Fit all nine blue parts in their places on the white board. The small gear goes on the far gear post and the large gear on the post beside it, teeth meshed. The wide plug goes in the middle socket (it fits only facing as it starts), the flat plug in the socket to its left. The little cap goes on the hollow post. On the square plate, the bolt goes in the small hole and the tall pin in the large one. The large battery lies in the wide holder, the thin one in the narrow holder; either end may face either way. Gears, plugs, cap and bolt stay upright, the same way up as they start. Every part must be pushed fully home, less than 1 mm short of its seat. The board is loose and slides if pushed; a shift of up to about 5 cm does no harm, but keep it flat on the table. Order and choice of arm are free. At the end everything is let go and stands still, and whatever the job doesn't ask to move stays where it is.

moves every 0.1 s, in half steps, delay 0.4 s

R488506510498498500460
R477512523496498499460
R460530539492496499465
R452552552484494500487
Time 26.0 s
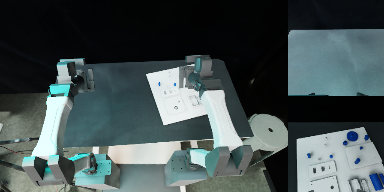C558 R555668373498566575600498504074 L427667368495565576600502506074

R460562543480496499506
R462564543480496499500
R457560546482496497500
R453562550482496497500
R453572548480494497500
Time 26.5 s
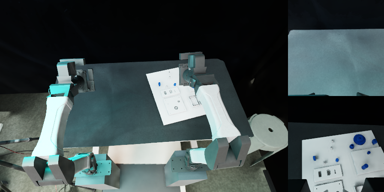C558 R548671379494568574600499510025 L427667368495565576600502506074

R455576546480494497500
R457574546482494497500
R455578546482494497500
R453580544480494499500
R456580540480494499500
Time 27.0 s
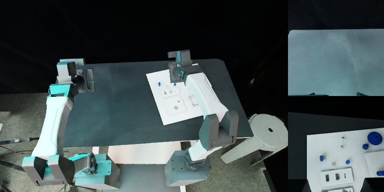C558 R539681388490575565599499516024 L427667368495565576600502506074

R468562524484496500500
R473560516486496500500
R476556515488496500500
R473560516486496500500
R474562512486496500500
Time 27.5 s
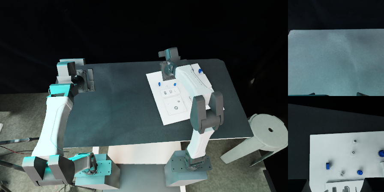C558 R531693398489581558598499521024 L427667368495565576600502506074

R477556509488496500500
R483544504490496501500
R485540504492498501500
R485540504492498501500
R485544504492498501500
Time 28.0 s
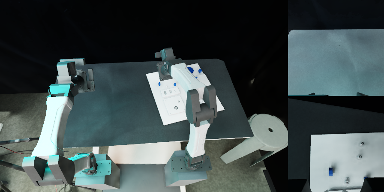C558 R528700401489583554597499523024 L427667368495565576600502506074

R486548502490498501500
R486550502490498501500
R486546500492498501500
R488540498492498501500
R489534494492498501500
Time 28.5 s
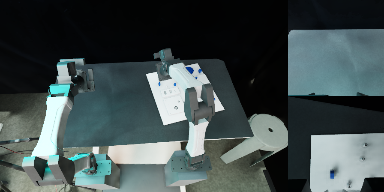C558 R527702403488584553597499523024 L427667368495565576600502506074

R491536493490498501500
R491536493490498501500
R491536493490498501500
R493530493492498501500
R495516495
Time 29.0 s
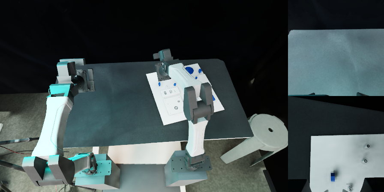C558 R526704404488584553597499523024 L427667368495565576600502506074

R499506496
R500504498
R500504498
R500504498
R500504498
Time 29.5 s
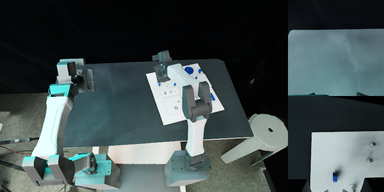C558 R525708403487585550597500525024 L427667368495565576600502506074

R500504498
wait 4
R500518502
R499530506
R499534506
R501536504
R499532504
R501528506
R499522508
R499514510
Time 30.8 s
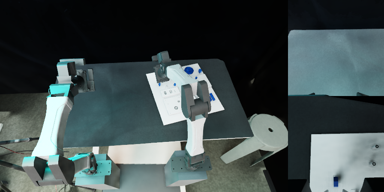C558 R525710405486585551597501525024 L427667368495565576600502506074

R498508514
R497506518
R497502518
R497494518
R497486518
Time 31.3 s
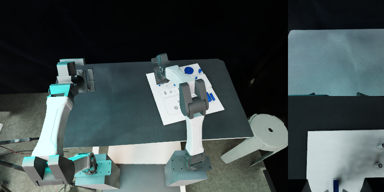C558 R524716405487587548597501525024 L427667368495565576600502506074

R497484518
R497484518
R498490512
R499494506
hold
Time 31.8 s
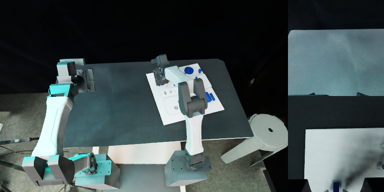C558 R524719406487587547597501525024 L427667368495565576600502506074

hold
hold
R502500500498500500476
R502500500498500500476
R502502498498500500490
R503504494498500500493
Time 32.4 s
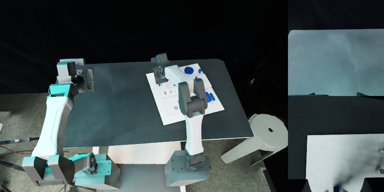C558 R524717408487586550597501525024 L427667368495565576600502506074

R503506494498500500493
R503506494498498500493
R501488492
R502470488498500502493
R505456466495498509493
R509444449492498517493
R508440445493496519493
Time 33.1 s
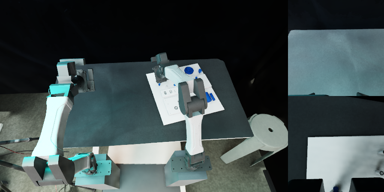C558 R523717408487586550597501525007 L427667368495565576600502506074

R516446442491498521493
R516460442489498523493
R516476442487496520493
R511480453492496517493
R511484465494496513493
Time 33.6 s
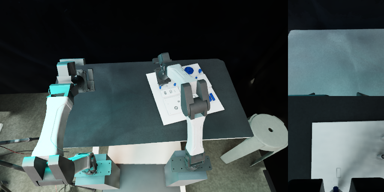C558 R525713400481589541596508526007 L427667368495565576600502506074

R514482474498496512493
R519484478499496510493
R519484480501496506493
R516484486503496505493
R516488490506496503493
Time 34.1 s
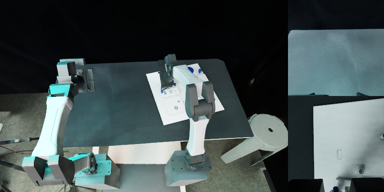C558 R527713392472591531595521524007 L427667368495565576600502506074

R515486494506498501493
R516486498506498501493
R516486498506498499493
R514486498506498499493
R510486497506498499493
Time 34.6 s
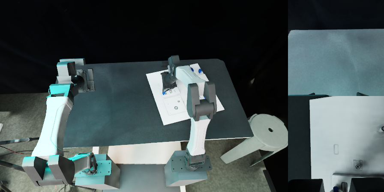C558 R530714390468591528594525524007 L427667368495565576600502506074

R508486497506498501493
R508486497506498501493
R508486497506500499493
R506488499
R502488502
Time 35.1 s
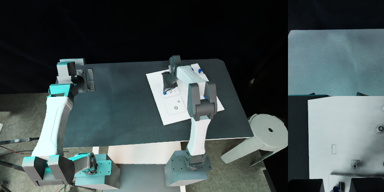C558 R531715390468590528594525524007 L427667368495565576600502506074

R502494502
hold
hold
hold
hold
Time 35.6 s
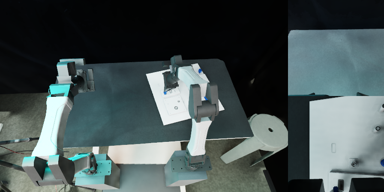C558 R532713390468590530593525525007 L427667368495565576600502506074

R505504505
R507508509502502500493
R508510511
R509516505
R506522499494502499493
R505524497492500499493
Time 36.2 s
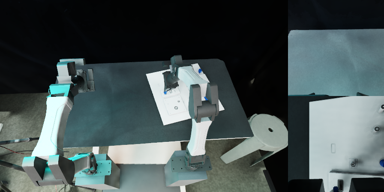C558 R532713390468590531594525525007 L427667368495565576600502506074

R503526496492500499493
R503526496492500499493
R503526496492500499493
R503526496492502499493
R503526496492500499493
R503524496492500499493
R503520496494500499493
R502510498
R500508498
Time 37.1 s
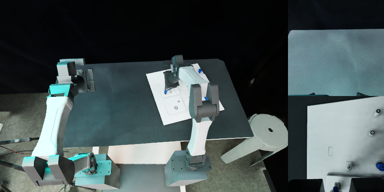C558 R533713392468589533594524525007 L427667368495565576600502506074

R500508498
R500508498
R500508498
R500508498
R500506498
R500506498
R500506498
R498506498
R498506498
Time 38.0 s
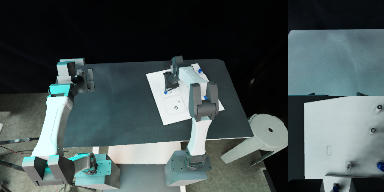C558 R533715391468589531594525524007 L427667368495565576600502506074

R498506498
R502506502
R503504505498502500493
R505506507
R505508509
R503508508510502489493
R501508506517500480493
R502508500520502473493
R504504499523502467493
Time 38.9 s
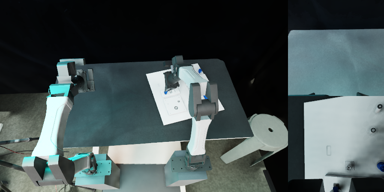C558 R533715392467590530594526524007 L427667368495565576600502506074

R505504497523504467493
R505502497522504471493
R507500497515504480493
R506496499510504487493
R506494499507504493493
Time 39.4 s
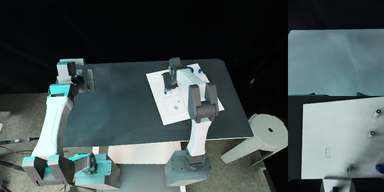C558 R533716392476589538595515526007 L427667368495565576600502506074

R506494499507504495493
R506494499507502495493
R506494499507502495493
R506494499507502495493
R506494499507502495493
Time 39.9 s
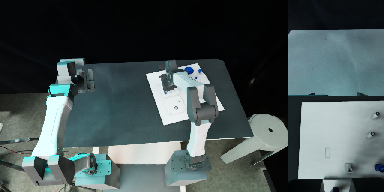C558 R532717392483589543596505527007 L427667368495565576600502506074

R506494499507502495493
R504494499507502495493
R504494499507502495493
R506494499507502495493
R506494499507502495493
R506494499505502495514
R504494499505502495510
R504494499507502495509
R500490500
R496488497
R496488499
R498488500
R493472503499498504500
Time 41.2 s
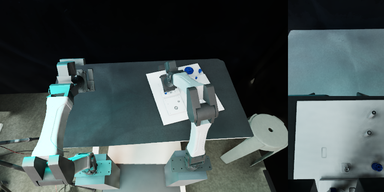C558 R534718392486589544597502526016 L427667368495565576600502506074

R491458509495498507500
R515444524493500505500
R535432551499504504500
R543440565504504503500
R550468560500506502512
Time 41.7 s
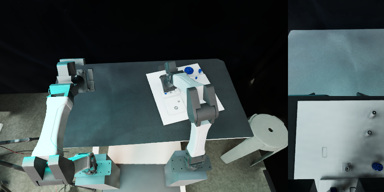C558 R533718392486588545597502526016 L427667368495565576600502506074

R542488548496504501512
R534496545494502501506
R528494542496502501500
R522490542500502502500
R515490534
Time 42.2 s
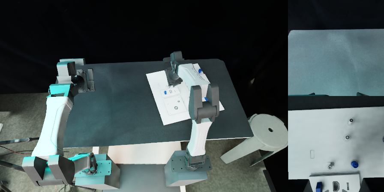C558 R542708396490592539598501522026 L427667368495565576600502506074

R512498530502500502500
R510504528
R510508528500500502500
R512508528
R512508528500502502500
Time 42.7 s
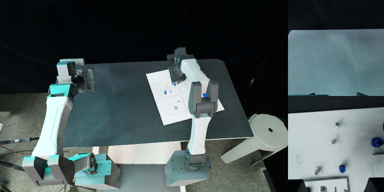C558 R547708400493593536598500520029 L427667368495565576600502506074

R510504526
R509502523
R505498521
R503496521
R503496519
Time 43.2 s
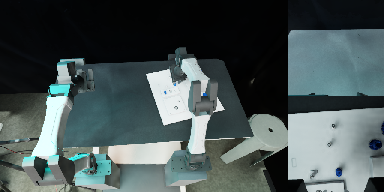C558 R549710402493594534598500519029 L427667368495565576600502506074

R503498519
R502500514
R501500508
R497500504
hold
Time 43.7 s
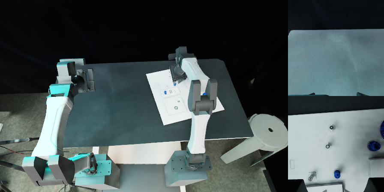C558 R550710403493594534598500519029 L427667368495565576600502506074

R496498501
hold
hold
R498516502
R498528502
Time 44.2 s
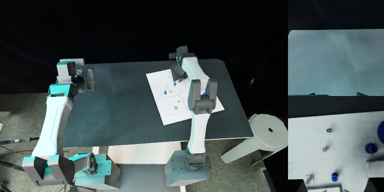C558 R550710404494593535598500518029 L427667368495565576600502506074

R498534502
R498536500
R499538494494500499500
R499540494492500499500
R498536498494500499500
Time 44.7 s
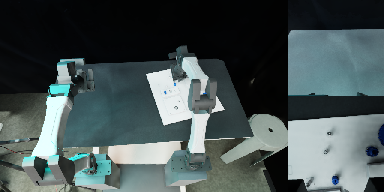C558 R550711406493593537598500519029 L427667368495565576600502506074

R498526498
R497520504
R497516508
R497516506
R497510506
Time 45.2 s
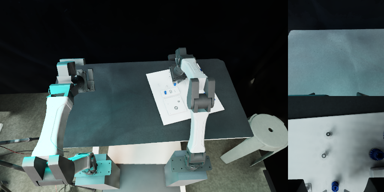C558 R550715407493593535598501519029 L427667368495565576600502506074

R497502506
R497500506
R497498506
R497498506
R497500504
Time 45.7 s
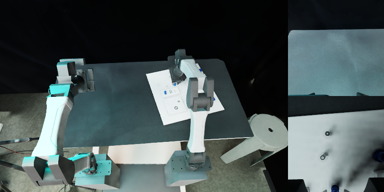C558 R550719407493594533598501519029 L427667368495565576600502506074

hold
hold
hold
hold
R500500498500500500471
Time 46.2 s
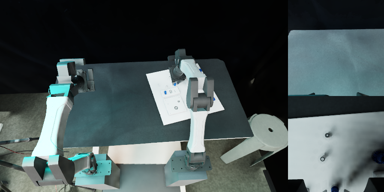C558 R550718407493594534598501519029 L427667368495565576600502506074

R500500498500502500471
R500500498500500500486
R500500498498500500490
R500502498498500500490
R500500498500500500490
R496478501
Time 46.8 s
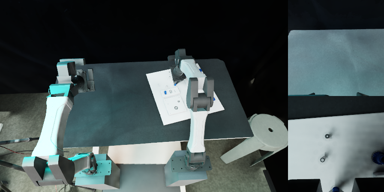C558 R550718408493593535598501519010 L427667368495565576600502506074

R493456503502500500491
R475436490512502502491
R455424477520502503491
R446438468518502505491
R451450473514504504491
R470472482510506501491
R485490478504506501491
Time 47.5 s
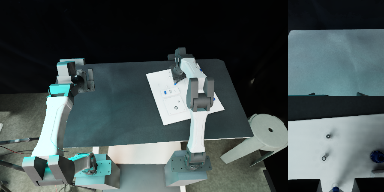C558 R550716408493594534598501519010 L427667368495565576600502506074

R493490481
R490482486
R487478492506504499491
R485480492506502499490
R487482492506502499491
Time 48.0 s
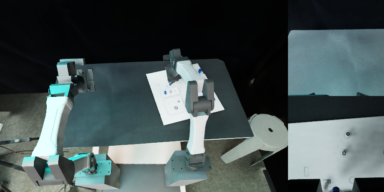C558 R541712404491591540598502519010 L427667368495565576600502506074

R489484490
R495482491
R495480489
R495478491
R493478491
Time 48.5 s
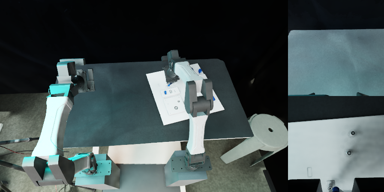C558 R539714403491591540598501519010 L427666368495565576600502506074

R495478491
R495478491
R495478493
R496482497
R500490500
hold
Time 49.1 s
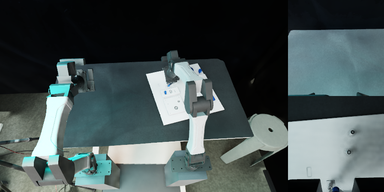C558 R538714403492591540598501518010 L427666368495565576600502506074

R502504498
R502504498
R502504498
hold
hold
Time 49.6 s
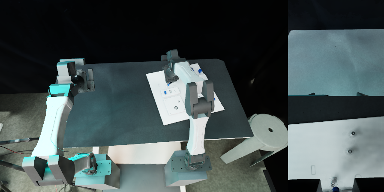C558 R538711402491590542598501518010 L427666368495565576600502506074

hold
R493502505502498500491
R487502508
R487504506502498500491
R489508505
R493510505
R496516499496500499491
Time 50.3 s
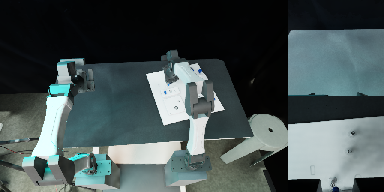C558 R538711403492590543598501518010 L427666368495565576600502506074

R496520497
R497524495494498499491
R497528495492498499491
R496532497492498499491
R496534497492498499491
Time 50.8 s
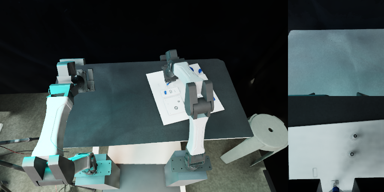C558 R536711404491589544598501518010 L427666368495565576600502506074

R496534497492498499491
R496534497492498499491
R496534497492498499491
R496534497492498499491
R496530497492498499491
R498520500
R500508500
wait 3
R500502500490500499491
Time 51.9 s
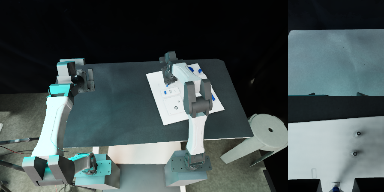C558 R536715403491591542598501519010 L427666368495565576600502506074

R500504502480500497491
R499504504486500498514
R499502506494500501512
R500502500498500502511
R499496508
R500486512506500501500
R500484512506500501500
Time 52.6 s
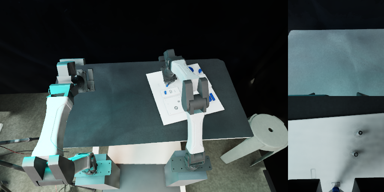C558 R536716403493594533598501519018 L427666368495565576600502506074

R500484512506500501500
R498472512
R498460512
R521450521508504501500
R544448530512508502500
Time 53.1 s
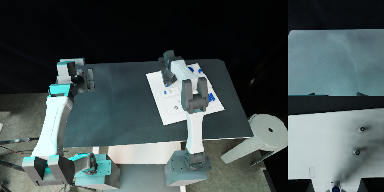C558 R536717403493595531598501519020 L427666368495565576600502506074

R569460528514512502517
R587464530518516501517
R579466525520516501506
R576472523522516501500
R570476516520516501500
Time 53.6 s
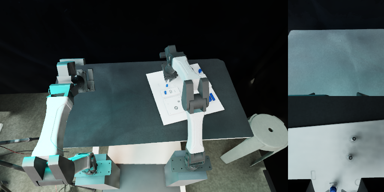C558 R538710407493593536599501517025 L427666368495565576600502506074

R571478514520516501500
R548478501512510500500
R538482499510508499500
R532484503512508500500
R532486504512508500500
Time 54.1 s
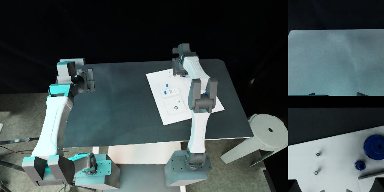C558 R554708416498587549600500504037 L427666368495565576600502506074

R535486497510510501500
R533486497508508501500
R523490493506506501500
R515492494506506501500
R511498493504504501500
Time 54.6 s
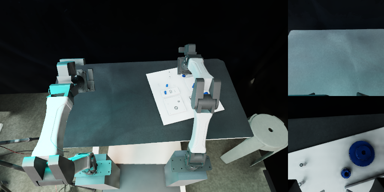C558 R561709420501583556600500499037 L427666368495565576600502506074

R511502492
R513502492502504500500
R512504488
R510506485
R508504485
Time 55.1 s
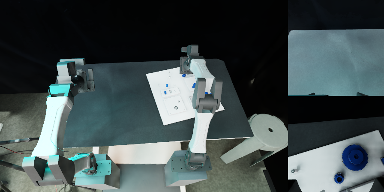C558 R565710422502581559600500496037 L427666368495565576600502506074

R508502485
R508502485
R508502485
R508498489
R505488495
R500484498
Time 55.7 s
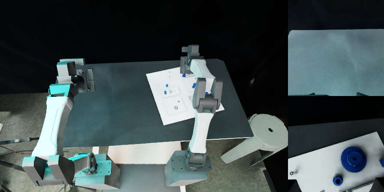C558 R565710422502580560600500496037 L427666368495565576600502506074

R500484500
R500486502
R500494502
hold
hold
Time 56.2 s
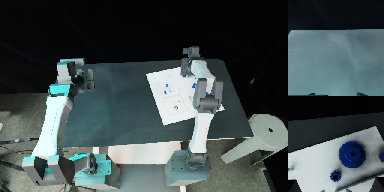C558 R566711420503581558600500495037 L427666368495565576600502506074

R499518506
R500530512
R500536512498502502500
R501548510
R500554512494502501500
R502558516492500501500
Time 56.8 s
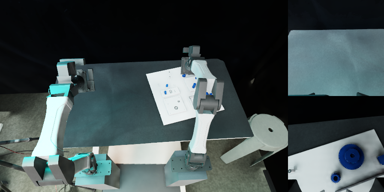C558 R566710421503580560600500495037 L427666368495565576600502506074

R502560516492500501500
R501552518492500501500
R503542523
R502536527
R503536523
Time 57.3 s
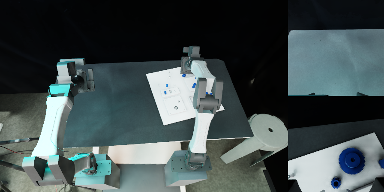C558 R566711423503579562600501494037 L427666368495565576600502506074

R502538514
R503536510
R503532510
R501532510
R501532510
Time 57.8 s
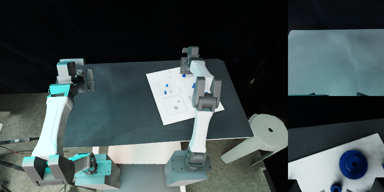C558 R567714426503579561600501494037 L427666368495565576600502506074

R501530504
R502520500
R502506500
R502496502
R500496502
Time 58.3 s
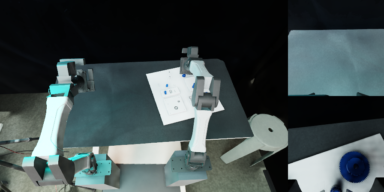C558 R567717427503580560600501494037 L427666368495565576600502506074

hold
hold
hold
R498500498500500500463
R498500500500500500463
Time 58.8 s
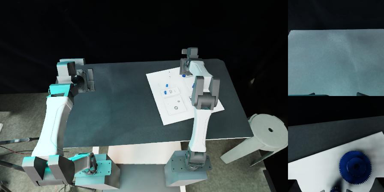C558 R567718427503580560600501494037 L427666368495565576600502506074

R498500500500500500479
R498502500500500500484
R498500500500500500484
R498500500500500500484
R493486503
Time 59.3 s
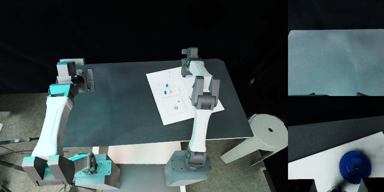C558 R567718427503580560600501494017 L427666368495565576600502506074

R491470509
R460448514506490501490
R433434519512484500490
R411450512512478500490
R410454511512476500490
R426452512514478500490
R450450513514484498490
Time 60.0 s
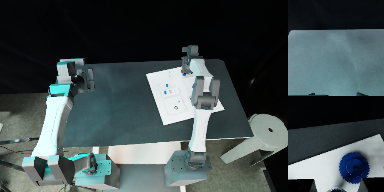C558 R566715428502581559600501494017 L427666368495565576600502506074

R462456511514488498490
R466460509512490498490
R467466507512490498490
R469470504510490497490
R474474500508492497490
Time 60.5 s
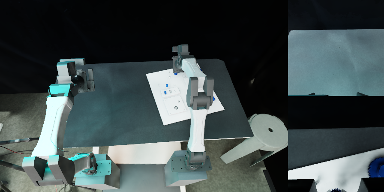C558 R552714429496580560600502505017 L427666368495565576600502506074

R478482495506494499490
R480484495506496499490
R483488494
R481488491
R485486492
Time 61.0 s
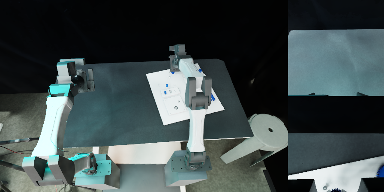C558 R547713430494578563600502508017 L427666368495565576600502506074

R487486490
R491486491
R493484493
R493484493
R493482493
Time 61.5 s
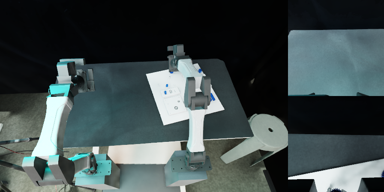C558 R545713431493577564600502509017 L427666368495564576600502506074

R496478497
R500476502
R502484502
R502494502
hold
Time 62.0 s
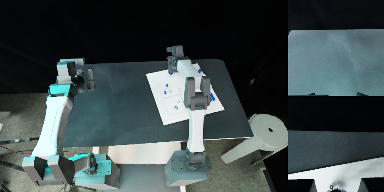C558 R544714429492577563599502510017 L427666368495564576600502506074

R502506498
R500506498
R500506498
R500506498
R500506498
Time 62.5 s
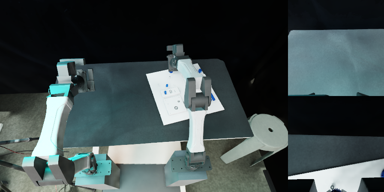C558 R544711430493575565600501510017 L427666368495564576600502506074

R500506498
R500506500
R500504500
hold
R493506509502498500490
R486506514504496501490
R483508518506496501490
R484514514
R491520509
R495528503
R498532502494498499490
R498538498492498499490
R498542498492498499490
R498546498492498499490
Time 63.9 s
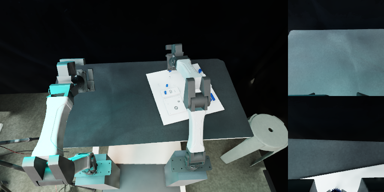C558 R542709432492573568599501511017 L427666368495564576600502506074

R498550498490498499490
R498550498490498499490
R498550500490498499490
R498546500492498499490
R498540500492498499490
R498538500494498499490
R498538500494498499490
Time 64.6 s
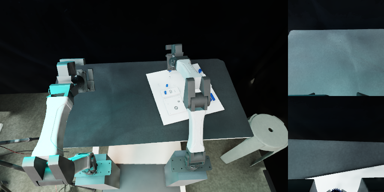C558 R542710432492573568599501511017 L427666368495564576600502506074

R498532500
R498520500
R498508500
R500504500
hold
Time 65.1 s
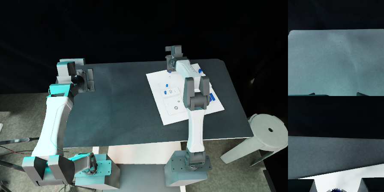C558 R542714432492574567599501511017 L427666368495564576600502506074

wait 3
R502508502494500499490
R502516502490500499490
R501518504488500498490
R501514504490500499490
R501504504494502499514
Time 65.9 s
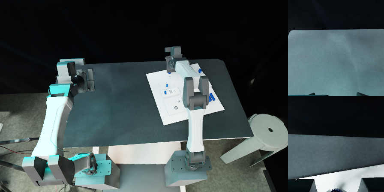C558 R542715432492575566599501512016 L427666368495564576600502506074

R502500502498502500514
R502500502500502502513
R501494504
R501488504
R501486506
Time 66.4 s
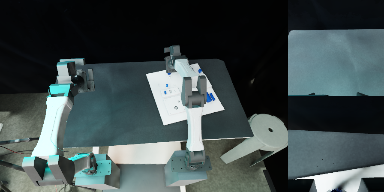C558 R542719432492580560599501512025 L427666368495564576600502506074

R501488506
R501472508
R500456512
R520434515508504501500
R543424510510506501500
R567436495508510501517
R586430492512516500517
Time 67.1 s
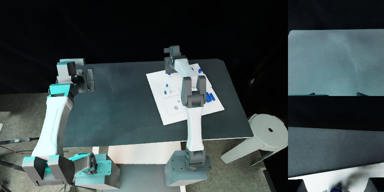C558 R542718432492581558599501512029 L427666368495564576600502506074

R587422488516516500507
R585426486516516500500
R583440485514516500500
R579456485512516500500
R553468485508510499500
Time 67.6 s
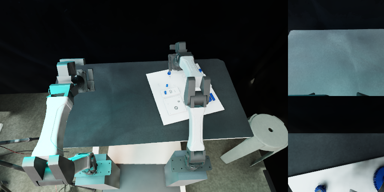C558 R552713432496580559600501505048 L427666368494564576600502506074

R544472488508510499500
R538470491510508499500
R538468491510508499500
R540464489510510499500
R537462493510508499500
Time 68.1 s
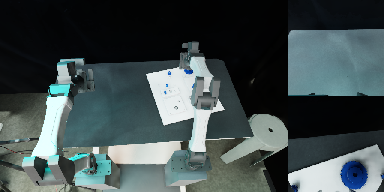C558 R566709431502578563600501496047 L427666368495564576600502506074

R523460493510506499500
R515464494510504499500
R513468496508504499500
R515472496508504499500
R518476499508504499500
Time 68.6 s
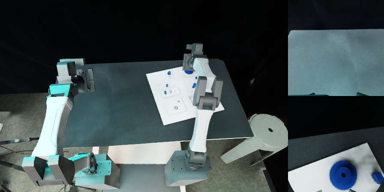C558 R573711431505577564600501491047 L427666368494564576600502506074

R521480497508506499500
R517482492504504499500
R512484490
R509480491
R507482491
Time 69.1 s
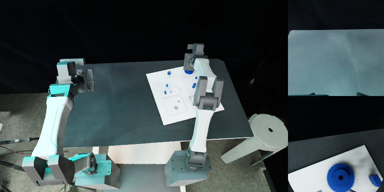C558 R574711432506575566600501490047 L427666368494564576600502506074

R507480491
R507480491
R507480491
R507478495
R506478501506502499500
R504484503
R502494500
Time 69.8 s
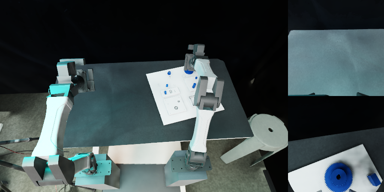C558 R575712431506575566599501490047 L427666368495564576600502506074

R500504498
R500506500
R500504500
hold
hold
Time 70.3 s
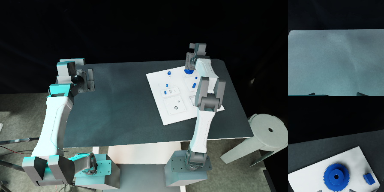C558 R576708431507573568599500489046 L427666368494564576600502506074

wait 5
R503518510
R506530517
R506534517
R505544521496502501500
R503550525494502501500
R504548529
R502538529
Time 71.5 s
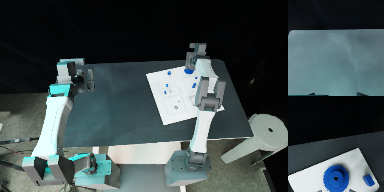C558 R576708432508572569599500489046 L427666368494564576600502506074

R503530525
R501528524
R501532522
R501536520
R500536514
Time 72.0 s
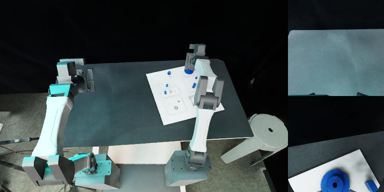C558 R577712435508573568599501488046 L427666368494564576600502506074

R501532510
R499528510
R499526510
R499526510
R499528508
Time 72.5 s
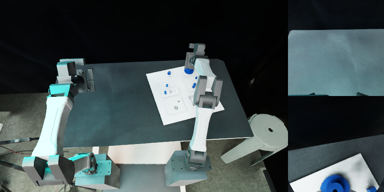C558 R577713437508572569599501487046 L427666368494564576600502506074

R499524504
R498516502
R499504504
R499494504
R497494504
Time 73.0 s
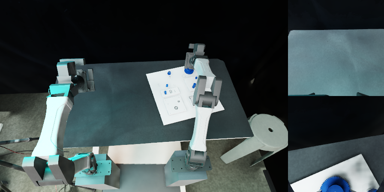C558 R577715438508573568599501487046 L427666368494564576600502506074

hold
hold
hold
hold
R500502500500500500460
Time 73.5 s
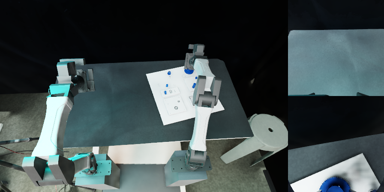C558 R577716438508574567599501487046 L427666368494564576600502506074

R500500500500500500460
R500502498500500500469
R500502498500500500471
R500502498500500500471
R498502498500500500471
R496484499
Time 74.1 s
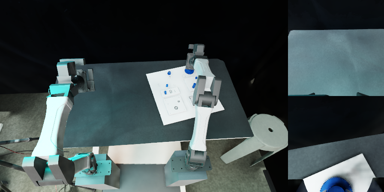C558 R578716439508573567599501487029 L427666368494564576600502506074

R494466501
R473440490506494501490
R454416483512490500490
R432416464514484500490
R417408456516480498490
R420414454518478499490
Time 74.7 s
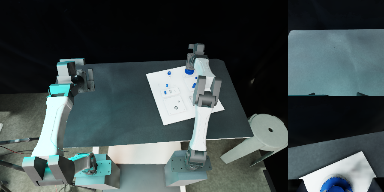C558 R577716437508575566599501487029 L427666368494564576600502506074

R420438452514478500490
R420460448510476499490
R426474453506476501490
R429482460506478501490
R438480469508480501490
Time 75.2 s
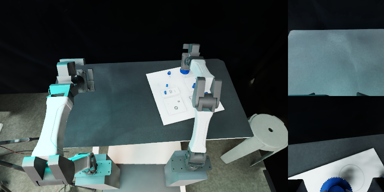C558 R566708431503571570600501495029 L427666368494564576600502506074

R445480472508484499490
R457476478508486499490
R464474483508488499490
R471472488508490499490
R475472488508492499490
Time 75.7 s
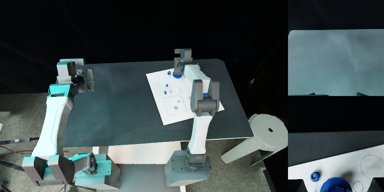C558 R553710424496571571600501504029 L427666368494564576600502506074

R477472491508494499490
R477474489508494501490
R477478489506494501490
R482478487506496501490
R481480489504496501490
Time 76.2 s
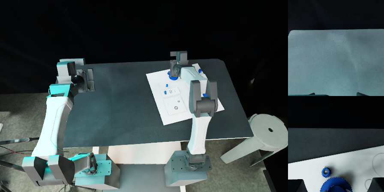C558 R548712422493570571600501508029 L427666368494564576600502506074

R482482487
R486482488
R490482488
R493482489
R493482489
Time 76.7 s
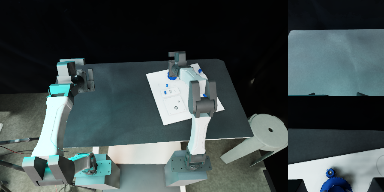C558 R545712422492569572600501510029 L427666368494564576600502506074

R493482489
R493482491
R495482495
R498484500
R500488500
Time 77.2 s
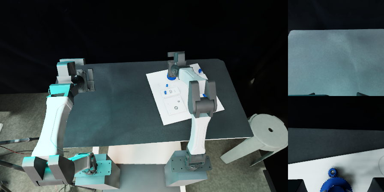C558 R544712422492569572599501511029 L427666368494564576600502506074

R500496500
hold
hold
hold
hold
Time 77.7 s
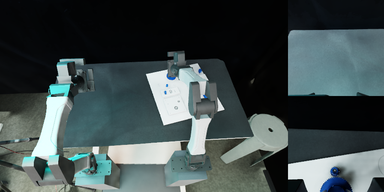C558 R544709421491568573599501511029 L427666368494564576600502506074

R493502507502498500490
R484502510504496501490
R485504508
R488512502
R496516501
R498522500
R498528498494500499490
R499532496492500499490
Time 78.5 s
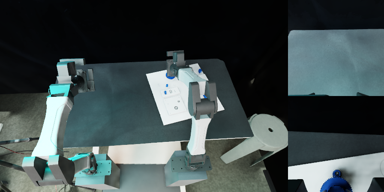C558 R542708422490566574599501512029 L427666368494564576600502506074

R498532498492500499490
R500536498492500499490
R500540498492500499490
R500540498492500499490
R500540498492500499490
R500540498492500499490
R500540498492500499490
R501540496492500499490
R501530496492500499490
R500514498
hold
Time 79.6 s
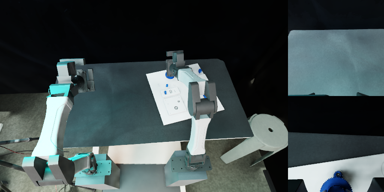C558 R542709423490566575599501512029 L427666368494564576600502506074

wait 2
R500510502494500499490
R499518504490500499490
R499520504488500498490
R499518504490500501490
R500506502494500501514
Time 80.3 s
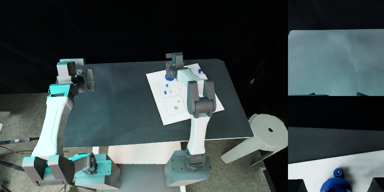C558 R542713422490568573599501512029 L427666368494564576600502506074

R500502502496500499511
R500502502498500500510
R499494508
R497492510
R495492509
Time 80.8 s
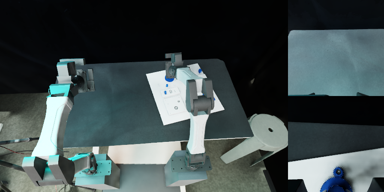C558 R542717422491573568599501512036 L427666368494564576600502506074

R495492509
R500476512
R506458513
R532446515506496503500
R558442516510494503500
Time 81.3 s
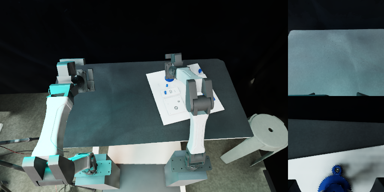C558 R542717422492574567599500511037 L427666368494564576600502506074

R576446509508494501500
R590442505510492499500
R588436506514488498500
R584430504516484498500
R560428504516486498500
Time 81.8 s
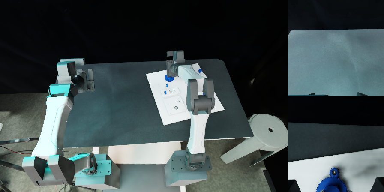C558 R546715423490575565599502512037 L427666368494564576600502506074

R562424507518484499500
R567418512521484497500
R581418513523482497500
R569424512521486495500
R569434510519486495489
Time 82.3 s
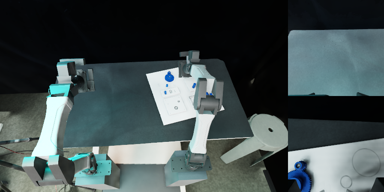C558 R563715422488576564599503514037 L427666368494564576600502506074

R570444508517484496489
R577450511517482496500
R567460510515486496500
R561484509511486495500
R550502507507486497500
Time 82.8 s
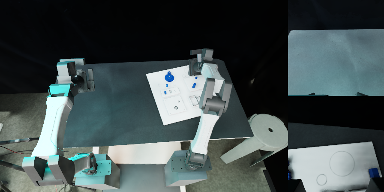C558 R576710422485573567598503518031 L427666368494564576600502506074

R545506508507486497500
R544502506507488497500
R544494504507490497500
R532488504507492497500
R523492507507492497500
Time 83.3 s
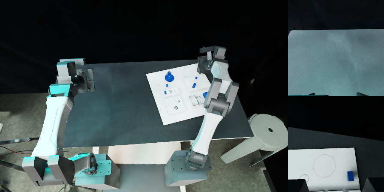C558 R589706425481568570597502525027 L427666368494564576600502506074

R517496508507494497500
R517502508507494497500
R521504507507496497500
R525504510507496497500
R523500509507496497500
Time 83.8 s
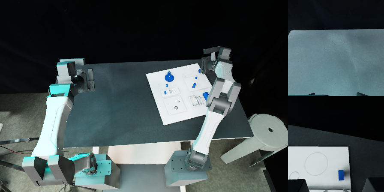C558 R594707426478568570596502528027 L427666368494564576600502506074

R521492507507496497500
R517488506507498497500
R515484506507498495500
R516484504507498497500
R514486504507498497500
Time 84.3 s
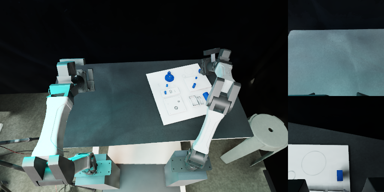C558 R595711426476568570595502530027 L427666368494564576600502506074

R514486504507498497500
R510490503
R504492503
R500492502
R498492500
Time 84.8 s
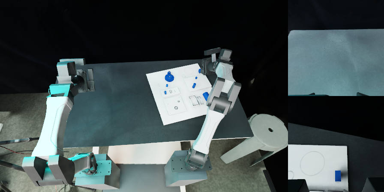C558 R596710427476567570595502531027 L427666368494564576600502506074

R500494500
R500494500
R498496498
R498496498
R498496498
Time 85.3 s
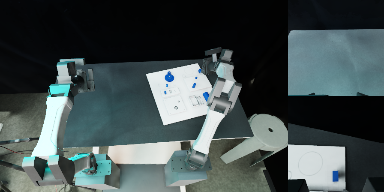C558 R597710427476566571595500531027 L427666368494564576600502506074

R498496498
R498496498
R498496498
R498496498
R498496498
R498496498
hold
R491508507
R486520516
R486522514
R486532516
R483540520493502503500
R486544524493502503500
R491544523494504501500
R495548520492504501500
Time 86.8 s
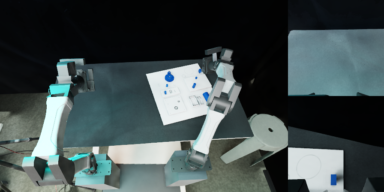C558 R597709429477564573595498532027 L427666368494564576600502506074

R497548522492504501500
R497548524494504501500
R495548520492504503500
R494548515492504503500
R494546515492504503500
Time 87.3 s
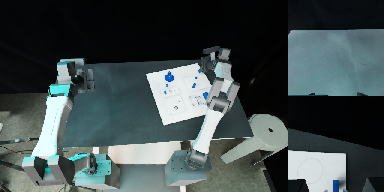C558 R595710431476564573595498532027 L427666368494564576600502506074

R494544511492504503500
R495544509492502501500
R495544507492502501500
R495544507492502501500
R495544505492502501500
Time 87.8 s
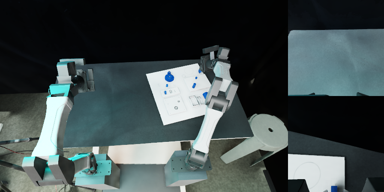C558 R595711434477563574595498532027 L427666368494564576600502506074

R495544505492502501500
R495540503492502503500
R498524502494502501500
R500506500
R502494502
R502492502
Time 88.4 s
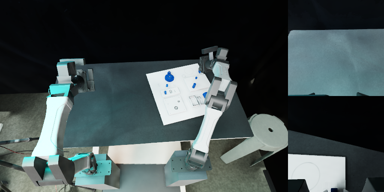C558 R595714435477565572595499532027 L427666368494564576600502506074

R500492502
R500494502
R500496500
R500496500
hold
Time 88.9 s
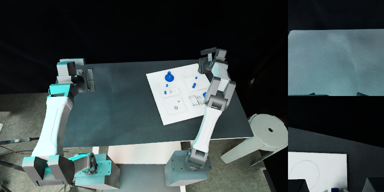C558 R595717435477566571595500531027 L427666368494564576600502506074

hold
R498498500500500500473
R500498500500500500473
R500498500500500500488
R500498500500500500491
R500498500500500500491
R500498500500500500491
R496476499
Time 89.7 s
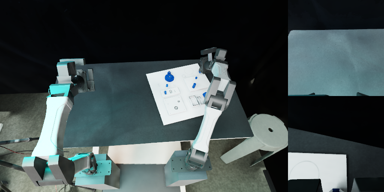C558 R595717435477566571595500531009 L427666368494564576600502506074

R494454501502500498491
R472426484507502495491
R450402465509502491491
R437404445508504489491
R435414442508504487491
R442444437502506488491
R465480449497506492491
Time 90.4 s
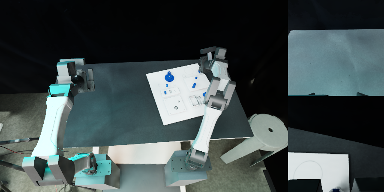C558 R592714433477568570595500531009 L427666368494564576600502506074

R467498445495508491491
R464500438495508491491
R450494426495508489491
R459482446501506492491
R459484448501508490491
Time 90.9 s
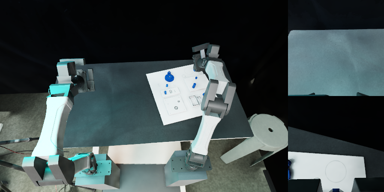C558 R579700424481567572595493531009 L427666368494564576600502506074

R458496441499508490491
R450506428494510487491
R463504446495508491491
R467506451497508492491
R463512444497510490491
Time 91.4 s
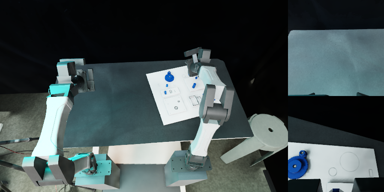C558 R569700414486569571595488530009 L427666368494564576600502506074

R455520433496510487491
R463514448497508492491
R468518455499508492491
R473522460501510492491
R474528456499510492491
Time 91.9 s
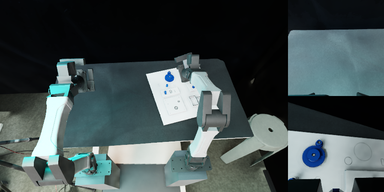C558 R557702404492573568594483529009 L427666368494564576600502506074

R473526460497506493491
R484522467499506496491
R493518477501506496491
R495518479500506498491
R493518479
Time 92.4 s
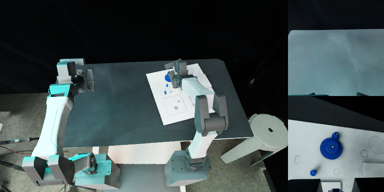C558 R547707397497575567594479528009 L427666368494564576600502506074

R499516482
R499518482
R496520483
R495524481
R495526479
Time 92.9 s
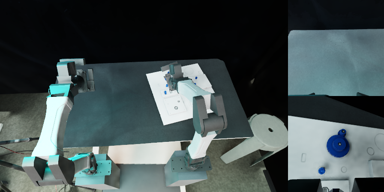C558 R544709396499574567594477527009 L427666368494564576600502506074

R497528479
R501526482
R505526482
R507526481
R507526481
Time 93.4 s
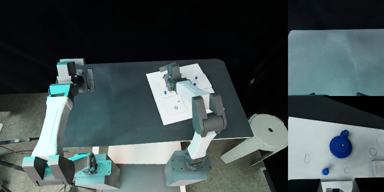C558 R542709396499574568594477526009 L427666368494564576600502506074

R507526481
R506520485
R503510492
hold
hold
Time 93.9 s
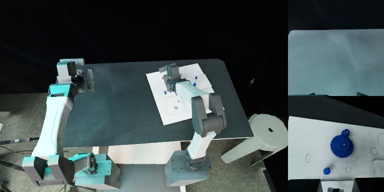C558 R542711395500574567594477526009 L427666368494564576600502506074

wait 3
R495504503
R491508505502498500491
R489512505
R492520499496498497491
R497524495492498497491
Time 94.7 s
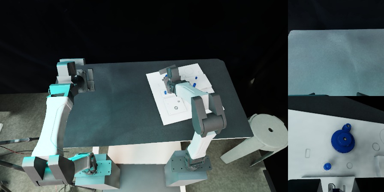C558 R542713393500575566594477526009 L427666368494564576600502506074

R499526496492498497491
R499522496494498499491
R499516496
R499514496
R498512498
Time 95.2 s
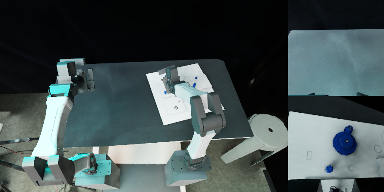C558 R541714394500574567594477526009 L427666368494564576600502506074

R498512498
R498512498
R498512498
R498510500
R498508500
R498508500
R498506500
R498506498
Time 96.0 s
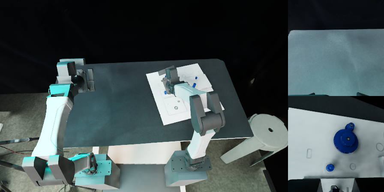C558 R541715394500575566594477526009 L427666368494564576600502506074

R498506498
R498506498
R500506498
R500506498
R500506498
R500506498
R500506498
R496506499
R494508499
R492508501
R492510503
R493510503501498510491
R498508500503498521491
R499500496504500531491
R497502495503498539491
R499502496505498537491
R499502496505498535491
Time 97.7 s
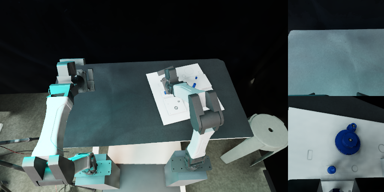C558 R540716395500575567594477527009 L427666368494564576600502506074

R497500495505500525491
R497498495502500514491
R497498495501500508491
R496496497501500506491
R496496497501500506491
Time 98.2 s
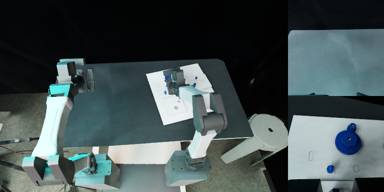C558 R541717394486571569596493527009 L427666368494564576600502506074

R496496497501500506491
R496496497
R496496497
R496496497
R496496497
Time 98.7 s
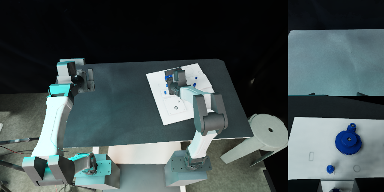C558 R541717394483570569596496527009 L427666368494564576600502506074

R496496497
R496496497
R496496497
R498500498500500502491
R500502500
R500502500500500500514
R500502500500500500510
R500502500500500500510
hold
R504498501
R504498501
R504498501
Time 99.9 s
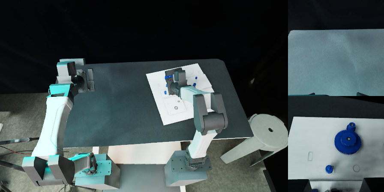C558 R541718395483571569596497527021 L427666368494564576600502506074

R503480505
R503464508
R527440520498506500500
R554420534498512500500
R574410551502518502508
R584408562506522501507
R600412567507528495500
R619412575510536489500
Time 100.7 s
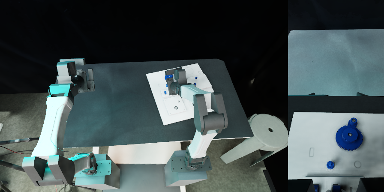C558 R542717392483576563596499527019 L427666368494564576600502506074

R604420567514530486500
R574444549505524493500
R559460537497520495500
R572460547494524499500
R589454553496530497500
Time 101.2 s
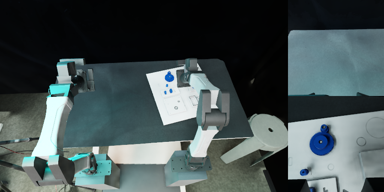C558 R554710398487580558599505515025 L427666368494564576600502506074

R585454554500530498500
R572462549501526496500
R557470542501522496500
R549474537503520496500
R544474532505518497500
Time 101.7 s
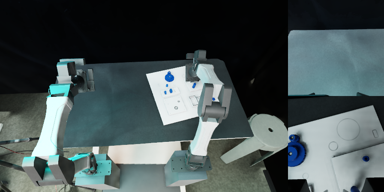C558 R568707403498586552600503500026 L427666368494564576600502506074

R540472528505514497500
R531468525507510497500
R525472522507508497500
R521474521507508497500
R521478521507508497500
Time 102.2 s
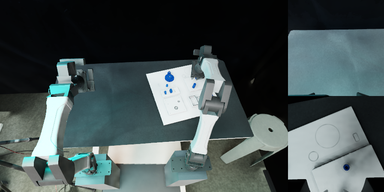C558 R579708409505589546599502486026 L427666368494564576600502506074

R521482521507508497500
R523482519507506497500
R522478519508506497500
R520470519509506495500
R516466518511504495500
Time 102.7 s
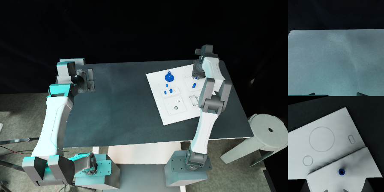C558 R581710411506589544599502483026 L427666368494564576600502506074

R515466520511504495500
R514466518511504495500
R514466518511504495500
R512470516508502497500
R510474514507502497500
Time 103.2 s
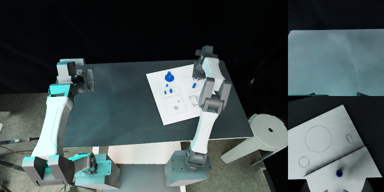C558 R582711411506590543598502482026 L427666368494564576600502506074

R507484507
R502494498
R499500496
R499500496
R499500496
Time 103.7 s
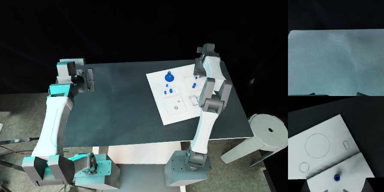C558 R584708414509588547598501480026 L427666368494564576600502506074

R499500496
hold
R500514502
R503528507
R503534508
R503542508
R503550505494500501500
R503550507494502501500
R505542509
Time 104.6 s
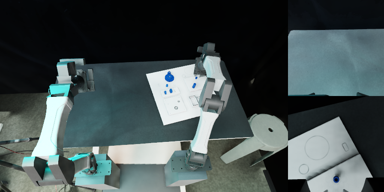C558 R584707415509587548598501480026 L427666368494564576600502506074

R505532511
R504526515
R505522519
R505518519
R504516515
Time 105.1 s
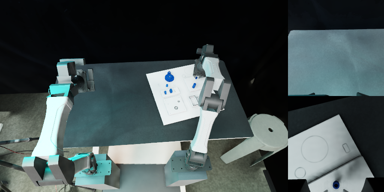C558 R585712416509588547598501480026 L427666368494564576600502506074

R503514510
R503512510
R503512508
R503512508
R501510506
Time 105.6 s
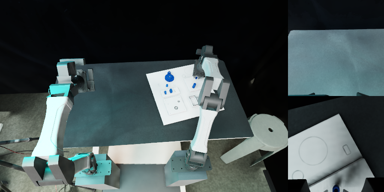C558 R585714417509588546598500480026 L427666368494564576600502506074

R501506504
hold
hold
hold
hold
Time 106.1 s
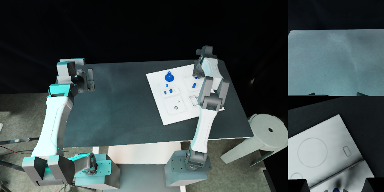C558 R585716418509588546598500479026 L427666368494564576600502506074

R500500500500500500474
R500500500500500500474
R500500500500500500488
R500500498500498500491
R500500498500498500491
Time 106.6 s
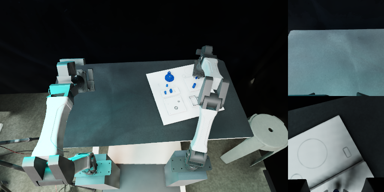C558 R585716418509588547598500479019 L427666368494564576600502506074

R500500498500498500491
R500494498
R500488498502500500491
R500480498
R500472498504500499491
R500464498506498499491
R500456498508498499491
R495432493508498497491
R488406486511498495491
R470382455509494491491
R452366427508490487491
R446392408505488482491
R440432411501484482491
R442470409492484483491
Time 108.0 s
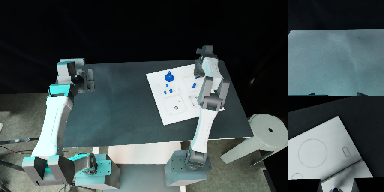C558 R585715418510588547598500479009 L427666368494564576600502506074

R460490426492486487491
R462494428492486485491
R459490421494486483491
R448490414493482481491
R460484438496486485491
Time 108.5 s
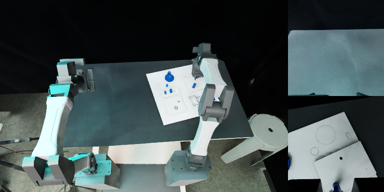C558 R576698403514586549599492485009 L427666368494564576600502506074

R464494440496486485491
R461510432494488483491
R453520417491486480491
R460510438494488485491
R467512449497490490491
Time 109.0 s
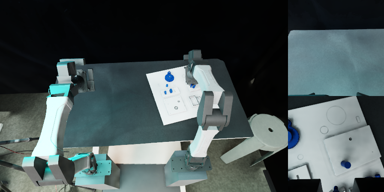C558 R568699391518587546598483493009 L427666368494564576600502506074

R470518455499492490491
R467526451497494492491
R468522455497494493491
R475516466
R479510475
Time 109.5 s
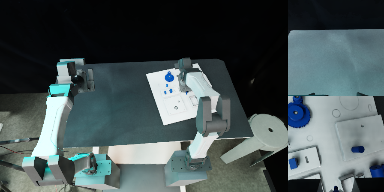C558 R561704381522588543597475502009 L427666368494564576600502506074

R481510479
R483510477
R483510477
R481510477
R483510479
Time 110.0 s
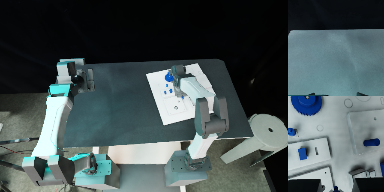C558 R557709377524588541596471505009 L427666368494564576600502506074

R485510480
R487512480
R489510478
R491512479
R493512477
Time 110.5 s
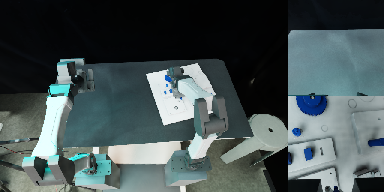C558 R554711377524587543596471505009 L427666368494564576600502506074

R493512477
R493512477
R493510479
R494506483
R497498492
R499496494
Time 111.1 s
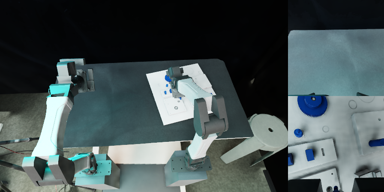C558 R553711377524587544596471504009 L427666368494564576600502506074

R498492498
R500492498
R500492500
R500494500
hold
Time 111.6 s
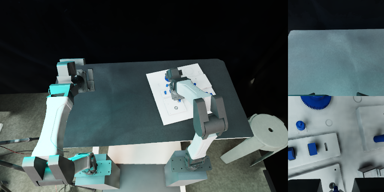C558 R552713375524588542596471505009 L427666368494564576600502506074

hold
hold
hold
R495502503500498498491
R491506507
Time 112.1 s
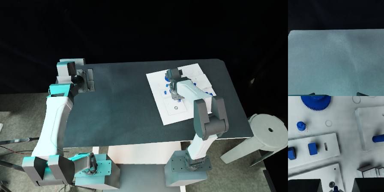C558 R552712375524587542596471505009 L427666368494564576600502506074

R491508507
R495512505
R497516504498500500491
R497520504496498499491
R498522502
R498522502
R498522502
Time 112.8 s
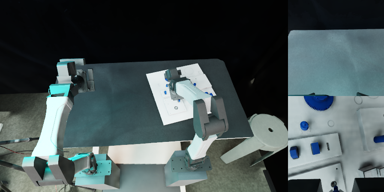C558 R551712375524587543595470506009 L427666368494564576600502506074

R498524500494498499491
R498524500494498499491
R498522498494498499491
R500516498
R498508500
R498508498
R500506498
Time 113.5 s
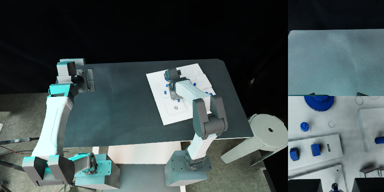C558 R551713375524587543595470506009 L427666368494564576600502506074

R501506496
R501504496
R501502496
R501502496
R501502496
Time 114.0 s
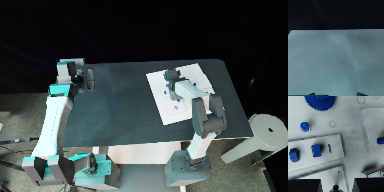C558 R551714375524587542595470507009 L427666368494564576600502506074

R501502496
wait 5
R498502498
R496502499
R498502502497502510491
R498502502493502521491
R495502503496502532491
R497504504498500540491
R500504502504498543491
R501504496506496543491
R499502496506496531491
R494494497504496517491
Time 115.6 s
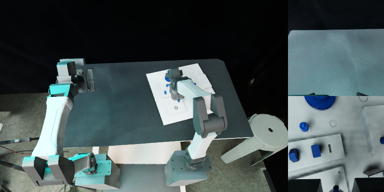C558 R551715376517590540597478506009 L427666368494564576600502506074

R494494497503496507491
R494494497503498505491
R494494497
R494494497
R496494497
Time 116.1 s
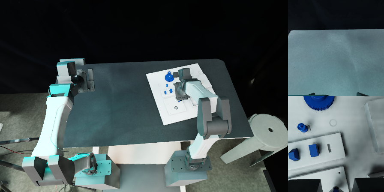C558 R552716375500591541600498506009 L427666368494564576600502506074

R496494499
R496494499
R496494499
R496494499
R498494500
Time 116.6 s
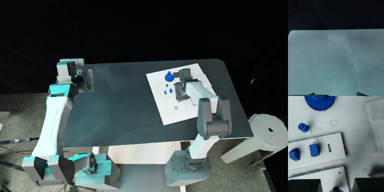C558 R552716375499591542600499506009 L427666368494564576600502506074

R500494502
R500494502
R499494504
R500498502
R500504500500500500491
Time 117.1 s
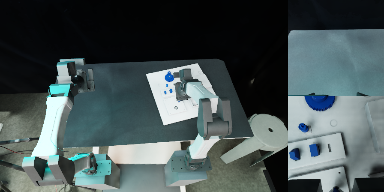C558 R552716375498590543600499506009 L427666368494564576600502506074

R500506498498500500514
R500506498498500500511
R500504498498500500510
R504496513505502497495
R507492519507502495500
R509494520507502495500
R507494519507502495500
R507478521507502495500
R507464523505502495500
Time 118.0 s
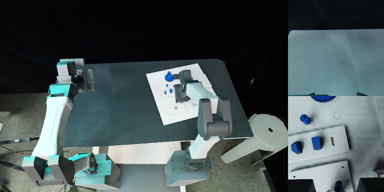C558 R551718372495592539600502507018 L427666368494564576600502506074

R523442540505506497500
R541426556507508497500
R559432567507512497513
R574450563503516496513
R566476548496514497505
R564488547494514497500
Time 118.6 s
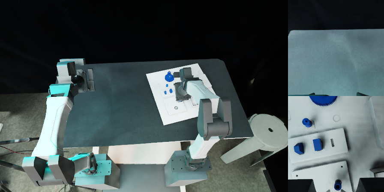C558 R552712374496592539600502506018 L427666368494564576600502506074

R565490554494514497500
R565490558496514497500
R549498541496510497500
R539506536496508497500
R538512532496508499500
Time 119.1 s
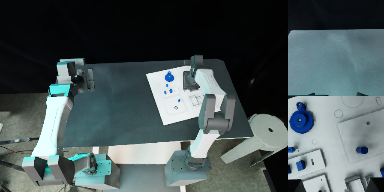C558 R564702384501591540600501495031 L427666368494564576600502506074

R540514534496510499500
R538514528496510499500
R531512525496508497500
R522510517496506497500
R520514515496504499500
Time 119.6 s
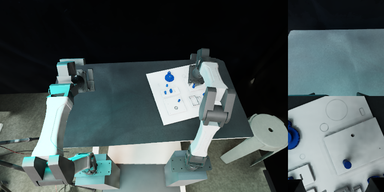C558 R571701392503592540599501488031 L427666368494564576600502506074

R520520515496506499500
R522526515496506499500
R520526517496506499500
R520524519
R518516519
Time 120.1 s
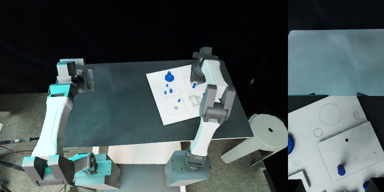C558 R575701395504592539599501486031 L427666368494564576600502506074

R516512516
R516508516
R516508516
R516510514
R514510514
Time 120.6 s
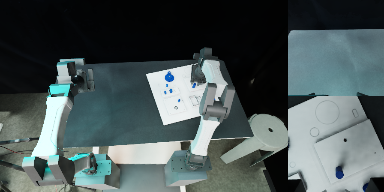C558 R576704395504593537599501485031 L427666368494564576600502506074

R511510508
R505506505
R503502505
R504498503
hold
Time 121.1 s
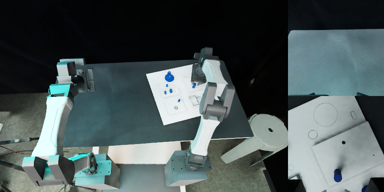C558 R577705396505593537599501484031 L427666368494564576600502506074

hold
hold
hold
R504516503
R503528507
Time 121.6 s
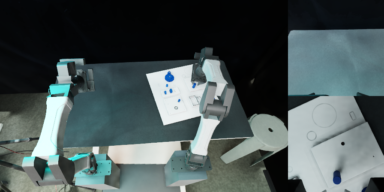C558 R577705397505593537599501483031 L427666368494564576600502506074

R502534500498502500500
R501540494494502499500
R499540490492500501500
R498544488490500501500
R498544488490500501500
R498536488492500501500
R498532488492500501500
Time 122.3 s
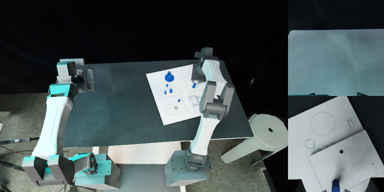C558 R579707401507591542598501482031 L427666368494564576600502506074

R495532489492500503500
R495532489492500503500
R495526489494500501500
R497516492
R495512489
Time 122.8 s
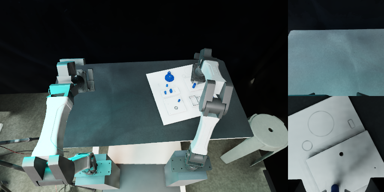C558 R579710402507591541598500482031 L427666368494564576600502506074

R496512487494498501500
R496514487494498501500
R496512487
R496512487
R496512487
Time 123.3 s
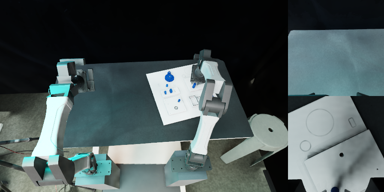C558 R579712403507591540598500482031 L427666368494564576600502506074

R496512487
R495512489
R497510492
R497504495
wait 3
R498500500500500500469
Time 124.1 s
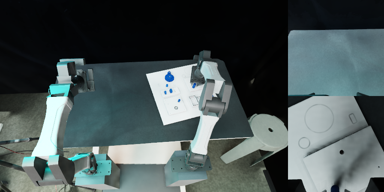C558 R579714401507592538598500482031 L427666368494564576600502506074

R498500500500500500469
R500498500502500500484
R502498500500500500487
R500500500500500500487
R500500500500500500487
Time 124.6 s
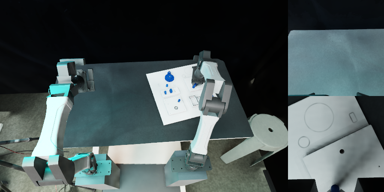C558 R579714401507593537598500482016 L427666368494564576600502506074

R500492500502500500490
R500486500
R500478500506500499490
R500470500508500499490
R500462498508500499490
R500454498510500497490
R492436489511498495490
R483418477511498495490
R474416456509494491490
R462424438508488487490
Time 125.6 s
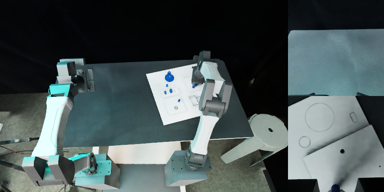C558 R579714401506592538598501482013 L427666368494564576600502506074

R454438437506486487490
R454450439506484485490
R458458438504484484490
R459464436505482482490
R474464458506488487490
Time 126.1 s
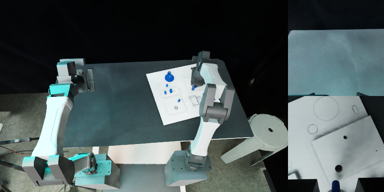C558 R574707392507592538599498486013 L427666368494564576600502506074

R471470460506488487490
R466476455506486485490
R454482441502482484490
R469476465506488489490
R471480474508490489490
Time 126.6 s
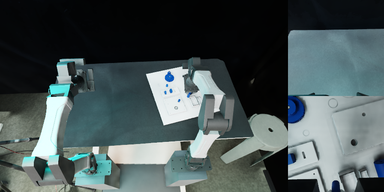C558 R565705378510593535600491497013 L427666368494564576600502506074

R471488474508492489490
R466492471505492491490
R470488484509496493490
R477486495511500495490
R480486501512504498490
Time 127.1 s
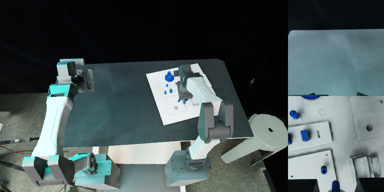C558 R557706369512594533598484507013 L427666368494564576600502506074

R479486505514504500490
R481486505514504500490
R487482508512504502490
R486482510512504502490
R486484512514504502490
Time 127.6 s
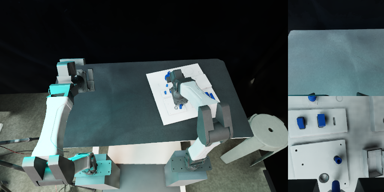C558 R551710362516594530597479515013 L427666368494564576600502506074

R484486512512504502490
R486486510512504502490
R486486512510504501490
R488486510510504501490
R492486511510504501490
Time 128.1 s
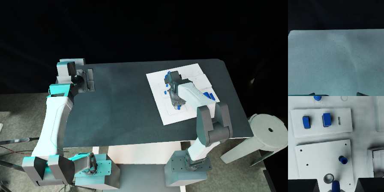C558 R549711362516594531596478515013 L427666368494564576600502506074

R494486511510504501490
R494486511510504501490
R494486511508504503490
R494486511508504503490
R495486509508504503490
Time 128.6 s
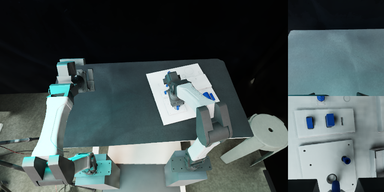C558 R548711362516593532596478515013 L427666368494564576600502506074

R497486510508502501490
R497486508506500501490
R499488506
R499490506
R499492504
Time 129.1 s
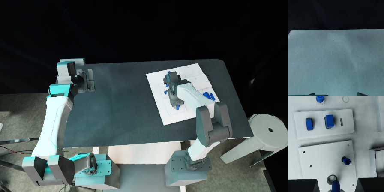C558 R547711362516593533597478513013 L427666368494564576600502506074

R499494504
R499494504
R499496504
R499496504
R499496504
R499496504
R499498504
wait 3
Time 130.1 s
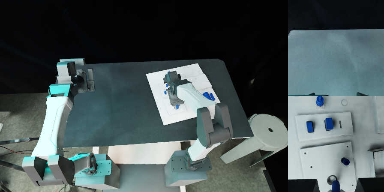C558 R547710363516592535597478513013 L427666368494564576600502506074

hold
R496504501
R492508503
R492510503500498500490
R492516501498498500490
R496520499494498499490
R497524495492498499490
R497526495492498499490
R497526495492500499490
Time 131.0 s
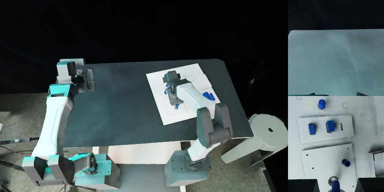C558 R546709364516592536597478513013 L427666368494564576600502506074

R497524495492500499490
R497524495492500499490
R497522495492498499490
R497520495494498499490
R496516497
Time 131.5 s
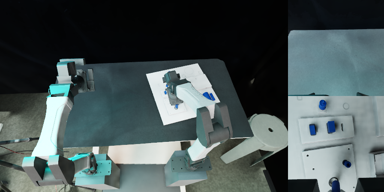C558 R546710364516592536597478513013 L427666368494564576600502506074

R498510498
R501508496
R501506496
R501506496
R501504496
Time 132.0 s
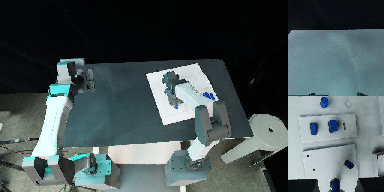C558 R546712364516593534597478514013 L427666368494564576600502506074

R501504494
R501504494
R501504494
R501504494
R501504494
R501504494
R501504496
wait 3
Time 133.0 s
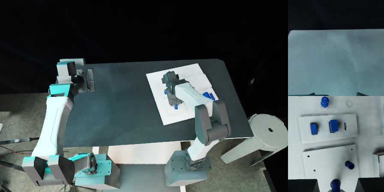C558 R545712364516593534597478514013 L427666368494564576600502506074

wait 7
R498502498
R496504499
R498504502491502509490
R500504502483504520490
R501502504489502533490
R503502505496500544490
R502500498497498534490
R496494497501496520490
R494494497501496510490
R496494497501498506490
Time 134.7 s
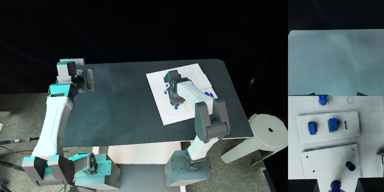C558 R546713364510595530598485513013 L427666368494564576600502506074

R496494497501498506490
R496494497501498506490
R496494497
R496494499
R496494499
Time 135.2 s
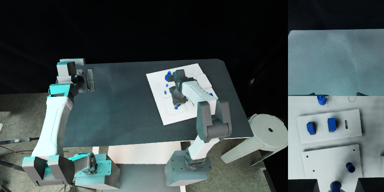C558 R547714364498596528599498514013 L427666368494564576600502506074

R496494499
R496494499
R496494499
R498494500
R498494500
R498496500
hold
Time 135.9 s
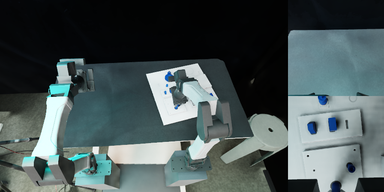C558 R547714364497596528599499514013 L427666368494564576600502506074

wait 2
R500502500
R500504500
R500504498500500500514
R500504498500500500511
R500504498498500500510
R505502507
R508500511503502494500
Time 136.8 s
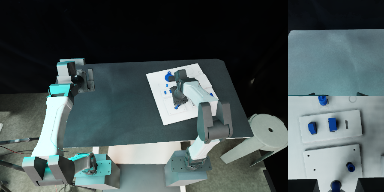C558 R547714364496596529599500514013 L427666368494564576600502506074

R508500511503502494500
R509500509503502494500
R506480513
R505462519
R532442529
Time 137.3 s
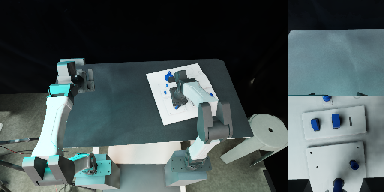C558 R546714363493596527599503515022 L427666368494564576600502506074

R559432543508498497500
R581446540507496497522
R590462537505490497522
R586476532502486498509
R559490527500484500500
R559498525500484500500
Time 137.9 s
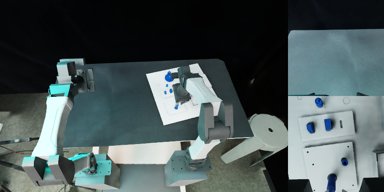C558 R549708364495597526599502513022 L427666368494564576600502506074

R565498525498484500500
R583496530500484500500
R563496525500486500500
R563500525500484500500
R568504530500484500500
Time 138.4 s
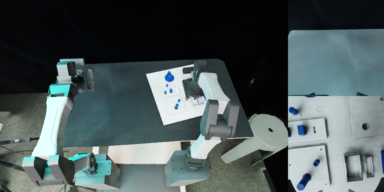C558 R565702368496596527599500515044 L427666368494564576600502506074

R582508536500486500500
R565508525500488498500
R555512524500486498500
R549514525500486500500
R551518525500488500500
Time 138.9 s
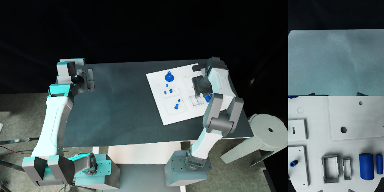C558 R580701372494596526598500519044 L427666368494564576600502506074

R548518521500490500500
R538516517500492500500
R528510516500492500500
R520514513500494502500
R518518513
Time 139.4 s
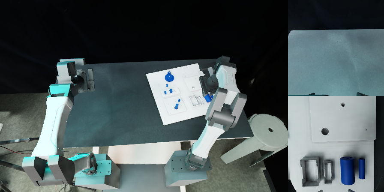C558 R591704376494596526597500523044 L427666368494564576600502506074

R518522513
R520522515
R520520517
R520518517502496498500
R516514516
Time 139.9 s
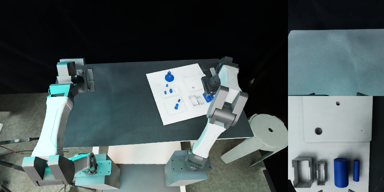C558 R594705376493596525597500526044 L427666368494564576600502506074

R514512512
R513512510
R513512510
R513512510
R513512510
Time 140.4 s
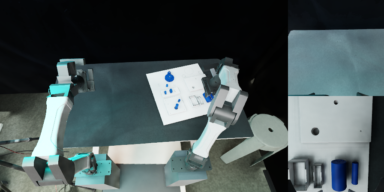C558 R595707377493597525596500526044 L427666368494564576600502506074

R511508508
R507500507
R503496507
R501498506
hold
hold
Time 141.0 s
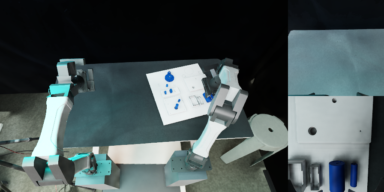C558 R597709378493597524596500527044 L427666368494564576600502506074

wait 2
R496514499
R494526499
R491528493
R486538484491500505500
R484542484489500507500
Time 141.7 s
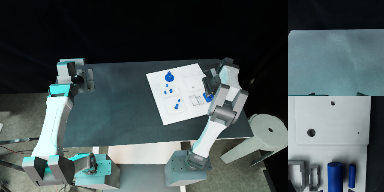C558 R597709379493596526596499527044 L427666368494564576600502506074

R484544486491500505500
R484538484491500505500
R484534484491500505500
R486534486491500505500
R486532486491500505500
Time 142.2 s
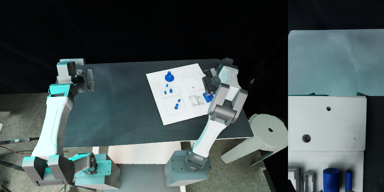C558 R598711382494596529596498528044 L427666368494564576600502506074

R486530486492500503500
R488528486492502503500
R488524484492502503500
R486522482492502503500
R488518484493502503500
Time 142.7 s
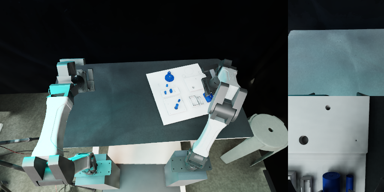C558 R598714383493596529596498528044 L427666368494564576600502506074

R488516484493502503500
R486516482492502503500
R488516484493502503500
R490512488
R493506493
R496500497
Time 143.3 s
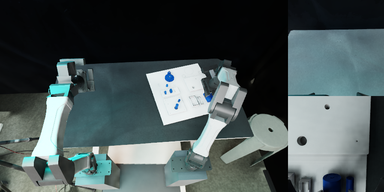C558 R598716383493596528596499528044 L427666368494564576600502506074

hold
hold
hold
R500498500500498498460
R500498500500498498460
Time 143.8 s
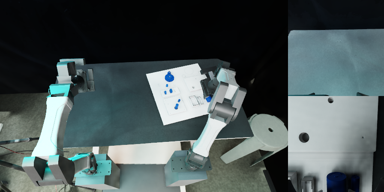C558 R597718381492596526596501527044 L427666368494564576600502506074

R500498500500498498470
R502498500500500498472
R502498500500500498472
R502498500500500498472
R498480502
R495460503502500500490
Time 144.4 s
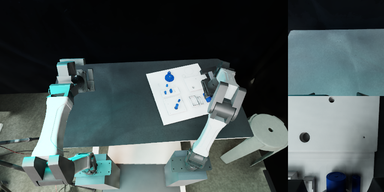C558 R597718381492596525596501527029 L427666368494564576600502506074

R468438485504502501490
R447416474510504497490
R435420473513506496490
R439438473508506497490
R453466473504508499490
R469484475500510500490
R478488487502508498490
R482486497505508497490
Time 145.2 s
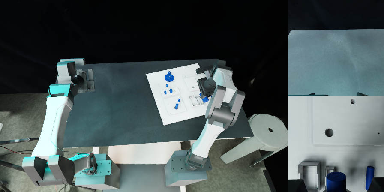C558 R587710376491596526596501528029 L427666368494564576600502506074

R484486502507506497490
R486486502507506497490
R493482503507506497490
R495482505507506497490
R495484509508504497490
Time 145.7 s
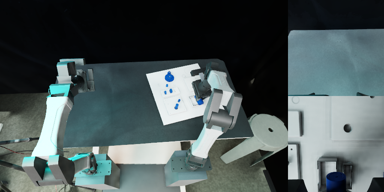C558 R579711372491597523596503527029 L427666368494564576600502506074

R495484507508504497490
R495484507506504499490
R495484507506504499490
R499482508508504499490
R501482508507502497490
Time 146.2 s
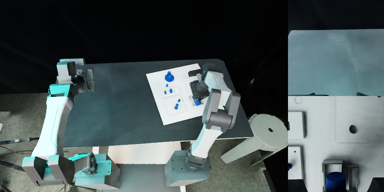C558 R577712372492597523597502526029 L427666368494564576600502506074

R503482505506504499490
R503480505506502499490
R503482505506502499490
R503482505506502499490
R503482505506502499490
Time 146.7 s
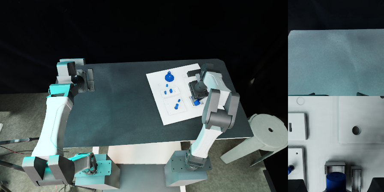C558 R576713372492597523597502525029 L427666368494564576600502506074

R503484505
R502492502
R502496502
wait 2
R497500508502498498490
R490500515504496499490
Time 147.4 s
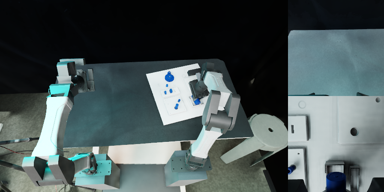C558 R576711373492596525597501525029 L427666368494564576600502506074

R492504513
R491506507
R494510501496498499490
R496516497494500501490
R494520497492500501490
R495526495492498501490
R497532495490498503490
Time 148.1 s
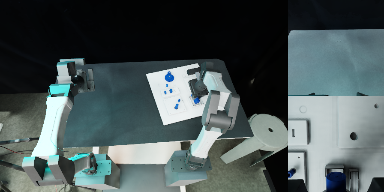C558 R575711374493596528597500526029 L427666368494564576600502506074

R495538495488498502490
R494542497488498502490
R494540497488498502490
R496534497490498503490
R496530497492498501490
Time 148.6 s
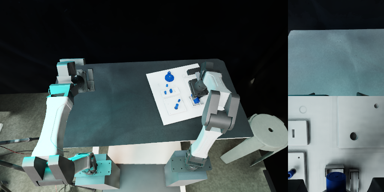C558 R575711374493596527597500525029 L427666368494564576600502506074

R496526499492498501490
R494528497492498501490
R495528495492498501490
R495528495492498501490
R497522495492498501490
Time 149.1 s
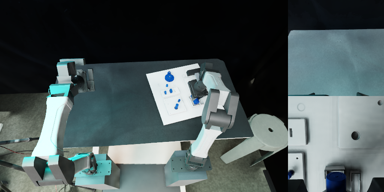C558 R575713374493596526597501525029 L427666368494564576600502506074

R499514496494498501490
R498506498
hold
hold
hold
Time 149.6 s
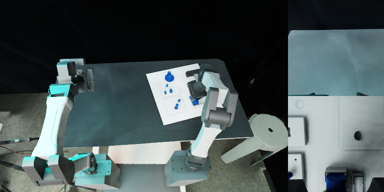C558 R575716374492597523597502526029 L427666368494564576600502506074

R500502502
R499502504
R499502504500500500514
R499502504500500500512
R499502504500500500511
R503502505
R505502505
R503502505
R503502505
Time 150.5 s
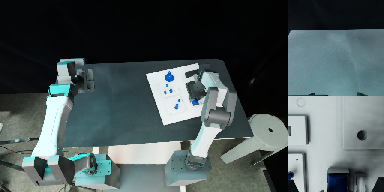C558 R574716374492597522596502526041 L427666368494564576600502506074

R503502505
R503482510
R502464514
R534444519
R564428521506500499500
R590442521510502497500
R595462515508500499500
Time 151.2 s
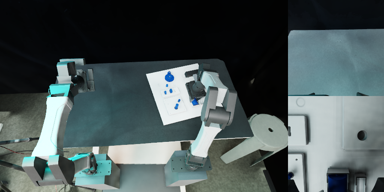C558 R574716374492598521596502526040 L427666368494564576600502506074

R586478506504496501500
R554484504504494503500
R547486509506492501500
R541486512508492501500
R545488512508494501500
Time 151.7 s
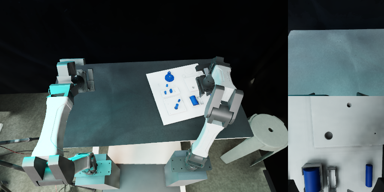C558 R589708378495597522598500522040 L427666368494564576600502506074

R541490508506496503500
R533488509506496503500
R519486507504496503500
R511490506504496503490
R509492505506498503490
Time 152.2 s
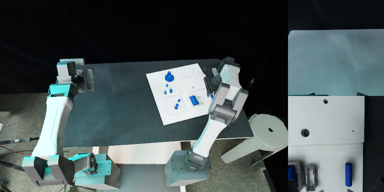C558 R600709379495597523597500523040 L427666368494564576600502506074

R511496506
R513498506
R511500508
R509498507
R505494505
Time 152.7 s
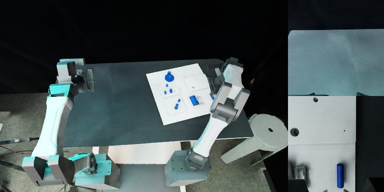C558 R604710380494597523597500524029 L427666368494564576600502506074

R505488505
R503486505
R503486505
R501486504
R501486504
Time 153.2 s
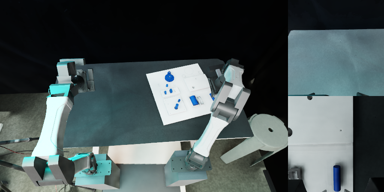C558 R605713380494597523597501524030 L427666368494564576600502506074

R501486504
R501486504
R501486504
R501486504
R502490502
R500490500
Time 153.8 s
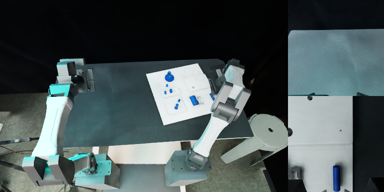C558 R606713380493597524597501524030 L427666368494564576600502506074

R500494498
R500494498
R500494498
R500494498
R500494498
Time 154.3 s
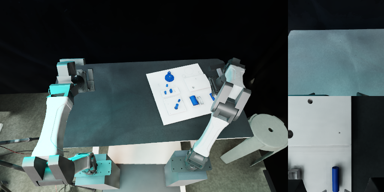C558 R606712381493596525597501525030 L427666368494564576600502506074

R498494498
R500494500
R500494500
R500496500
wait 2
R498514500
R496526499
R494528497
R489536492
R489540492494500501500
R490540497
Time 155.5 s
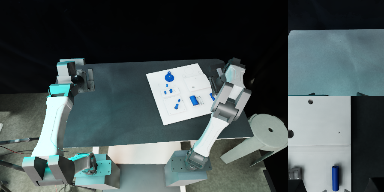C558 R606711382493596527597500524030 L427666368494564576600502506074

R489540490492500503500
R489542490492500503500
R491548495492500503500
R491550495491500505500
R489552490489502505500
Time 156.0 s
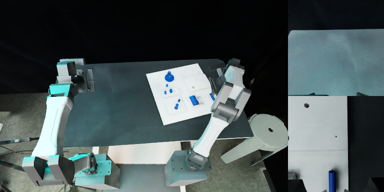C558 R607713383495596529597498524030 L427666368494564576600502506074

R489554490487502504500
R487554490487500506500
R488554488487500506500
R488554488487500506500
R488554488487500506500
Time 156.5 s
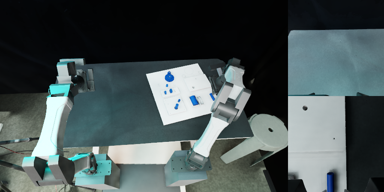C558 R608713384496595531597497524030 L427666368494564576600502506074

R488554488487500506500
R488548488489500505500
R489532490492500503500
R492514497
hold
hold
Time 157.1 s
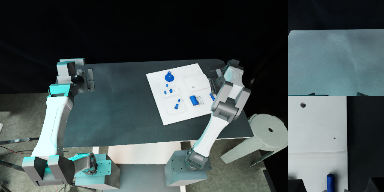C558 R607716384494596528597499525030 L427666368494564576600502506074

hold
hold
R502500500500502500470
R502500500500502500470
R502500500500500500485
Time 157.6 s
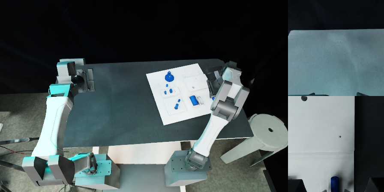C558 R606719383493596526597501525030 L427666368494564576600502506074

R502500500500500500489
R502500500500500500489
R502500500500500500489
R498480502502500498490
R495460503
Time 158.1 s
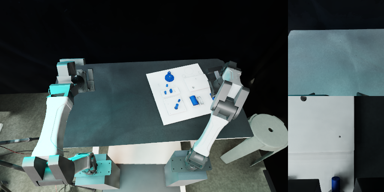C558 R606719383493596526597501524011 L427666368494564576600502506074

R476446486
R459434476507500497490
R453428473511500495490
R448434470511500495490
R449452473509502495490
R451468473507502497490
R464474481506502499490
R473478490506504499490
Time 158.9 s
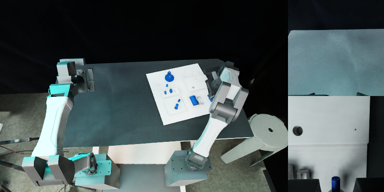C558 R599715378492597523597502525011 L427666368494564576600502506074

R478480497508504497490
R478482499507502497490
R480482497507502497490
R488476500508502497490
R490476501508502497490
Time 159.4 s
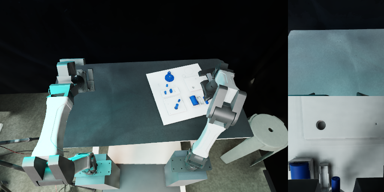C558 R591714374492597523597502525011 L427666368494564576600502506074

R487478504508500497490
R487480504508500497490
R487482504506500499490
R485484504506500501490
R488484502506500501490
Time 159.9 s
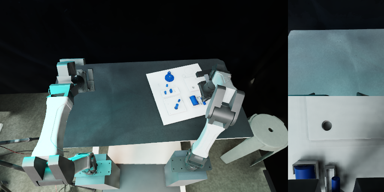C558 R588716374492597522597502524011 L427666368494564576600502506074

R490484503506500501490
R492484501
R492484501
R492484501
R492484501
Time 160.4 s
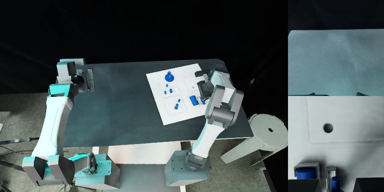C558 R588716374494597523597501523011 L427666368494564576600502506074

R492484499
R494484501
R497484504
R497490504
R498496502
hold
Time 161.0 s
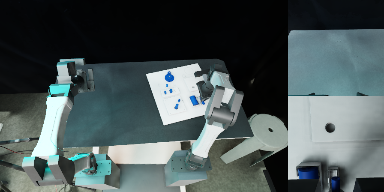C558 R587716374494597524597501523011 L427666368494564576600502506074

hold
hold
R497498510502496498490
R492500515504494499490
R492500515504496499490
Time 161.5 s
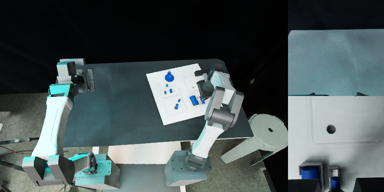C558 R586714374493597525597501524011 L427666368494564576600502506074

R497502510
R501506504
R502510502498498500490
R500514498
R501520496494498501490
R499524496492498501490
R499526496492498501490
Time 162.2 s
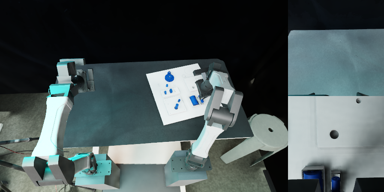C558 R585714376493596527597500525011 L427666368494564576600502506074

R499530496492498501490
R501530496492500501490
R501530494492500501490
R501530494490500501490
R501530494490500501490
R501530494490500501490
R501530492490500501490
R503524494492500501490
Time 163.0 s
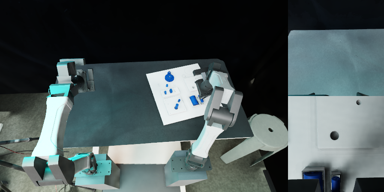C558 R585714377493596528597499526011 L427666368494564576600502506074

R503514496
R502506498
R502504498
hold
hold
hold
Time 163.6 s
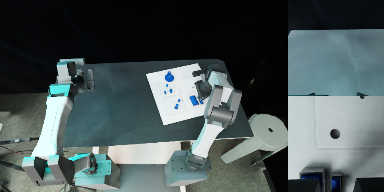C558 R585717376493597524597501526011 L427666368494564576600502506074

hold
R500500502
R499502504
R499502504500500500514
R499502504500500500511
R499500504500500500511
R505502505
R507502505
R507502505
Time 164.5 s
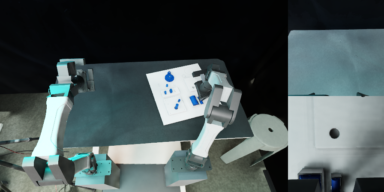C558 R585718376493597524597501526011 L427666368494564576600502506074

R505502505
R507486509
R506470513
R521446507
R536422503505500497500
R555424498509500495500
R566436491511500493500
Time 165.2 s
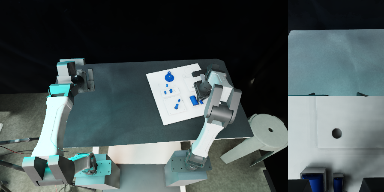C558 R584718376492597523597502526023 L427666368494564576600502506074

R559448484509498495500
R546450486509496495500
R533450497511494495500
R528454502511496495500
R526456504511496495500
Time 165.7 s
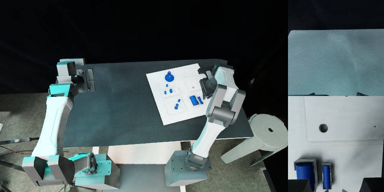C558 R592711374492598520597503524023 L427666368494564576600502506074

R525460506510496497500
R526464504508498497500
R522468503508498499500
R520472503506498499500
R520476503506498501500
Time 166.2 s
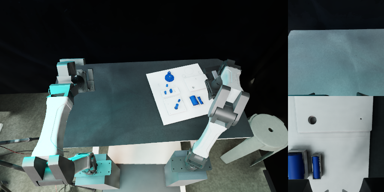C558 R597708372493598520597502525023 L427666368494564576600502506074

R516480502506498501500
R510484501506498501500
R504484503
R500484502
R500484502
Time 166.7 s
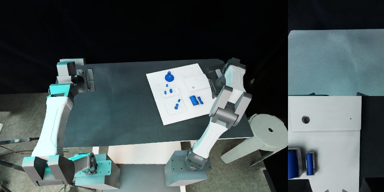C558 R602705373494597522597500525023 L427666368494564576600502506074

R500484502
R502484502
R502484502
R502486502
R500490502
R500490500
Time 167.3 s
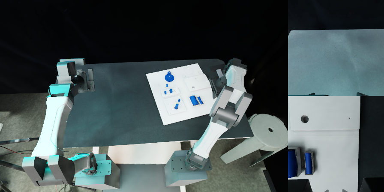C558 R602705372494597522597501525023 L427666368494564576600502506074

R500490500
R500490500
R500490500
R500492500
R500494500
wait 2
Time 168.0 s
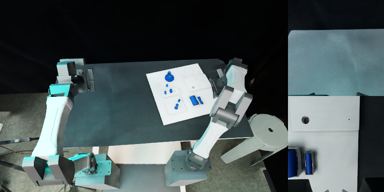C558 R602704373493597523597501525023 L427666368494564576600502506074

hold
hold
hold
hold
hold
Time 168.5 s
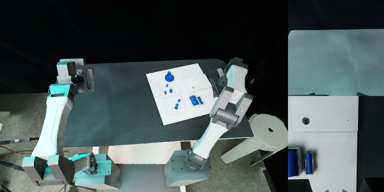C558 R602703373494597524597500526023 L427666368494564576600502506074

hold
hold
hold
hold
hold
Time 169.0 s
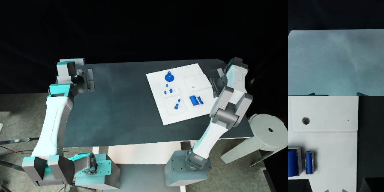C558 R602703373494597524597500526023 L427666368494564576600502506074

hold
hold
hold
hold
hold
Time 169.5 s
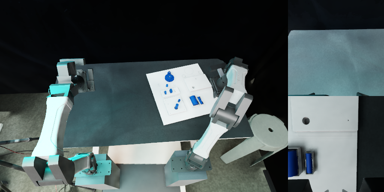C558 R602703373494597524597500526023 L427666368494564576600502506074

done
